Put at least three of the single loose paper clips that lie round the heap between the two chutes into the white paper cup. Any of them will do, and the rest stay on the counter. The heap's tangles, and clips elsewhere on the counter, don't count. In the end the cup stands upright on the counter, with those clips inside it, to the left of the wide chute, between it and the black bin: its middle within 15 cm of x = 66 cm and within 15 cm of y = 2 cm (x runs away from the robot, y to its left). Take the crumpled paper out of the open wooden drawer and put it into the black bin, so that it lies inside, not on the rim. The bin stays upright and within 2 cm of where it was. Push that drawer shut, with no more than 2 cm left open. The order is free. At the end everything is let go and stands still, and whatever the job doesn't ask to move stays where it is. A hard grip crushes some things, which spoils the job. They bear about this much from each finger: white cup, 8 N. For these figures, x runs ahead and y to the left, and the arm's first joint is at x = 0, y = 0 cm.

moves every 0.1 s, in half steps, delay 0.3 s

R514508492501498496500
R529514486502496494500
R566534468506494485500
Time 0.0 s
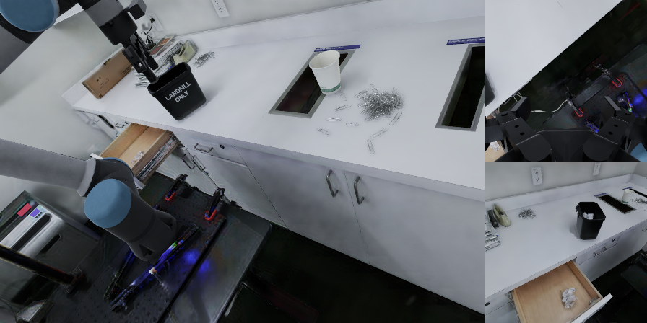C542 R408560419501600502524501403085

R591546454508490480500
R618562439511488472500
R624564435511486472500
R631570433512486470500
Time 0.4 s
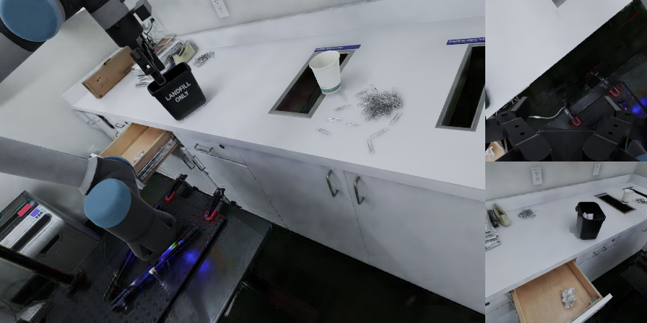C542 R416564416507600504527502404085

R629568435512486470500
R629570435512486470500
R629570435511486472500
R629570435511486472500
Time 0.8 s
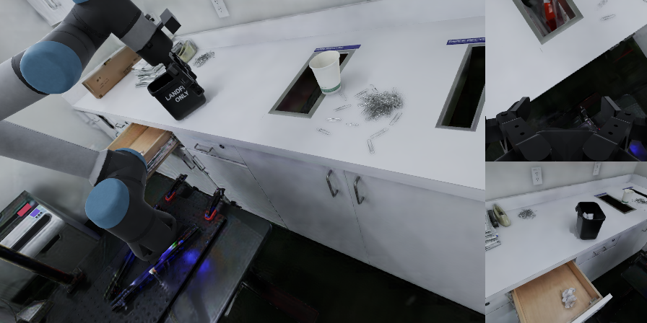C542 R439575405525596513536503407085

R629570435511486472500
R621568438511486472500
R615566442510486474500
R583548459509490482500
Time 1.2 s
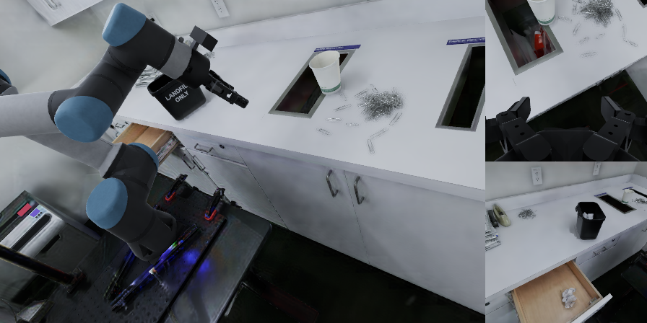C542 R463586393541588522545502411085

R554536472506494490500
R520518488
R507512494
R497504501
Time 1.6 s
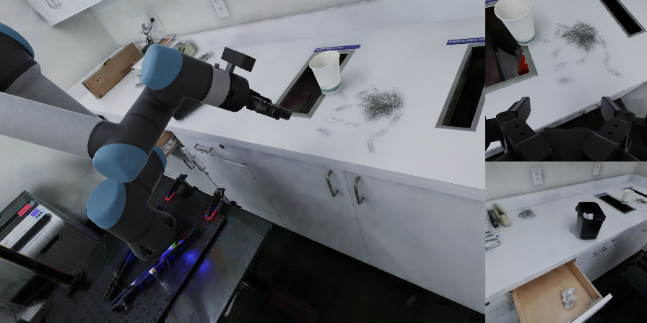C542 R482596384552580531552500414085

R497504501
R497504501
hold
hold
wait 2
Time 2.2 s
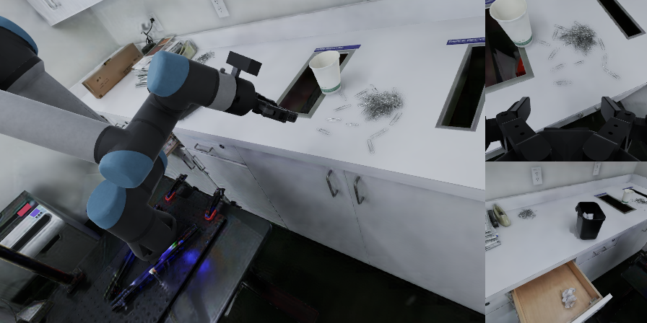C542 R484597383552579532552500415085

R512510496501502498460
R526520493501504498460
R560544485502510494460
R585560480503514493460
R609576474504518489472
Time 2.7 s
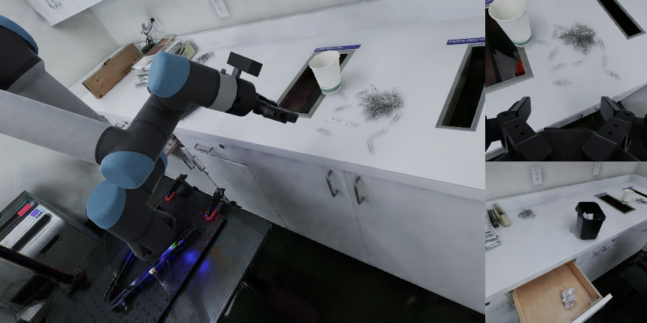C542 R485599382553579532552500414076

R616580473504518489480
R613578474504518489490
R609574474506516491500
R580554482503512493500
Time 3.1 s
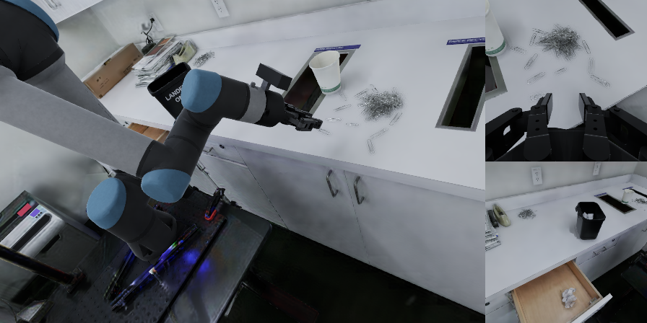C542 R500610378559575528544499410029

R556538488502508494500
R523514496
R512504498
R503496499
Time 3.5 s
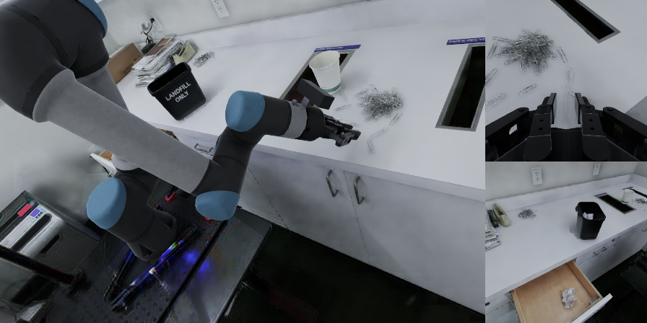C542 R518622374566571524535500406023

R503496499
R503496499
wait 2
R513504505
R524508510
R545520518
R554526521
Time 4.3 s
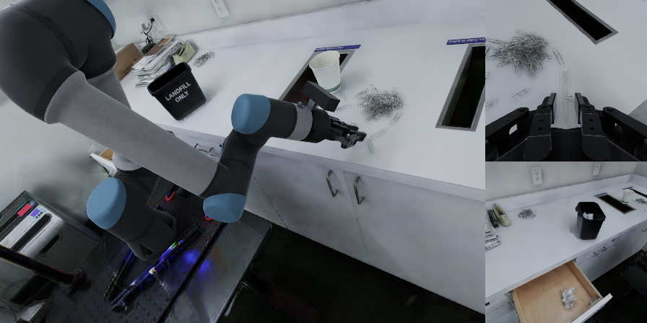C542 R520624374566571524534500406023

R548532519
R532530512
R513524505
R506520502
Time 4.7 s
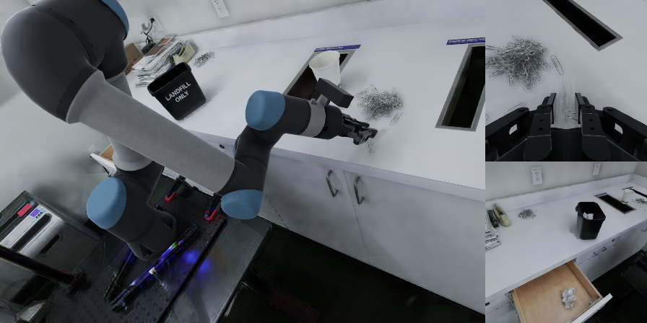C542 R528627377567571524534500406023

R499512502
R499508502
hold
hold
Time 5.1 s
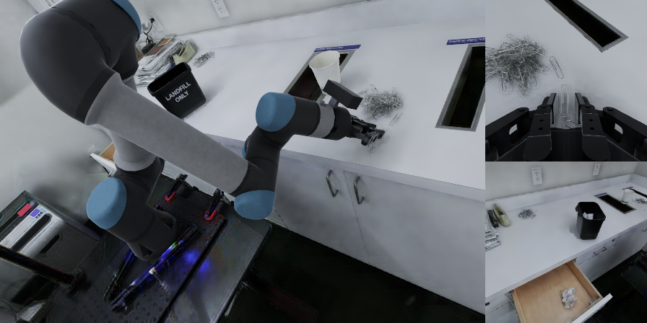C542 R530630378567570524534500406023

hold
R500504500
R500504500
hold
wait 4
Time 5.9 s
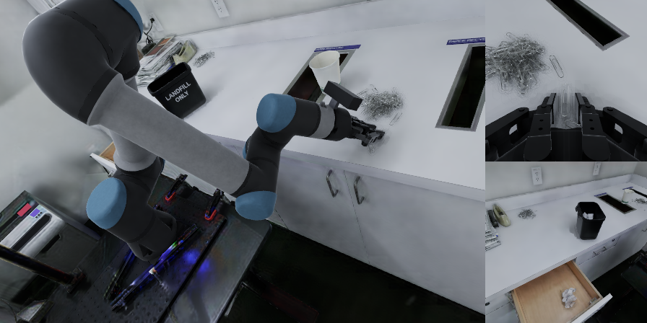C542 R530631378567570524534500406023

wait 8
R498504499499500502476
R500504500499500502476
R498502499500500500478
R499502497499500502491
R498502499499500502490
R496500499501500503490
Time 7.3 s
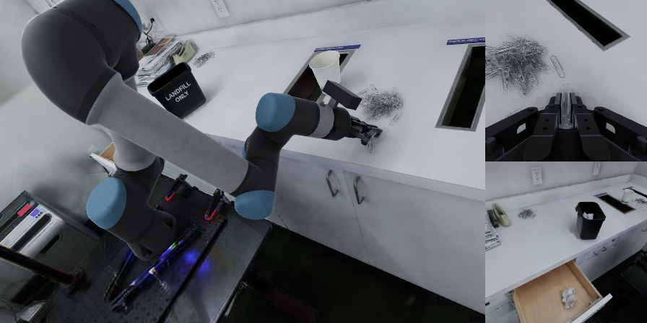C542 R530630378567570524534500406009

hold
hold
hold
R498486499
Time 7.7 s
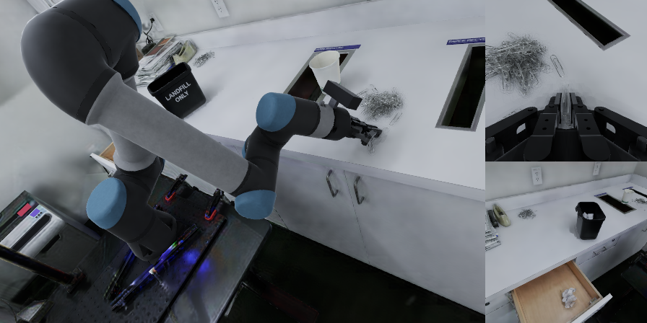C542 R530631378566571524534500406010

R498470499
R497430507
R497400514
R487392555496500505491
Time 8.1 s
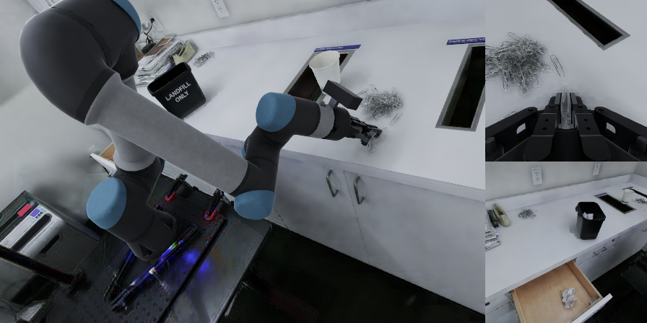C542 R530630378566571524534500406010

R478406588494500510491
R470422619494500515491
R470428621494500515491
R467438627494500515491
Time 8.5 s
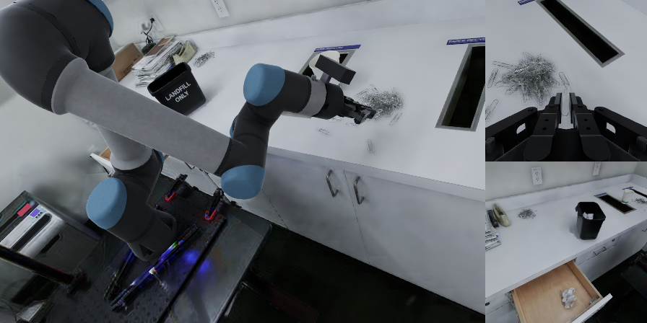C542 R528615383564573523534500406010

R467444629494500515491
R466452631494500515491
R465458632494500515491
R467466627494500515491
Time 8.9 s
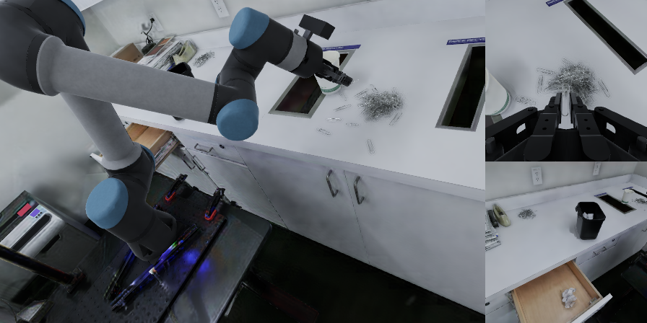C542 R522604406556580520534500406010

R469470623495500513491
R478480590496500509491
R484488562498500506491
R495496524
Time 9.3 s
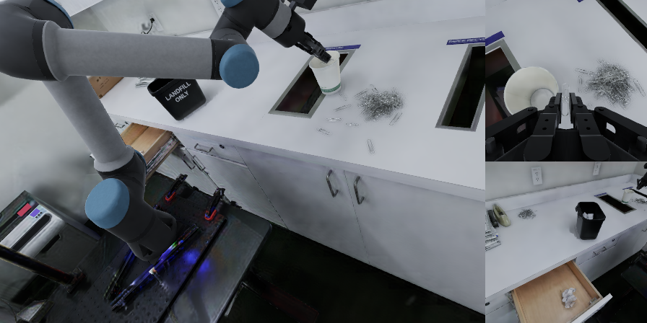C542 R516598429548586517534500406010

R499498513
hold
hold
hold
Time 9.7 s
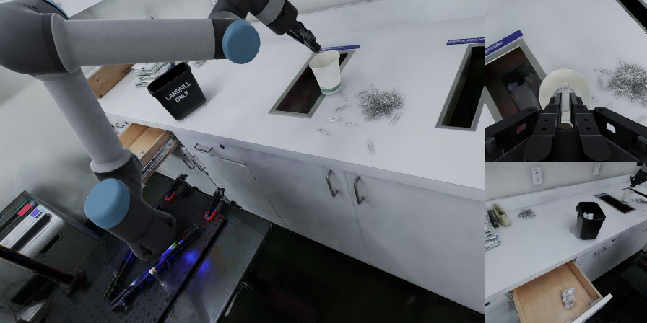C542 R513596439544588516534500406010

hold
R504516501497500507491
R506534500494500515491
R512564503489500532491
R513582505485500544491
R515578506481500553491
R514566503482500551491
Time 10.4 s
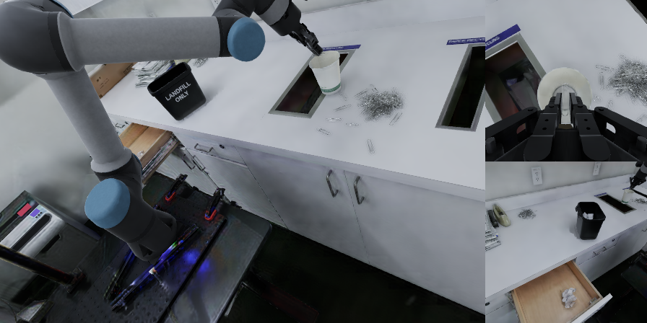C542 R514599439539591514534500406010

R510544502486500540491
R507534503489500528491
R504516501494500515491
R504506501498500506491
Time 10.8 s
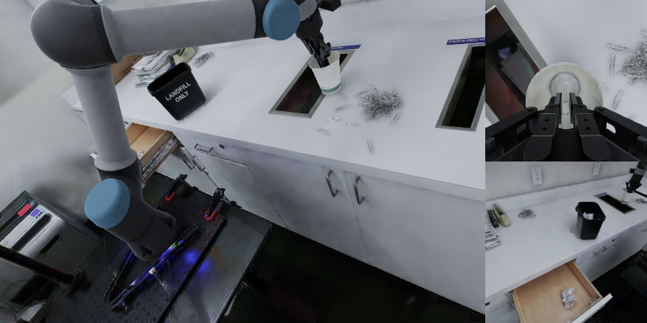C542 R516612440509600503534500406010

hold
hold
hold
hold
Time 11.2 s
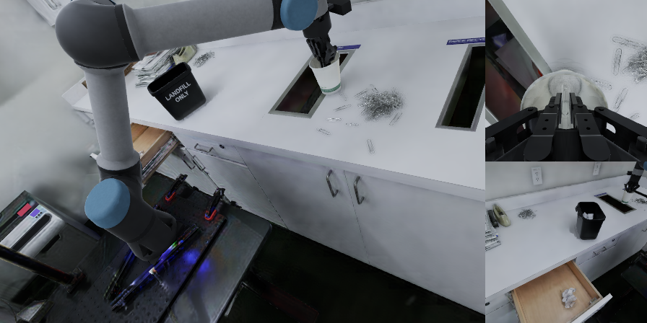C542 R517616441500600500534500406010

R500498500500500500514
R500498500500500500507
R498490499503500493507
R496482499506500485500
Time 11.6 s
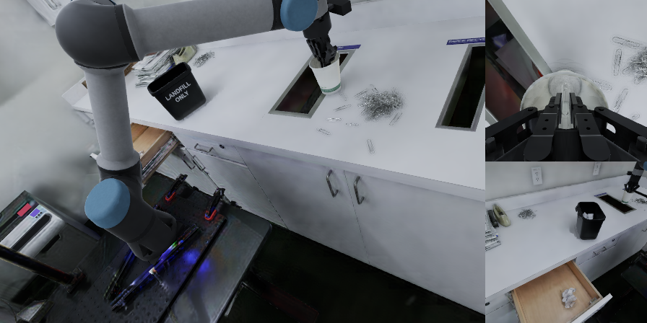C542 R517616441500600500534500406010

R491458494511500466500
R490438494517500451500
R485424490522500438500
R485424488523500436500
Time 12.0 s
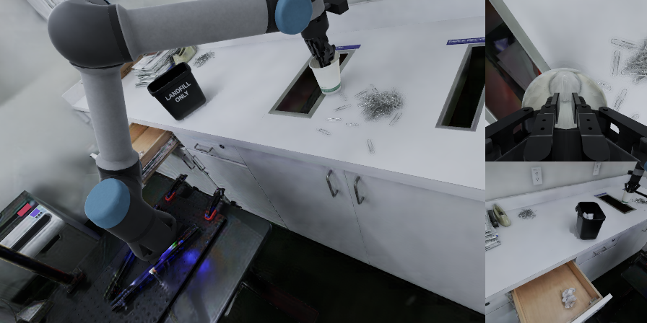C542 R516614440506600502534500406016

R469452443516512448500
R456478399509524461500
R453530378506536468500
R460562390507538466500
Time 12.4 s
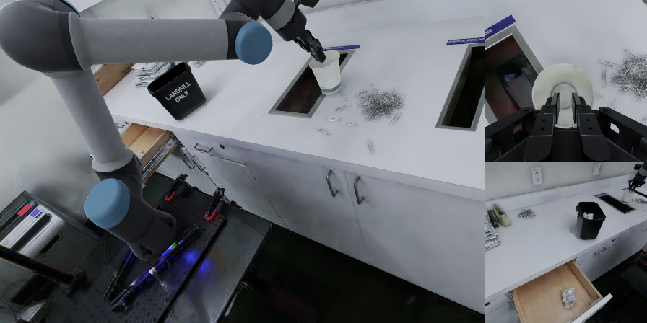C542 R514602438541590514534500406016

R473598421505534470500
R480610441505528476500
R491592468501520486500
R491566479502514490500
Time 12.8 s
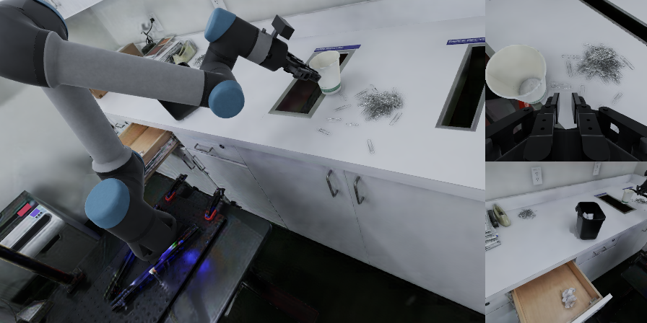C542 R506608419562578508514499401016

R497530492500506496500
R497518497
R499504502
R499504502
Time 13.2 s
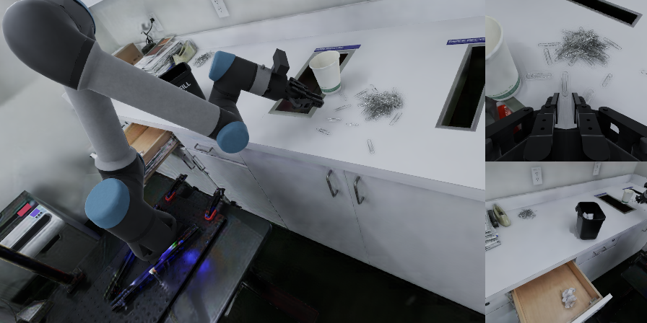C542 R504622413570571501501500400016

R499504502
hold
hold
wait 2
R513506501500500500507
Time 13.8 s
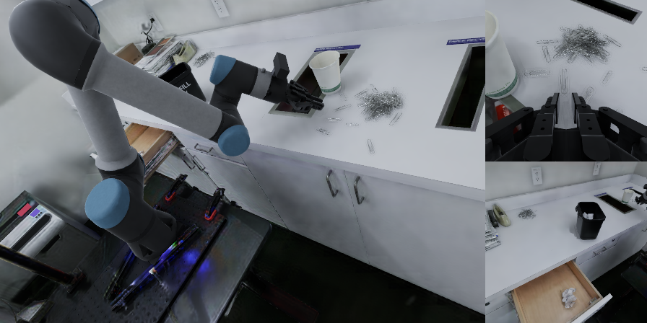C542 R504623413570571500501499400016

R525512501500500500507
R547522501500500500507
R558528501
R549528500
R534526501
R513520499
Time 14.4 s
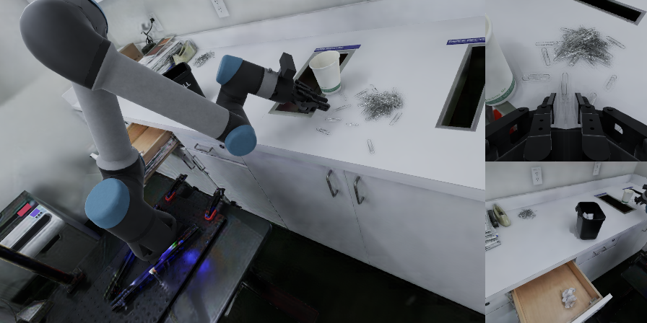C542 R509626413570571500501499400024

R507516498
R501506498
hold
hold
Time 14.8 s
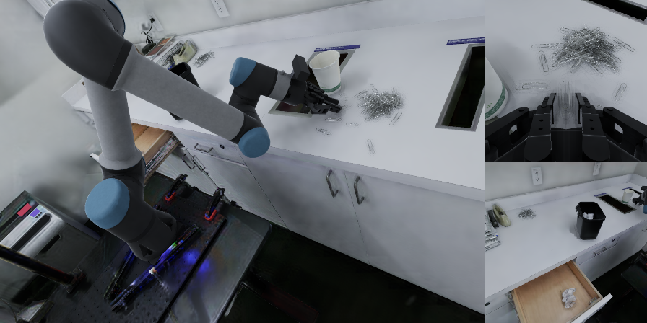C542 R515630413570571500501499400024

hold
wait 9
R501502498500502500476
R501502498500502500476
R501502498500500500477
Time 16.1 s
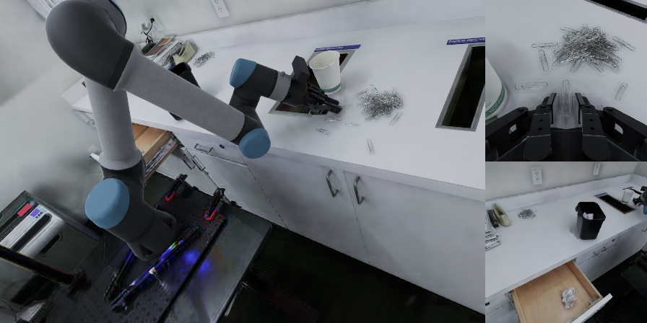C542 R515631413571571500501500400024

R498500499500500500490
R501500498500500500489
R500500500500500500489
R500500500
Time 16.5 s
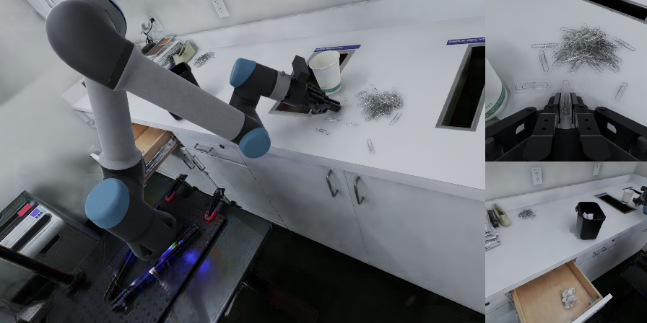C542 R515631413571571500501500400011

hold
hold
hold
hold
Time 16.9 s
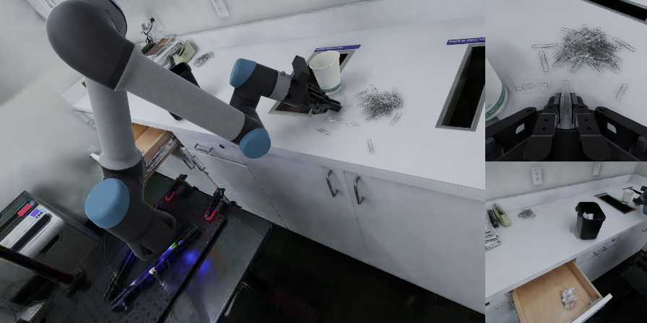C542 R515631413571571500501500400011

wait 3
R500484500
R500468500
R500426500500498504490
R500394500499498508490
R502360505499494514490
R503354510499492519490
R500372549501490526490
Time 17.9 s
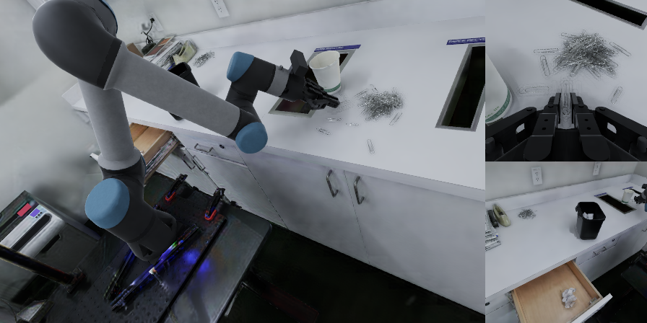C542 R515624413569572501501499400011

R499396585500490528490
R496440619499492525490
R497468623498492521490
R496492597499494513490
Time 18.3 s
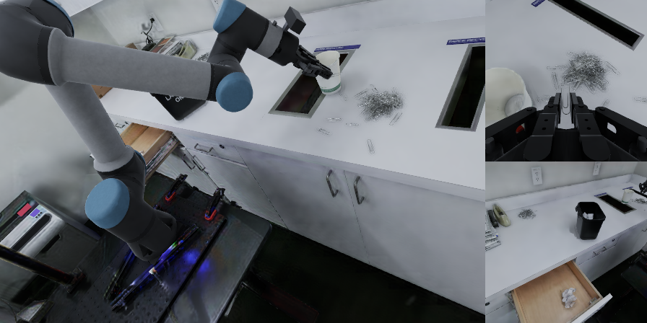C542 R514602418558581503506499400011

R500496566501496509490
R500498528
R501498513
hold
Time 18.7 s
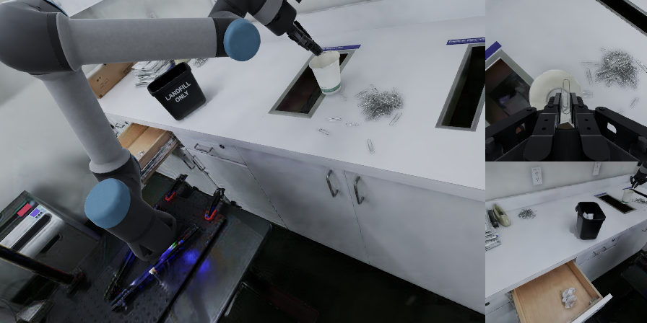C542 R513596437547588505511499401011

R501498503
hold
R503514503499500508490
R505532504498500516490
R509560504496500533490
R512578503496500543490
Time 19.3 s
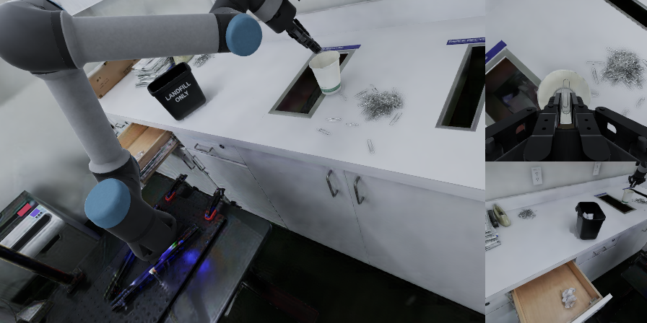C542 R513597440546589505511500401011

R514576501494500554490
R514564501494500554490
R511542500494500543490
R509532499496500531490
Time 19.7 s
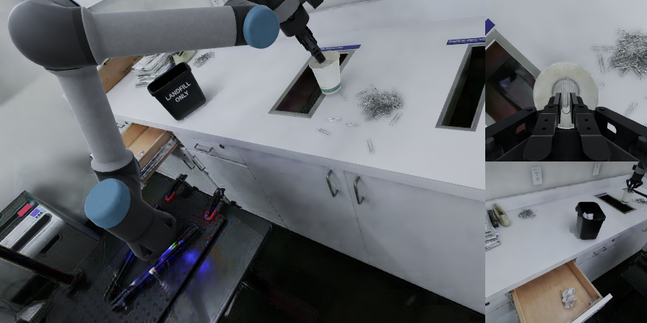C542 R515607441526597503511500401011

R505516498499500514490
R503508497
R501502496
hold
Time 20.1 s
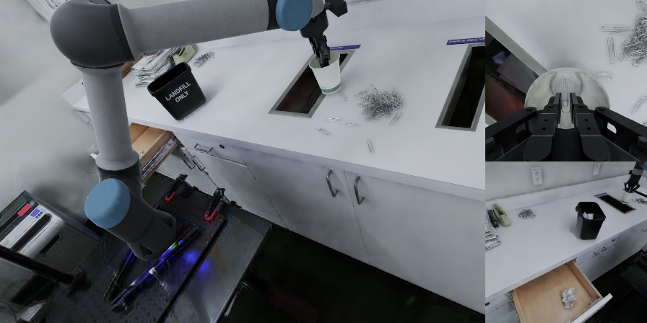C542 R516615441501600500512500401011

hold
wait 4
R498500499500500500514
R498500499500500500507
R498490499501500492507
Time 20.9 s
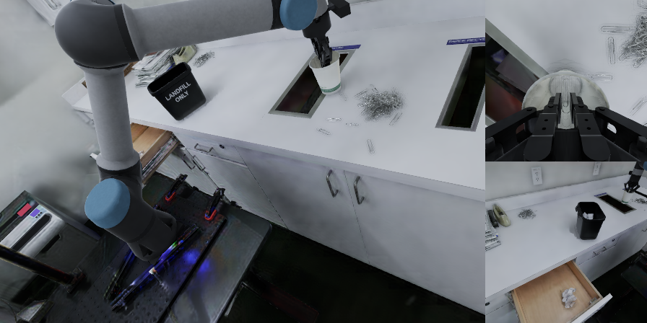C542 R517615441500600500511500401011

R497480501503500482500
R492454499505500459500
R486432499506500442500
R484420487509496433500
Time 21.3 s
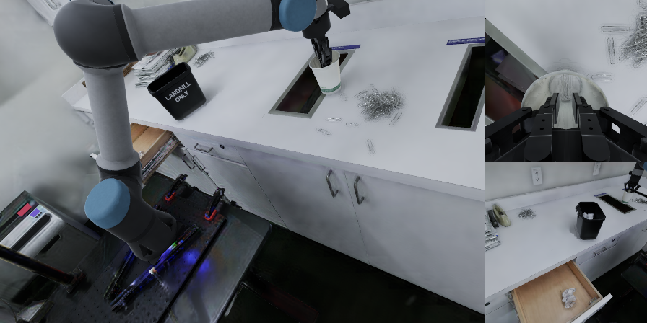C542 R517615441502600500511500401018

R487424480510490435500
R498460428513468456500
R509490385512450475500
R518518350511436487500
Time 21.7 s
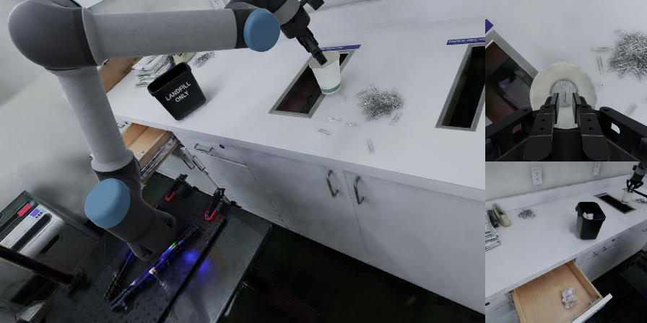C542 R515604439536593505513500401018

R519520353511434487500
R517524354511434487500
R517526354511434487500
R516532356511434487500
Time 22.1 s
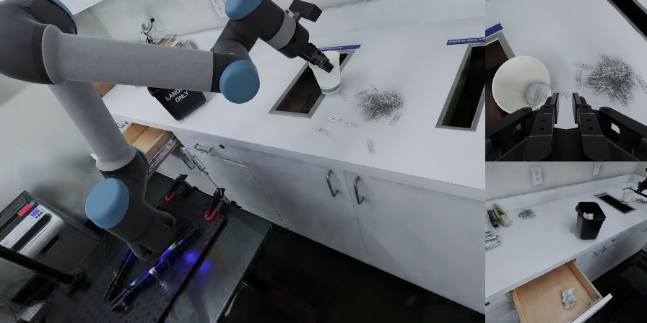C542 R516604419546585525543504410018

R516538356511434487500
R515548358511434489500
R517554358511436489500
R517556365511438489500
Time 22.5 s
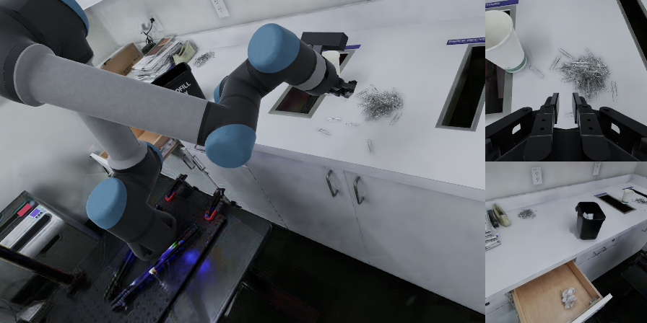C542 R519609393536579549576505435018

R516554371511440489500
R512540404507454492500
R509528433505468493500
R503514471503488497500
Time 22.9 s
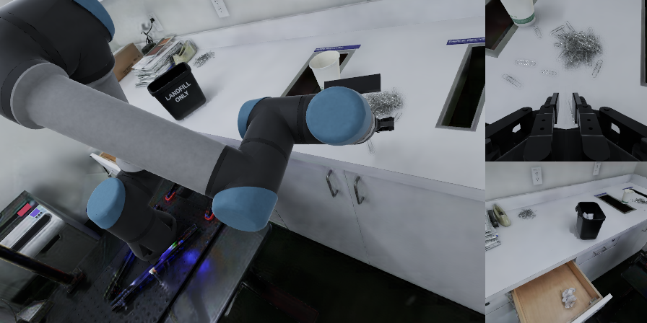C542 R522618367518573566596503471018

R503506488
hold
hold
hold
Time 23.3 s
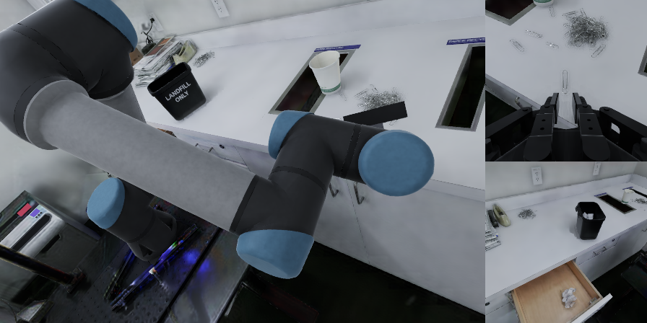C542 R523623356508571570599500489018

R501508513500498500506
R503514525500498500506
R505524547500500500505
R506528561
R505532553
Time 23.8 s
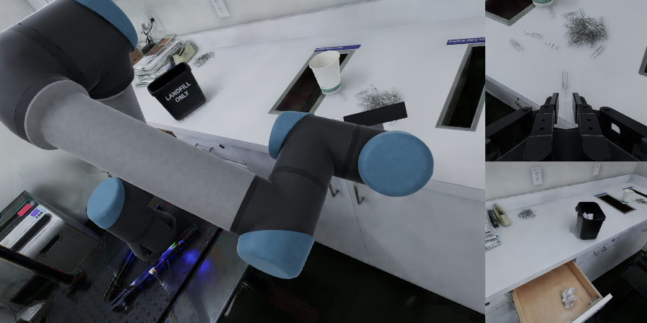C542 R524623357508570571599500489021

R504530538
R502524516
R498518510
R497510503
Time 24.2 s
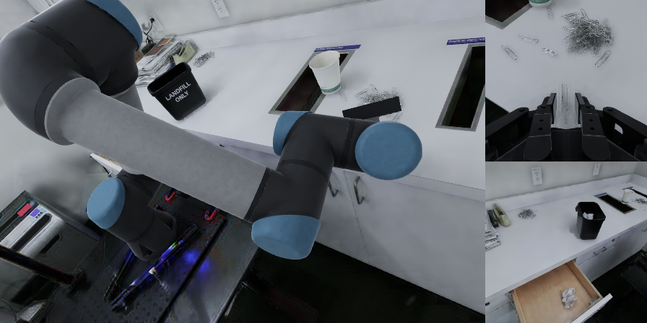C542 R525628366509570570599499488024

R497508503
R499504502
R499504502
hold
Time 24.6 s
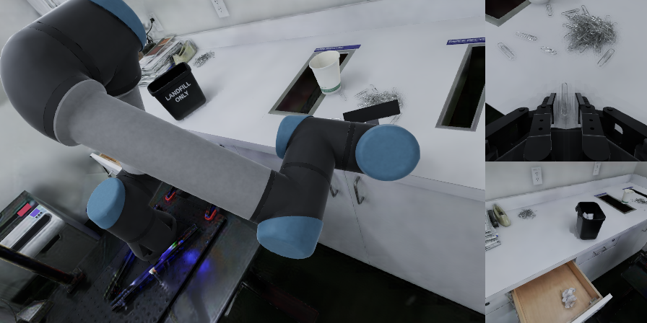C542 R525630367508570570599500489024

R499502502499500502476
R499502502499500502476
R500502500500500500478
R500500500500498500492
R500500500500498500491
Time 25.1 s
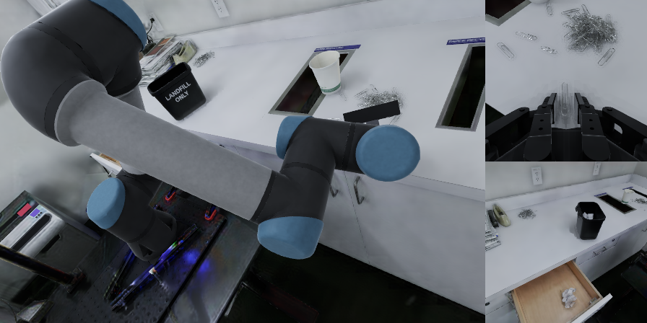C542 R525631367508571570599500488015

R500502500499500502491
hold
R500484500
R497468501
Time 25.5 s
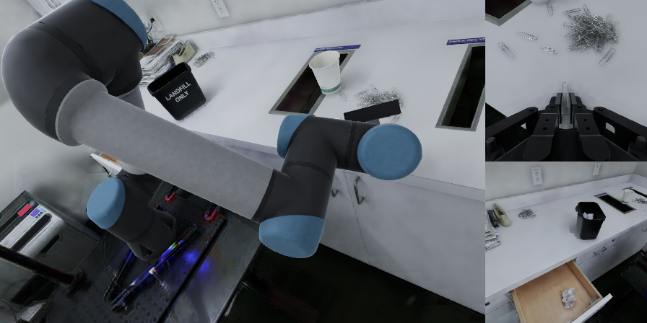C542 R525631368508571570599500489009

R495436528496500500491
R494412554492502499491
R492402591487504499492
R487410609485506500492
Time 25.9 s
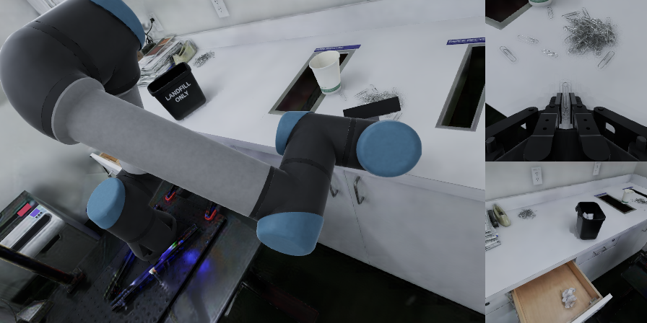C542 R524628368507571570599501489009

R485420625484508502492
R483422626484508502492
R483430631484508502492
R484438633483506500492
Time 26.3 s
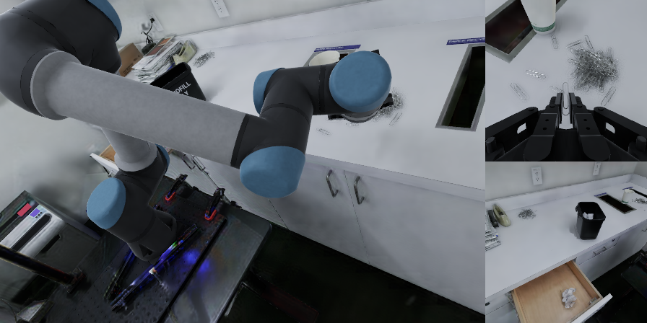C542 R523613384508576565599501486009

R485450636483506500492
R484456640485506500492
R483464635485506500492
R486468630485506500492
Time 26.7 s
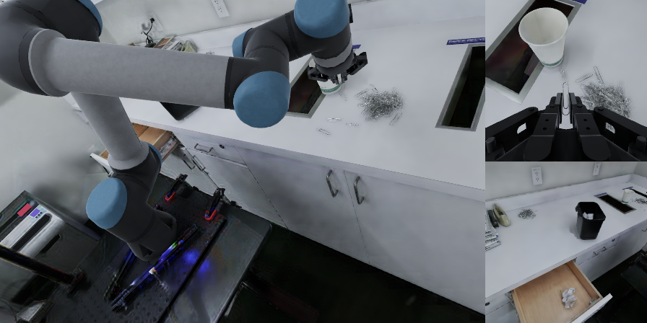C542 R520603408509582556598501482008

R491478595489504500492
R495484567494504500492
R498490527
R501492513
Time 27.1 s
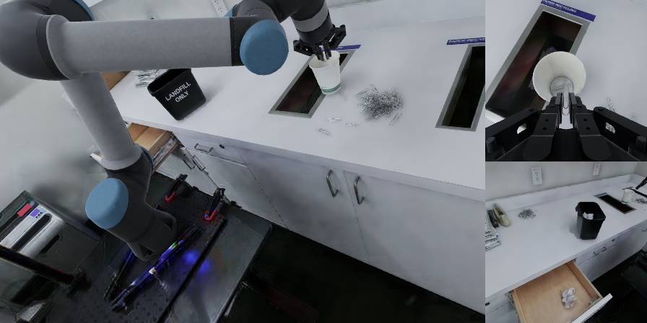C542 R516598431510588547598501478008

R503494499
R502494501
R502496501
R502496501
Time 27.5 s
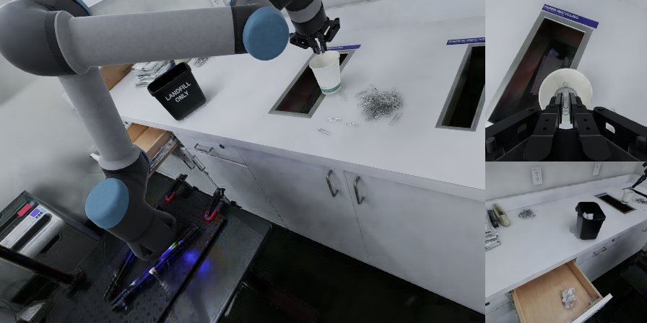C542 R516597437511588545597500477008

R500496500
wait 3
R501514503493500502492
R503530503483500504492
R505560510467500508492
R504580512454500512492
R503582514447500514492
R502570512447500514492
R501548509460500510492
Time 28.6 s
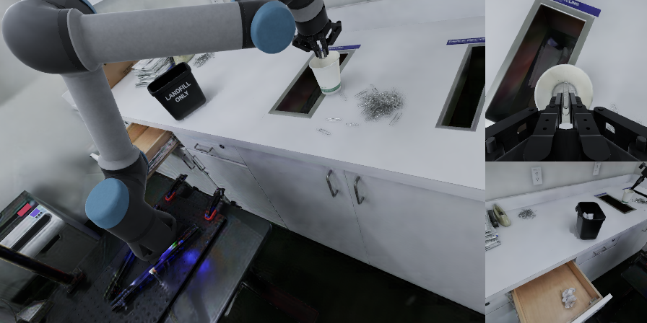C542 R517603438508594533597500477008

R502536507469500507492
R499520504485500505492
R499512502492500503492
R498506499
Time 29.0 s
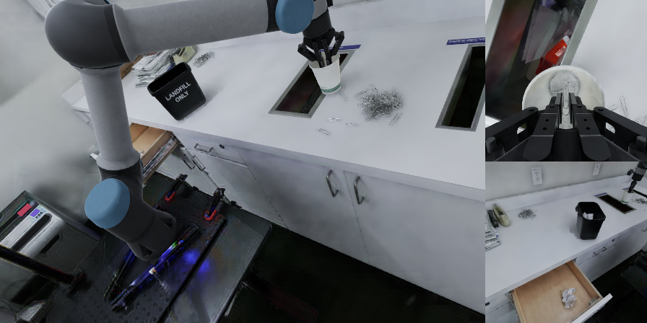C542 R517613440501600505597500477008

R500506500
R500506500
R500506500
R500504500
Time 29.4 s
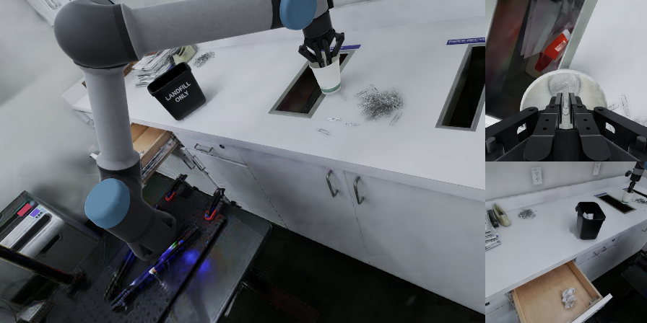C542 R517615440500600500597500477008

hold
hold
hold
hold
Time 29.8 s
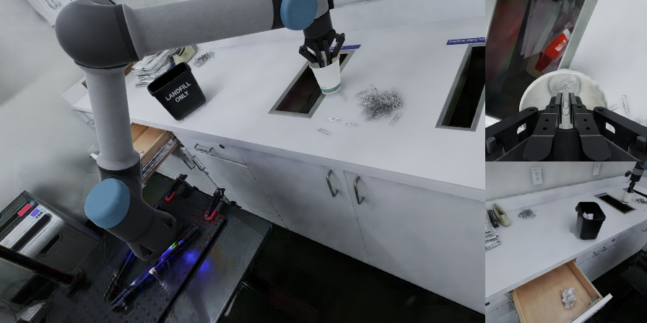C542 R517615440500600500597500477008

R500500500500500500514
R500500500500500500507
R498492499510500497507
R497482497517500496500
R497454490538500491500
R497432486553500486500
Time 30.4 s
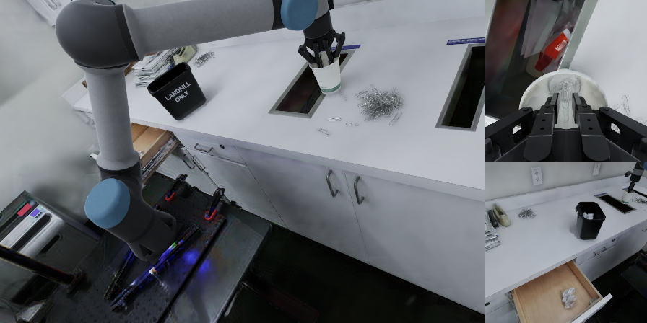C542 R517615440500600500597500477017

R491422479567502481500
R487424478568506480500
R464454466559526476500
R442478456547544473500
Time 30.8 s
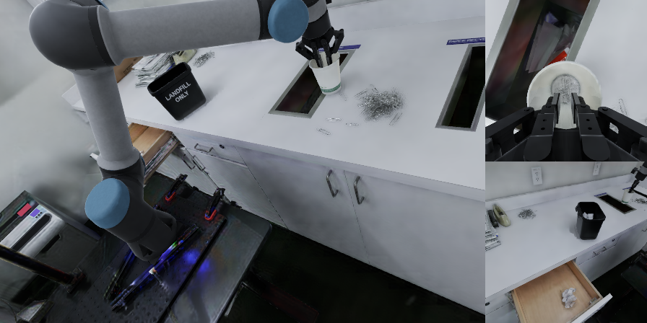C542 R516608439505597524597501477015

R432512454541556473500
R445524459541556473500
R459546469542554476500
R467558474539552477500
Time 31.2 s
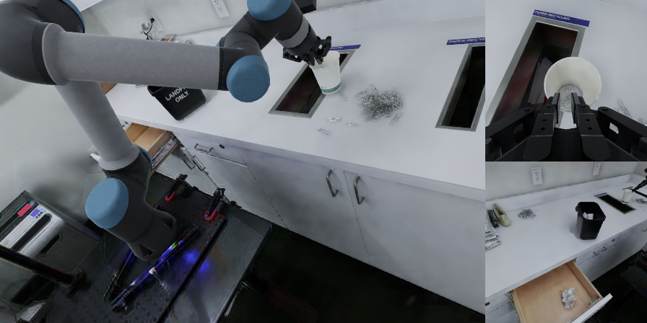C542 R509602433526581553591497459015

R481554484528538483500
R487544489520526488500
R496520494509512495500
R496510499505506498500
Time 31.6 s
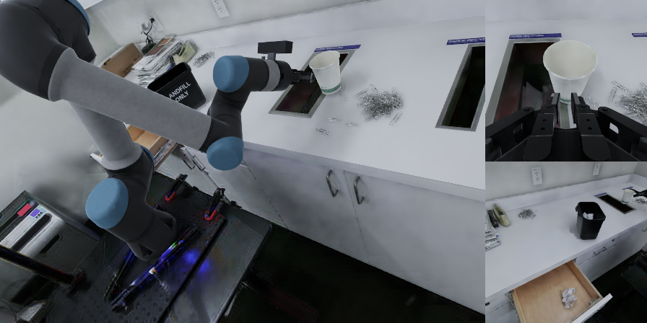C542 R502611428556560557572498431015

hold
hold
hold
hold
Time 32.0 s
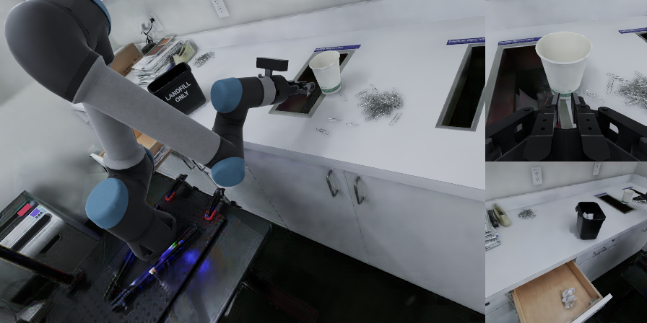C542 R501615427563555555566500425015

R503500503498500499540
R508502507498500499540
R522510520500498500540
R531518530500498500540
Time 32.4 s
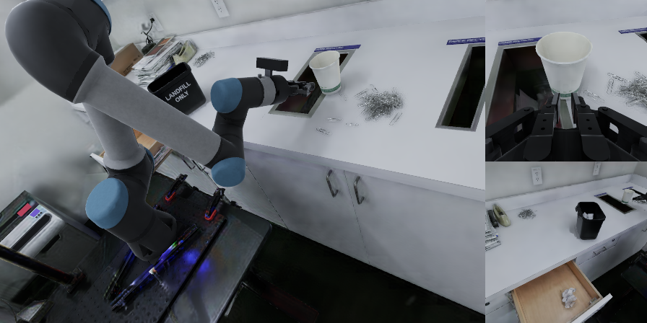C542 R501615427563555555566500425016

R540520535500500500540
R539518537500500500530
R540516535500500500518
R540516535500500500505
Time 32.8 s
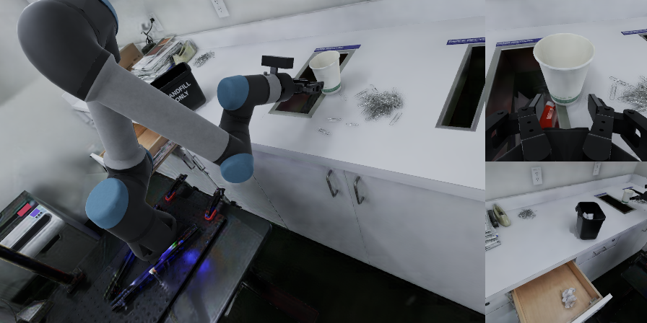C542 R505617430563555556566500425061

R538516534
R538516534
R528512526
R521510517
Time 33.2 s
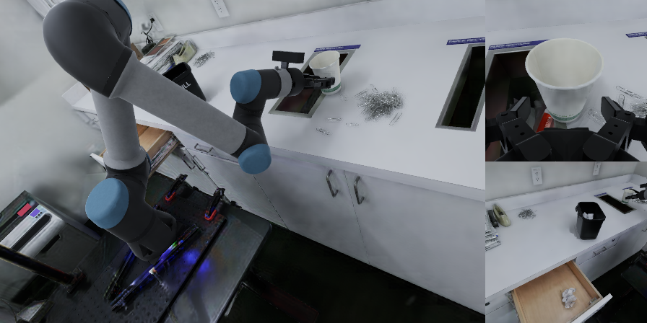C542 R513619437563554555566499425085

R508506507
R503504503
hold
hold
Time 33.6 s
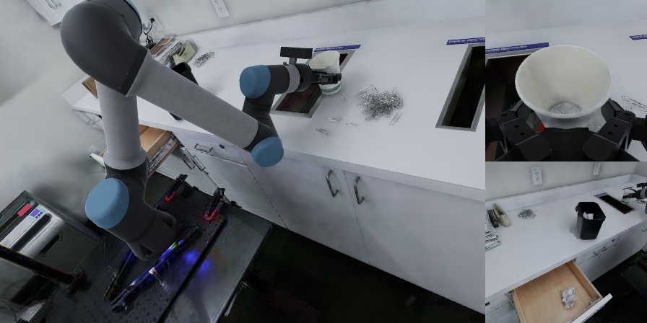C542 R517621441563554555566499425085

R500496500500500500494
R500490500500500500494
R500474500500500500494
R500462500
R502452501
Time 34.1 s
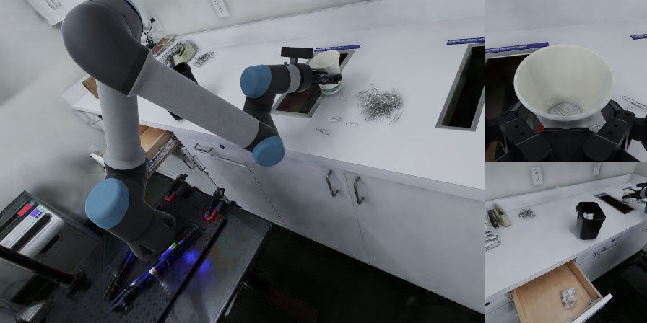C542 R518621441563555555566500425082

R502452501
R502460501
R500470500
R500482500
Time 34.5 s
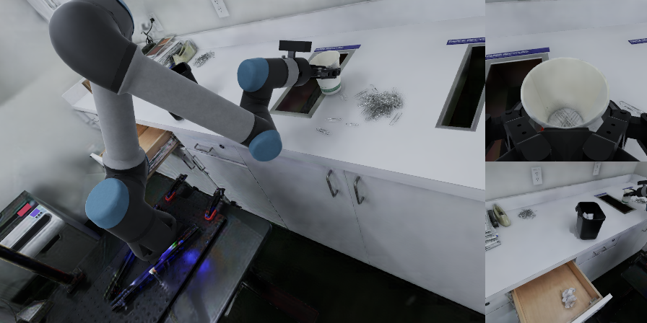C542 R518616441563555555566500425079

R500486500
R502492501
R502492501
R500492500
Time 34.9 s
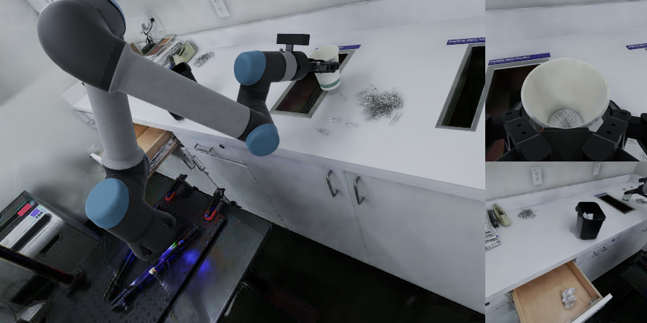C542 R518612441563555555566500425079

R500494500
R500496500
hold
hold
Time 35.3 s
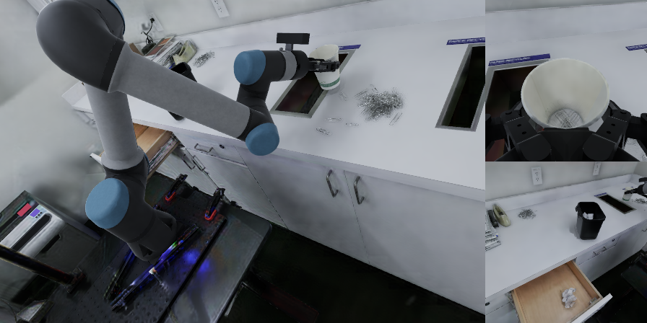C542 R518611441563555555566500425079

hold
R489498506
R480498513500496500500
R451498532500492500500
R429498545500488500500
R400498562500484500500
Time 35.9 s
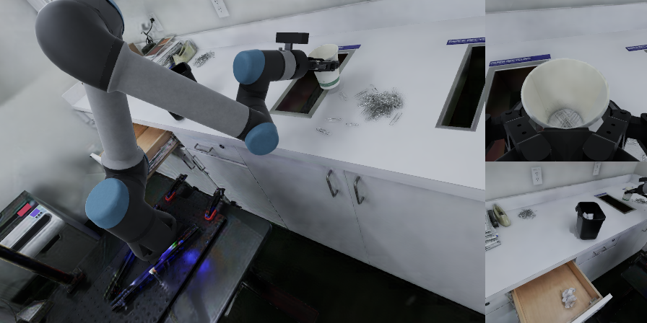C542 R517611442563555555566500425079

R389496568500482500500
R380496575500480500500
R378496575500480500500
R380498575500480500500
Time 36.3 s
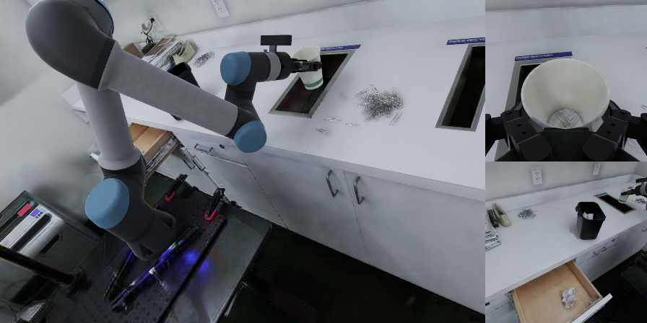C542 R503611450558555560572500430079

R380496575500480500500
R380496575501482498500
R378496575501482498500
R390504566500484500500
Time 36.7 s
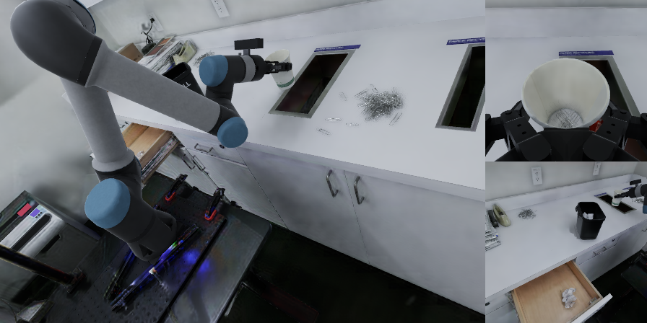C542 R482610464550555567580500440079

R403508561500484500500
R440524537500490500500
R469538518
R493546502
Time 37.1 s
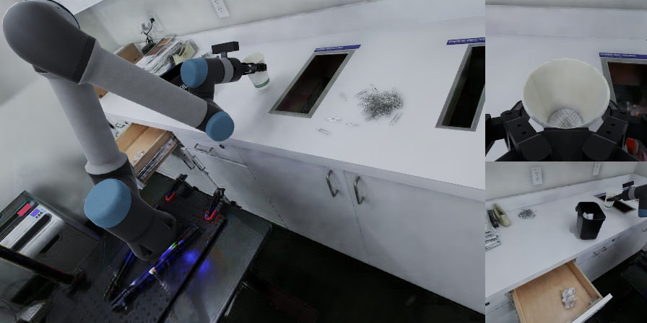C542 R461610477543555572586500449079

R496540500
R498532499
R498530499
R498522499
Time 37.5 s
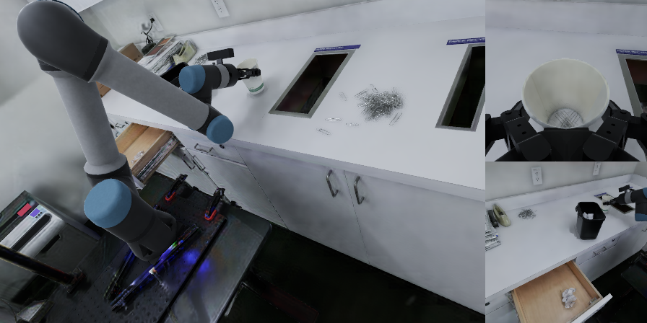C542 R455615481541554573588499452079

R498514499
R499506497
R499506497
R500504500
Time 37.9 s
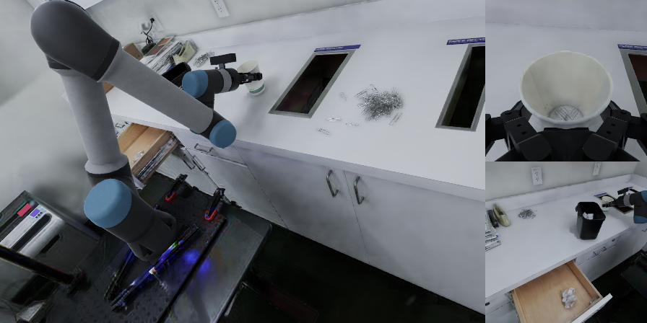C542 R455619481541554573588499452079

hold
hold
hold
hold
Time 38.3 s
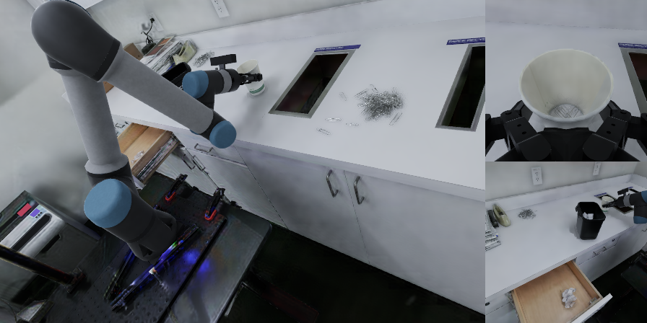C542 R455620481540555573588500452079

R492492486500500500506
R485482473500500500506
R473464453500500500506
R469454443
R451454440497500501500
R440460444497502503500
R399472456485508511500
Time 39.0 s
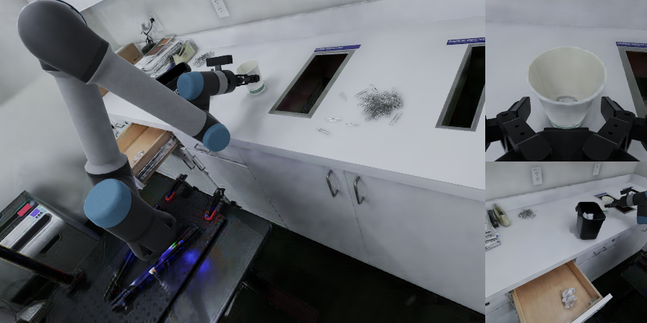C542 R452616475540555573588500452085

R371482462477514519500
R342492470469518524500
R339496473469518524500
R335496476469518524500
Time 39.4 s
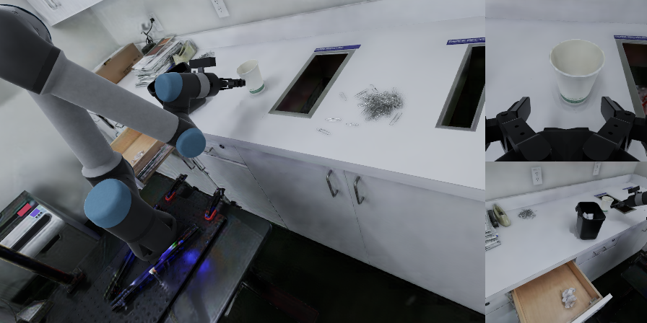C542 R438611466539561569586501449085

R334496473470518522500
R336496474472518523500
R336496474472516523500
R336498479471516525500
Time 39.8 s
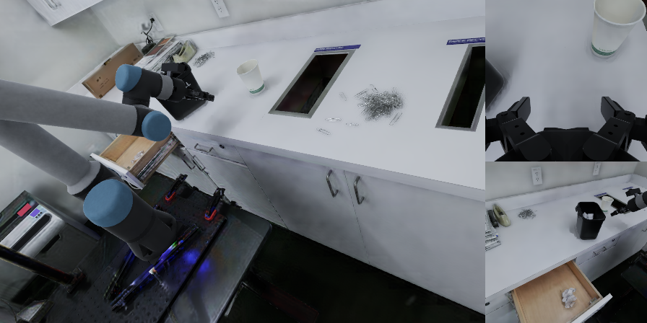C542 R409611461535579550580503439085

R335498482469518524500
R334504495469518524500
R335510504471518525500
R336520517479518520500
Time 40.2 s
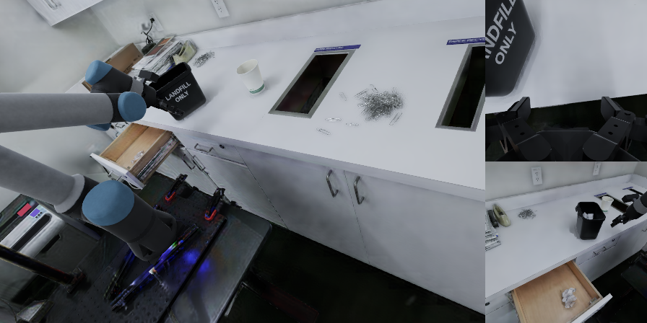C542 R379611456526592530572502431085

R339526527489520513500
R342534541494518509500
R347538550496518509500
R351542557496518509500
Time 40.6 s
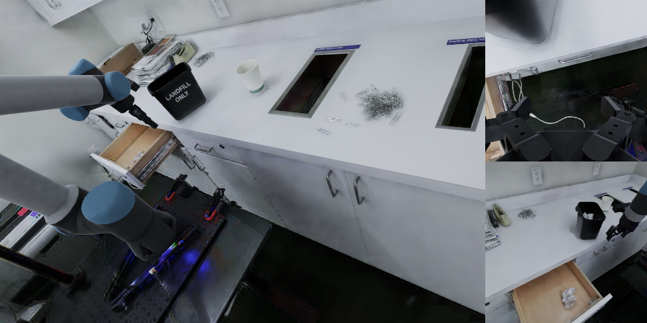C542 R349614457515598512563500423085

R352544560494518509500
R353546563494518509500
R351546562494518509500
R357556564496518509500
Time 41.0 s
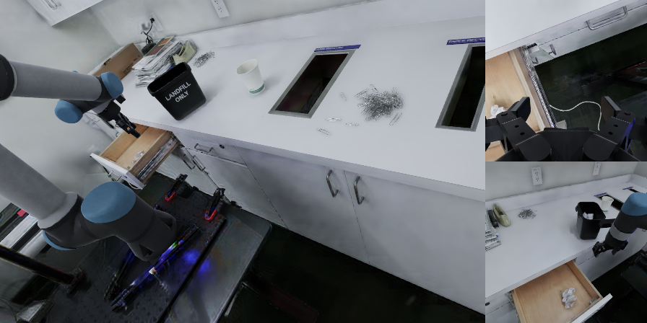C542 R322621466510599507554501416085

R362566566494518509500
R386584565494518509500
R402592563494518509500
R439578547497512507500
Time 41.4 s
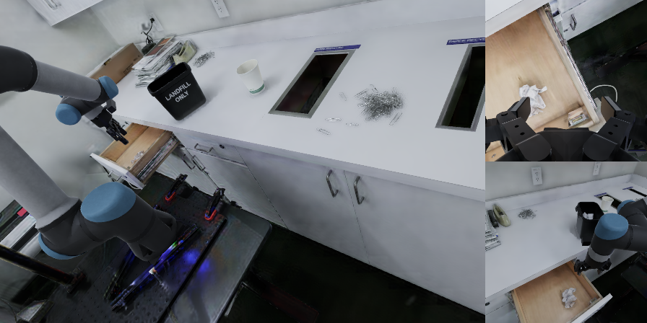C542 R296631477506600503544500410085

R459556533498508506500
R486524514
R493510506
R497498501
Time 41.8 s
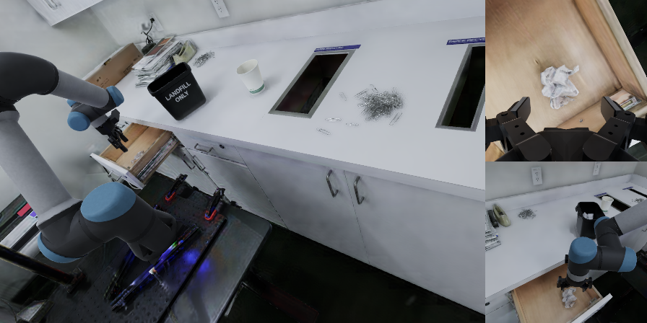C542 R280646487501600500535499406085

R497498501
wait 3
R497510501
R496524500
R492554499500496500500
R488574497
R492576499
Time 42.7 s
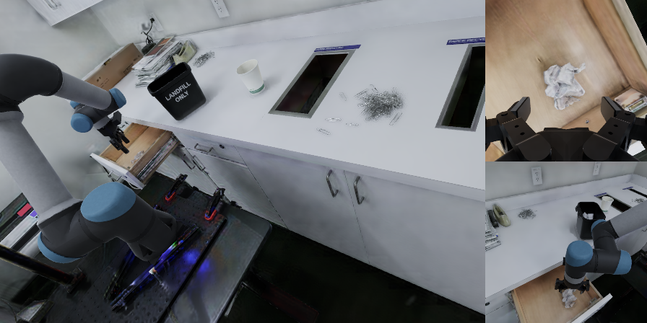C542 R278649488500600500534500406085

R496566499
R501556498
R501556496
R501548496
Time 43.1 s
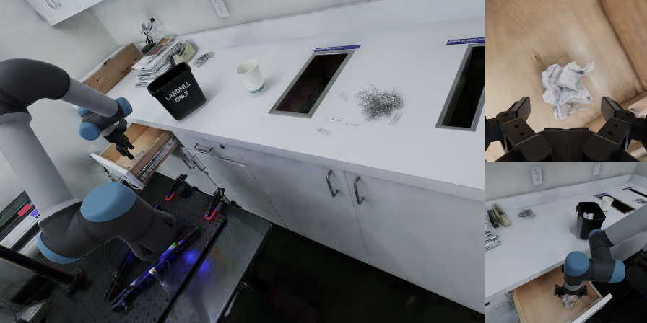C542 R277660489500600500536500407085

R501542498
R501524498
R501512498
hold
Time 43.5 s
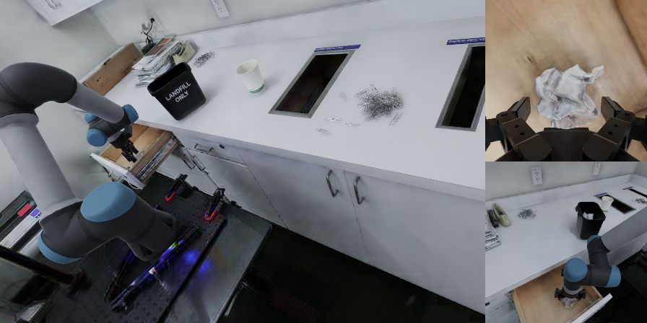C542 R277669489500600500536500407085

hold
R500502500500498500460
R501502498500498500460
R501502498500500500460
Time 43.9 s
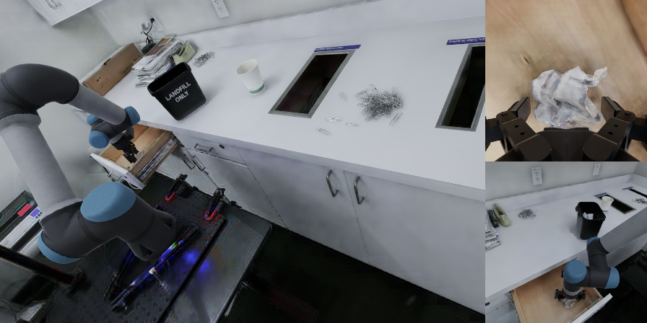C542 R277671488500600500536500407085

R501500498500500500460
R500500500500500500460
R500500500500500500460
R500500500500500500460
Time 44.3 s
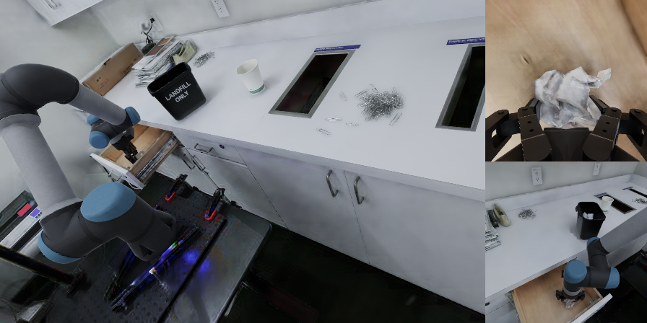C542 R277671488500600500536500407052

R500482500500500500460
R500466500
R500420500
R501386503
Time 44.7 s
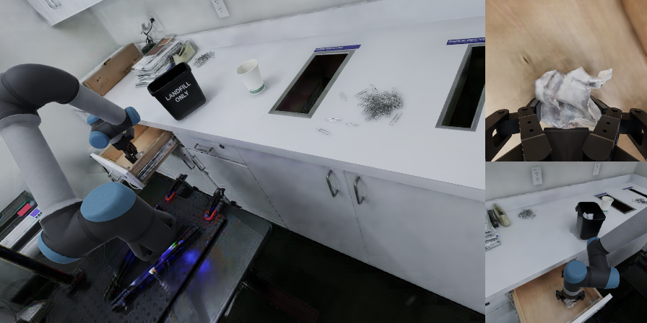C542 R277671488500600500536500407050

R519352505502494501490
R538346508502486501460
R569352510502472501460
R588362511502464501460
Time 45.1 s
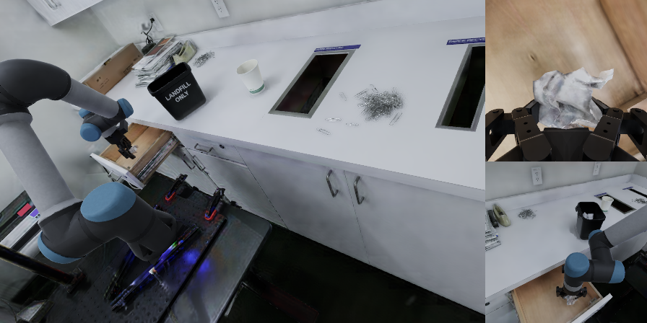C542 R277658488500600499536499407048

R603370511502458501460
R606372509502458501490
R606374509500458500490
R606374509500460500490
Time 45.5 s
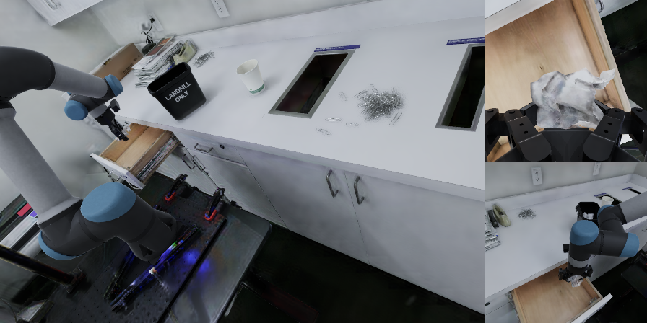C542 R290633489500600499552499415046

R608376510502460501490
R612378510502458501490
R622388512502456501490
R629396512502456501490
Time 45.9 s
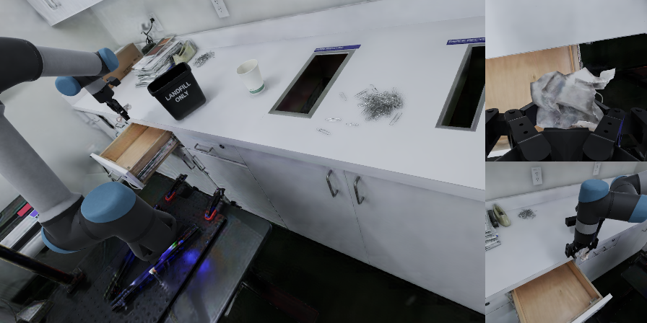C542 R309611491500600499573499431046

R639416512503456499490
R646430512503456499490
R654452513503456499490
R658464515502456501490
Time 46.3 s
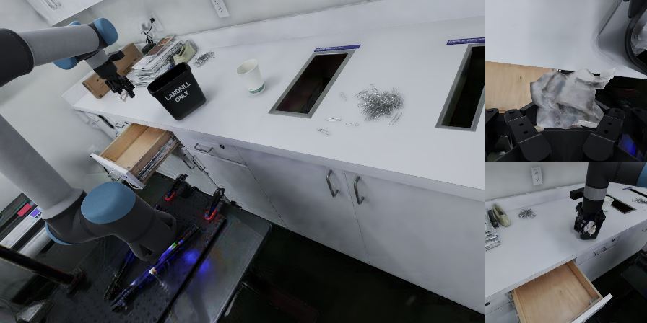C542 R331593492500600499589500454046

R650478512502460501490
R642484511500462500490
R602494508500474500490
R572496507500482500490
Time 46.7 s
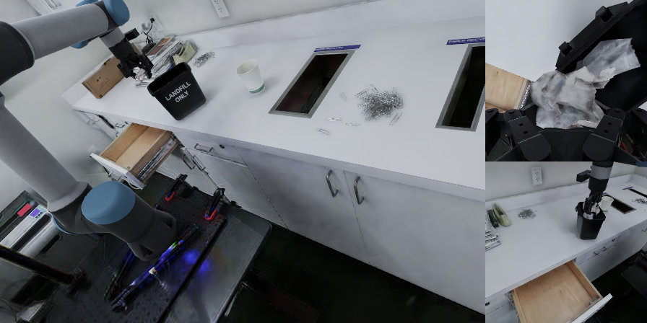C542 R358585495500600499598500480046

R531498504502494501490
R516496502
hold
hold
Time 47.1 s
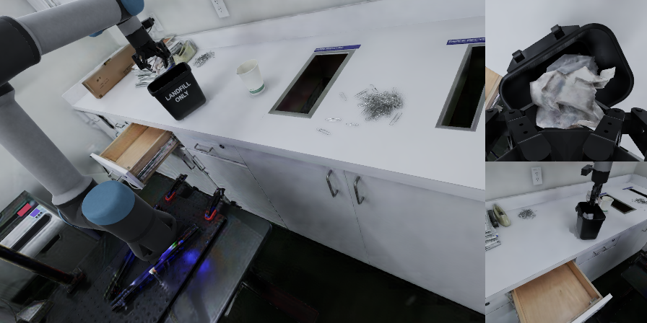C542 R375584496500600499600500496046

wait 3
R500506500
R500516500
R500534500
R499548502
R500558500
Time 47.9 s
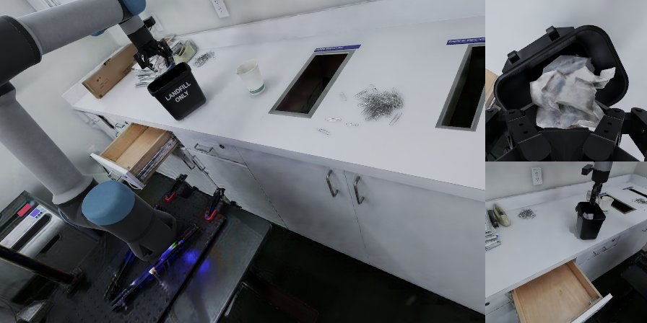C542 R377585496500600500600500496046

R498560499
R498552499
R498544499
R498534499
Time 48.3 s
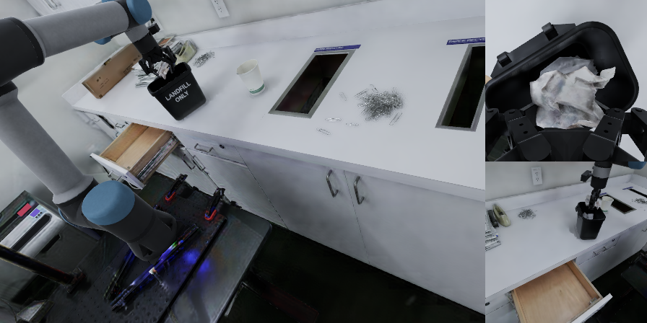C542 R377592496500600501600500496046

R499530497
R498520499
R498512499
R498506499
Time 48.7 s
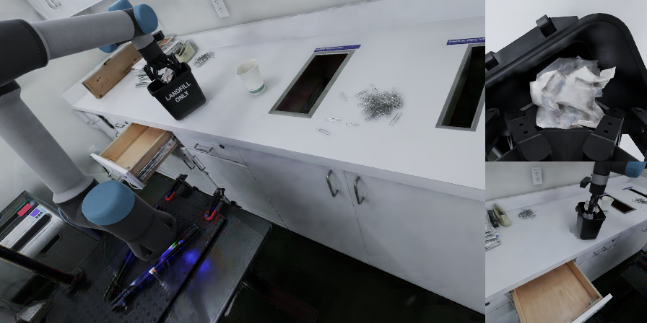C542 R377599496500600501600500496046

R498506499
R498506499
R500504500
hold
hold
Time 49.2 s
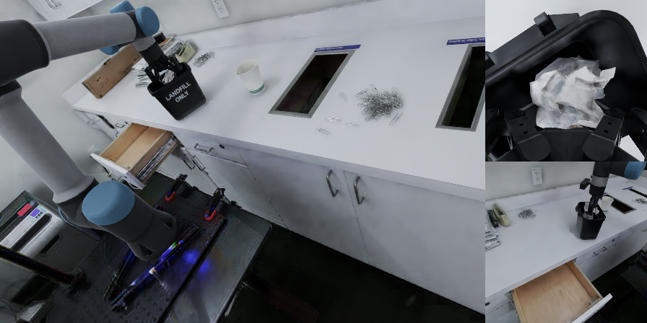C542 R377600496500600500600500496046

R500500500498498499533
R500500500498498499533
R500500500500498500533
R500498500500500500525
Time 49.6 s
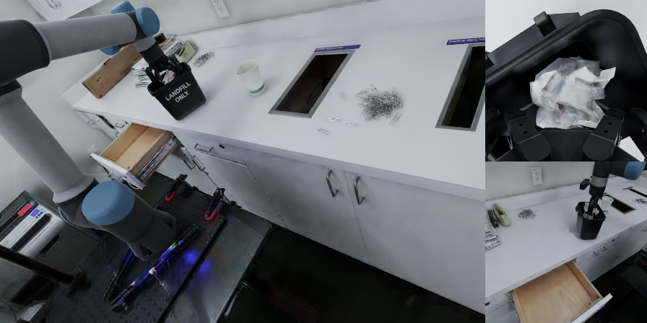C542 R377601496500600500600500496046

R500486500500500500512
R500472500
R500448500
R500428500
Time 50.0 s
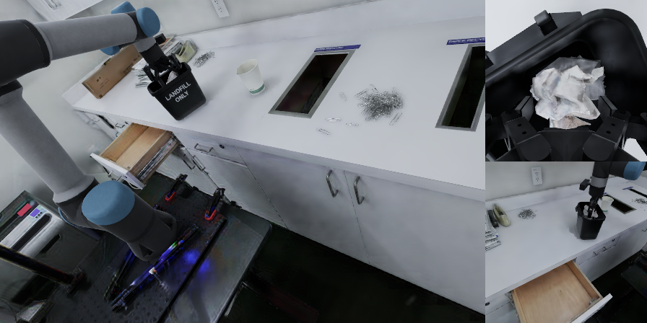C542 R376601496500600499600500497078

R500430500
R500446500
R500470500
R500482500
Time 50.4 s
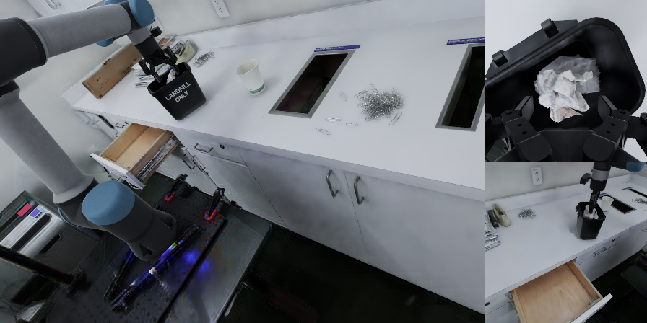C542 R376592496500600499600500497078

R500492500
R500492500
R500492500
R500496500
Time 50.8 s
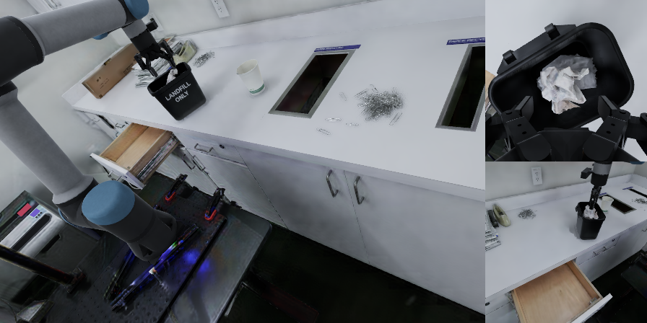C542 R376588496500600499600500497078

hold
hold
hold
R485498494503502499460
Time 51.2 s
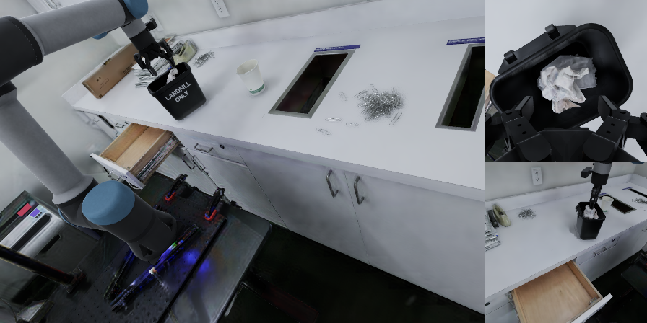C542 R376587496500600499600500497078

R470496488505502498460
R429494472510506497460
R399494462512508496460
R368500448514510497460
R360506445517510496463
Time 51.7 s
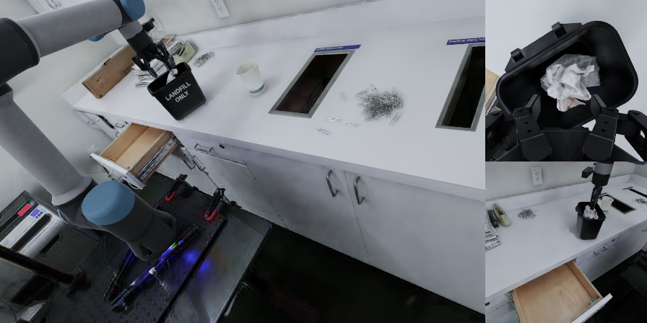C542 R373587495501600502600500496053

R356520441519510497473
R357528444519512495489
R359544443517512496500
R363552444517512496500
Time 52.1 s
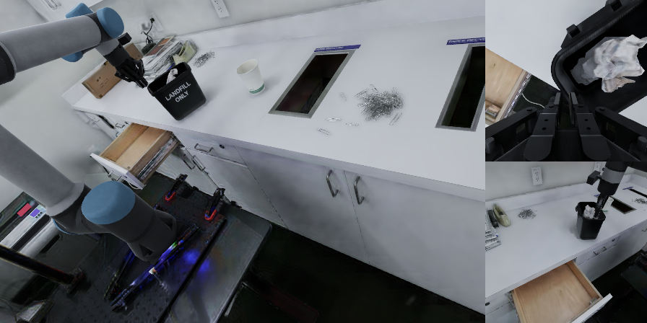C542 R350586486503599511599498490006

R367566444517510496500
R371570445517510496499
R373578446517510496499
R373580446517512496499
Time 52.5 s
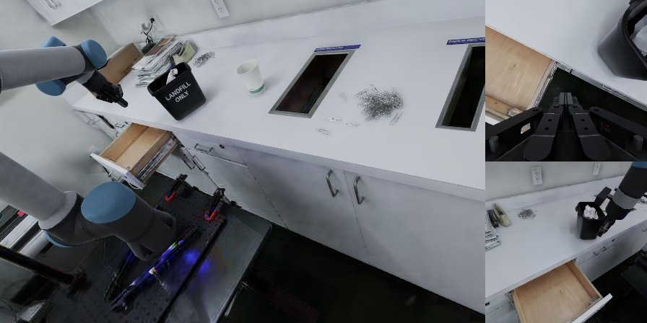C542 R325594476507597522598497483001

R373582446517512496499
R374582444517512496499
R376582445515510495499
R376584445516510493499
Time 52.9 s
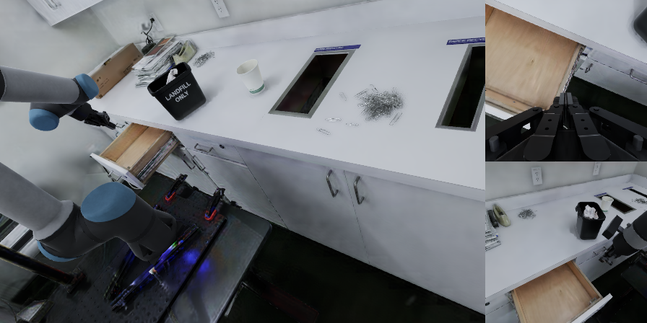C542 R301606467511594533597497476001

R379590448516512493499
R383598452517512494499
R408620466519512495499
R431638479521512495499
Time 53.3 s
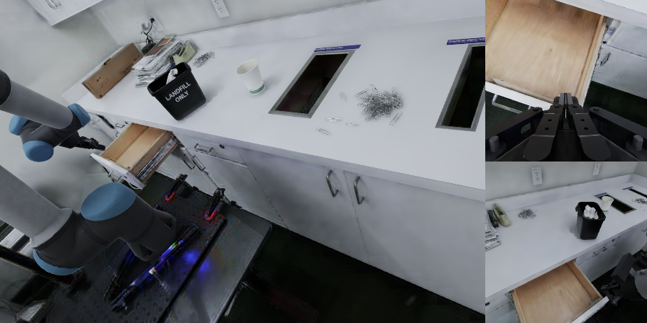C542 R279620457516590541595497469001

R469646496519512495499
R491640507517512496499
R506604511510508495499
R505574509507506498499
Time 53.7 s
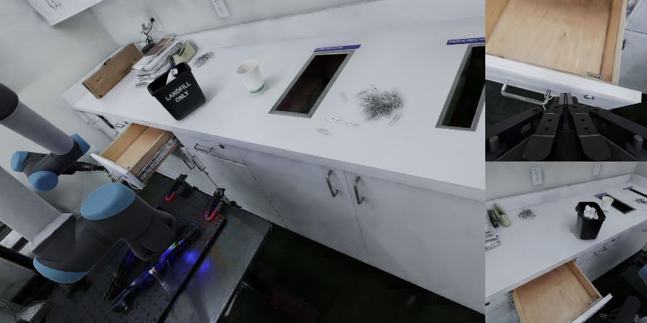C542 R263641452522583551592499461001

R506534502
R504520500
R503506499
R503506499
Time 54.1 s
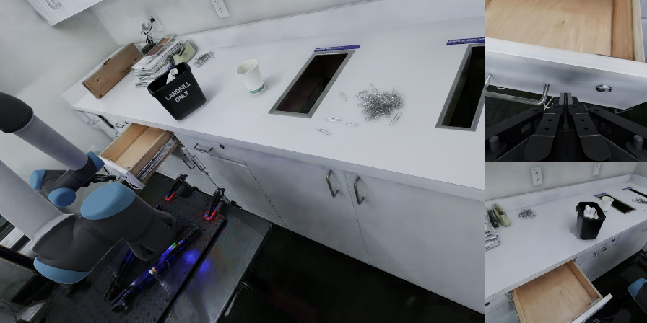C542 R263657453526579556590500457001

R503506499
R503504499
hold
hold
hold
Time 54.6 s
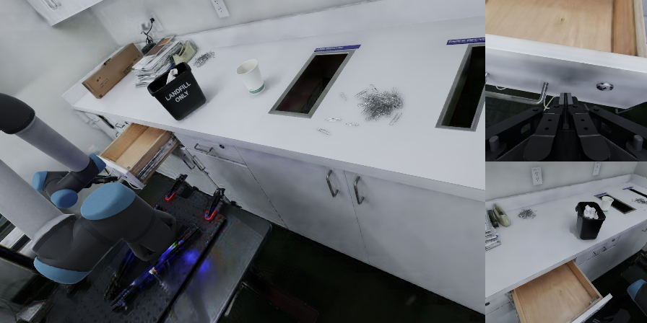C542 R263659453526579556590500457001

R504502501
R504502506
R510502513
R513502516
R514500518501498498499
R514500518
R513502520
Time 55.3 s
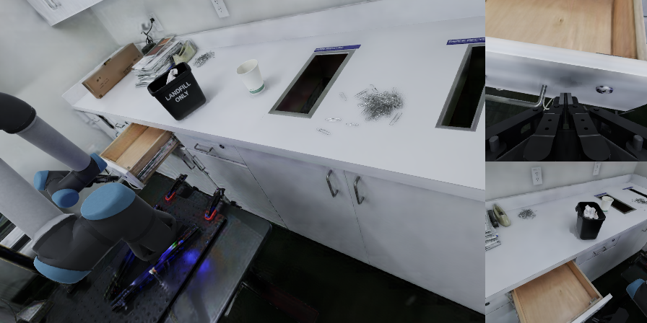C542 R264659455527579556590500456001

R515502521
R516502524503500499499
R518500524
R525500534503500499499
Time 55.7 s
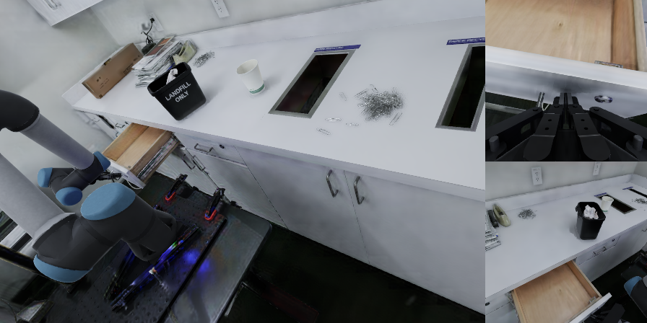C542 R267659458527578556590500457001

R530500540503500499499
R538500551505500498499
R542500557506502496499
R548500564508502497499
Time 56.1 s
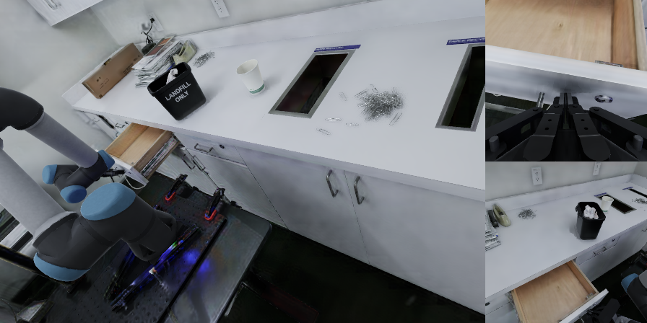C542 R270659463527577557590500457001

R549500567508500497499
R550500569507500498499
R550500569505500498499
R550500569505500498499
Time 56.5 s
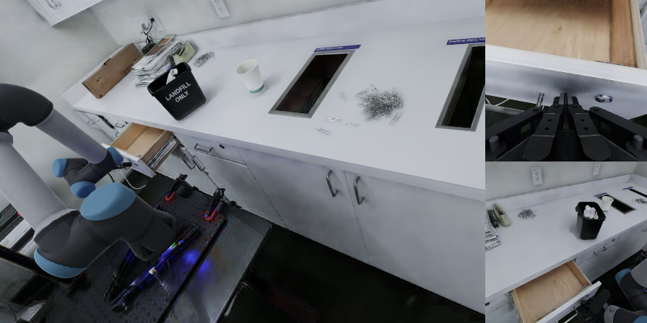C542 R278659473529575560590500457001

R549500567506500496499
R548502568506500496499
R548502568508500497499
R550500569508500497499
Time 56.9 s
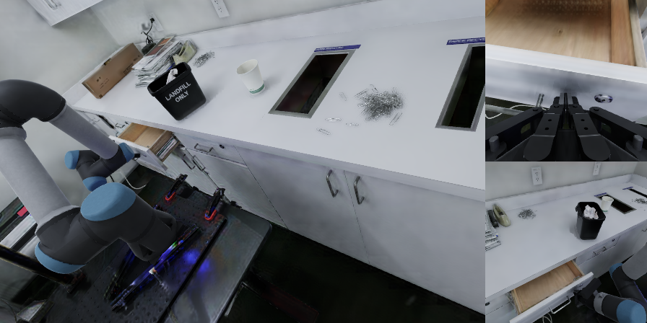C542 R287660485530572563590500457001

R551500567508500497499
R548500564
R544500563505500498499
R539500554
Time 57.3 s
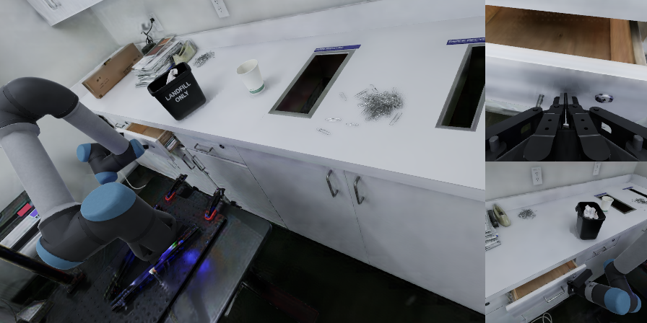C542 R295660497532568566590500457001

R535500548505500498499
R527500536
R522500532505500498499
R513500522
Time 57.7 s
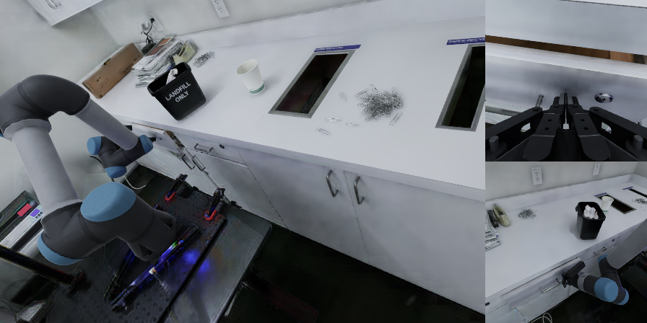C542 R303660507533566567590499457001

R509498516
R503498508
R502498505
hold
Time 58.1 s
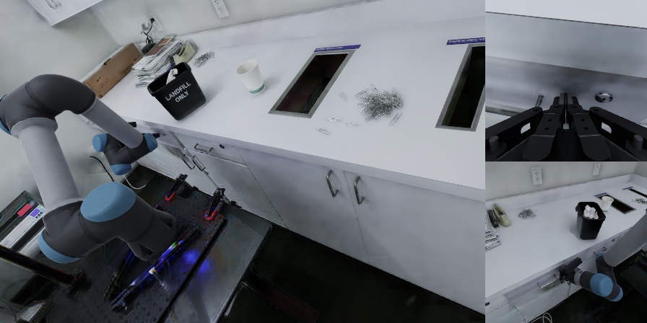C542 R307660512534564569590499457001

hold
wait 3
R489490485500500500540
R478482470500500500540
R456466442500500500540
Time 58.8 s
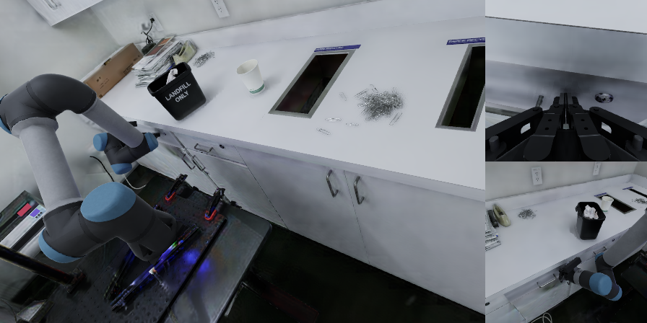C542 R307660513533564569590499457001

R445456427500500500540
R446456429500500500540
R459464445500500500540
R479480472500500500532
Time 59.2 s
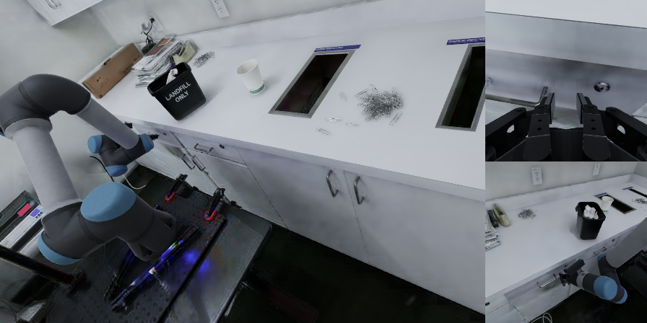C542 R303657507534564569590499457034

R491488486500500500519
R497496497500500500506
R497496497
R497496497
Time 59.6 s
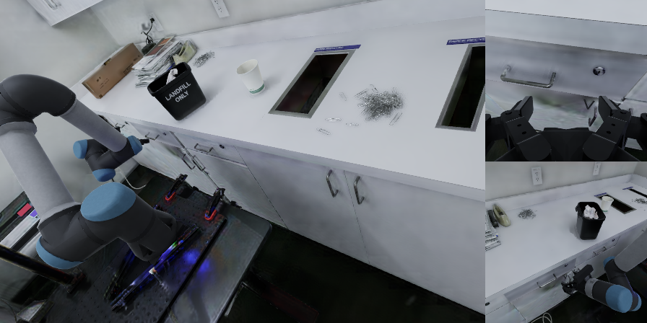C542 R296652498534564569590499456082

R499496497
R499496497
hold
hold
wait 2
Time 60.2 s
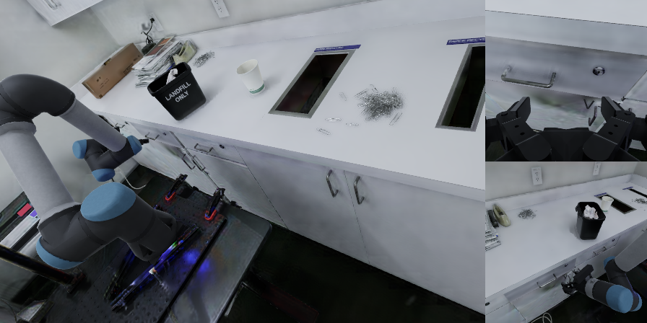C542 R296651498534564569590499456085

hold
hold
hold
hold
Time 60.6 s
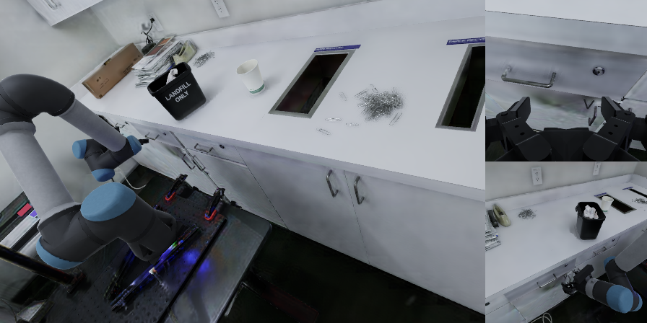C542 R296651498534564569590499456085

hold
hold
hold
hold
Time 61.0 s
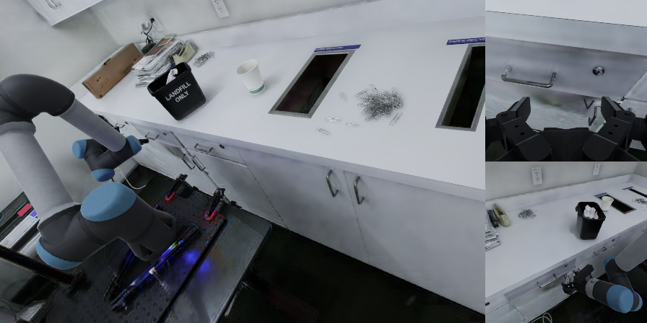C542 R296651498534564569590499456085

hold
hold
hold
hold
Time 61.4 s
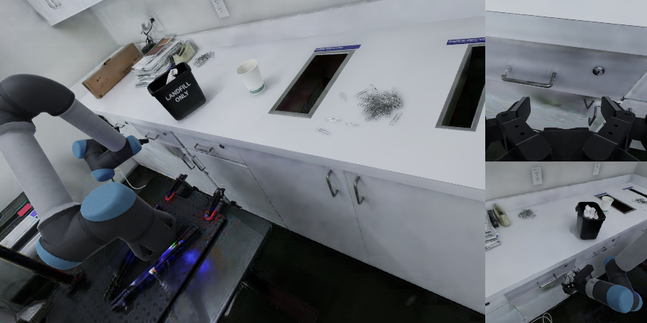C542 R296651498534564569590499456085

done
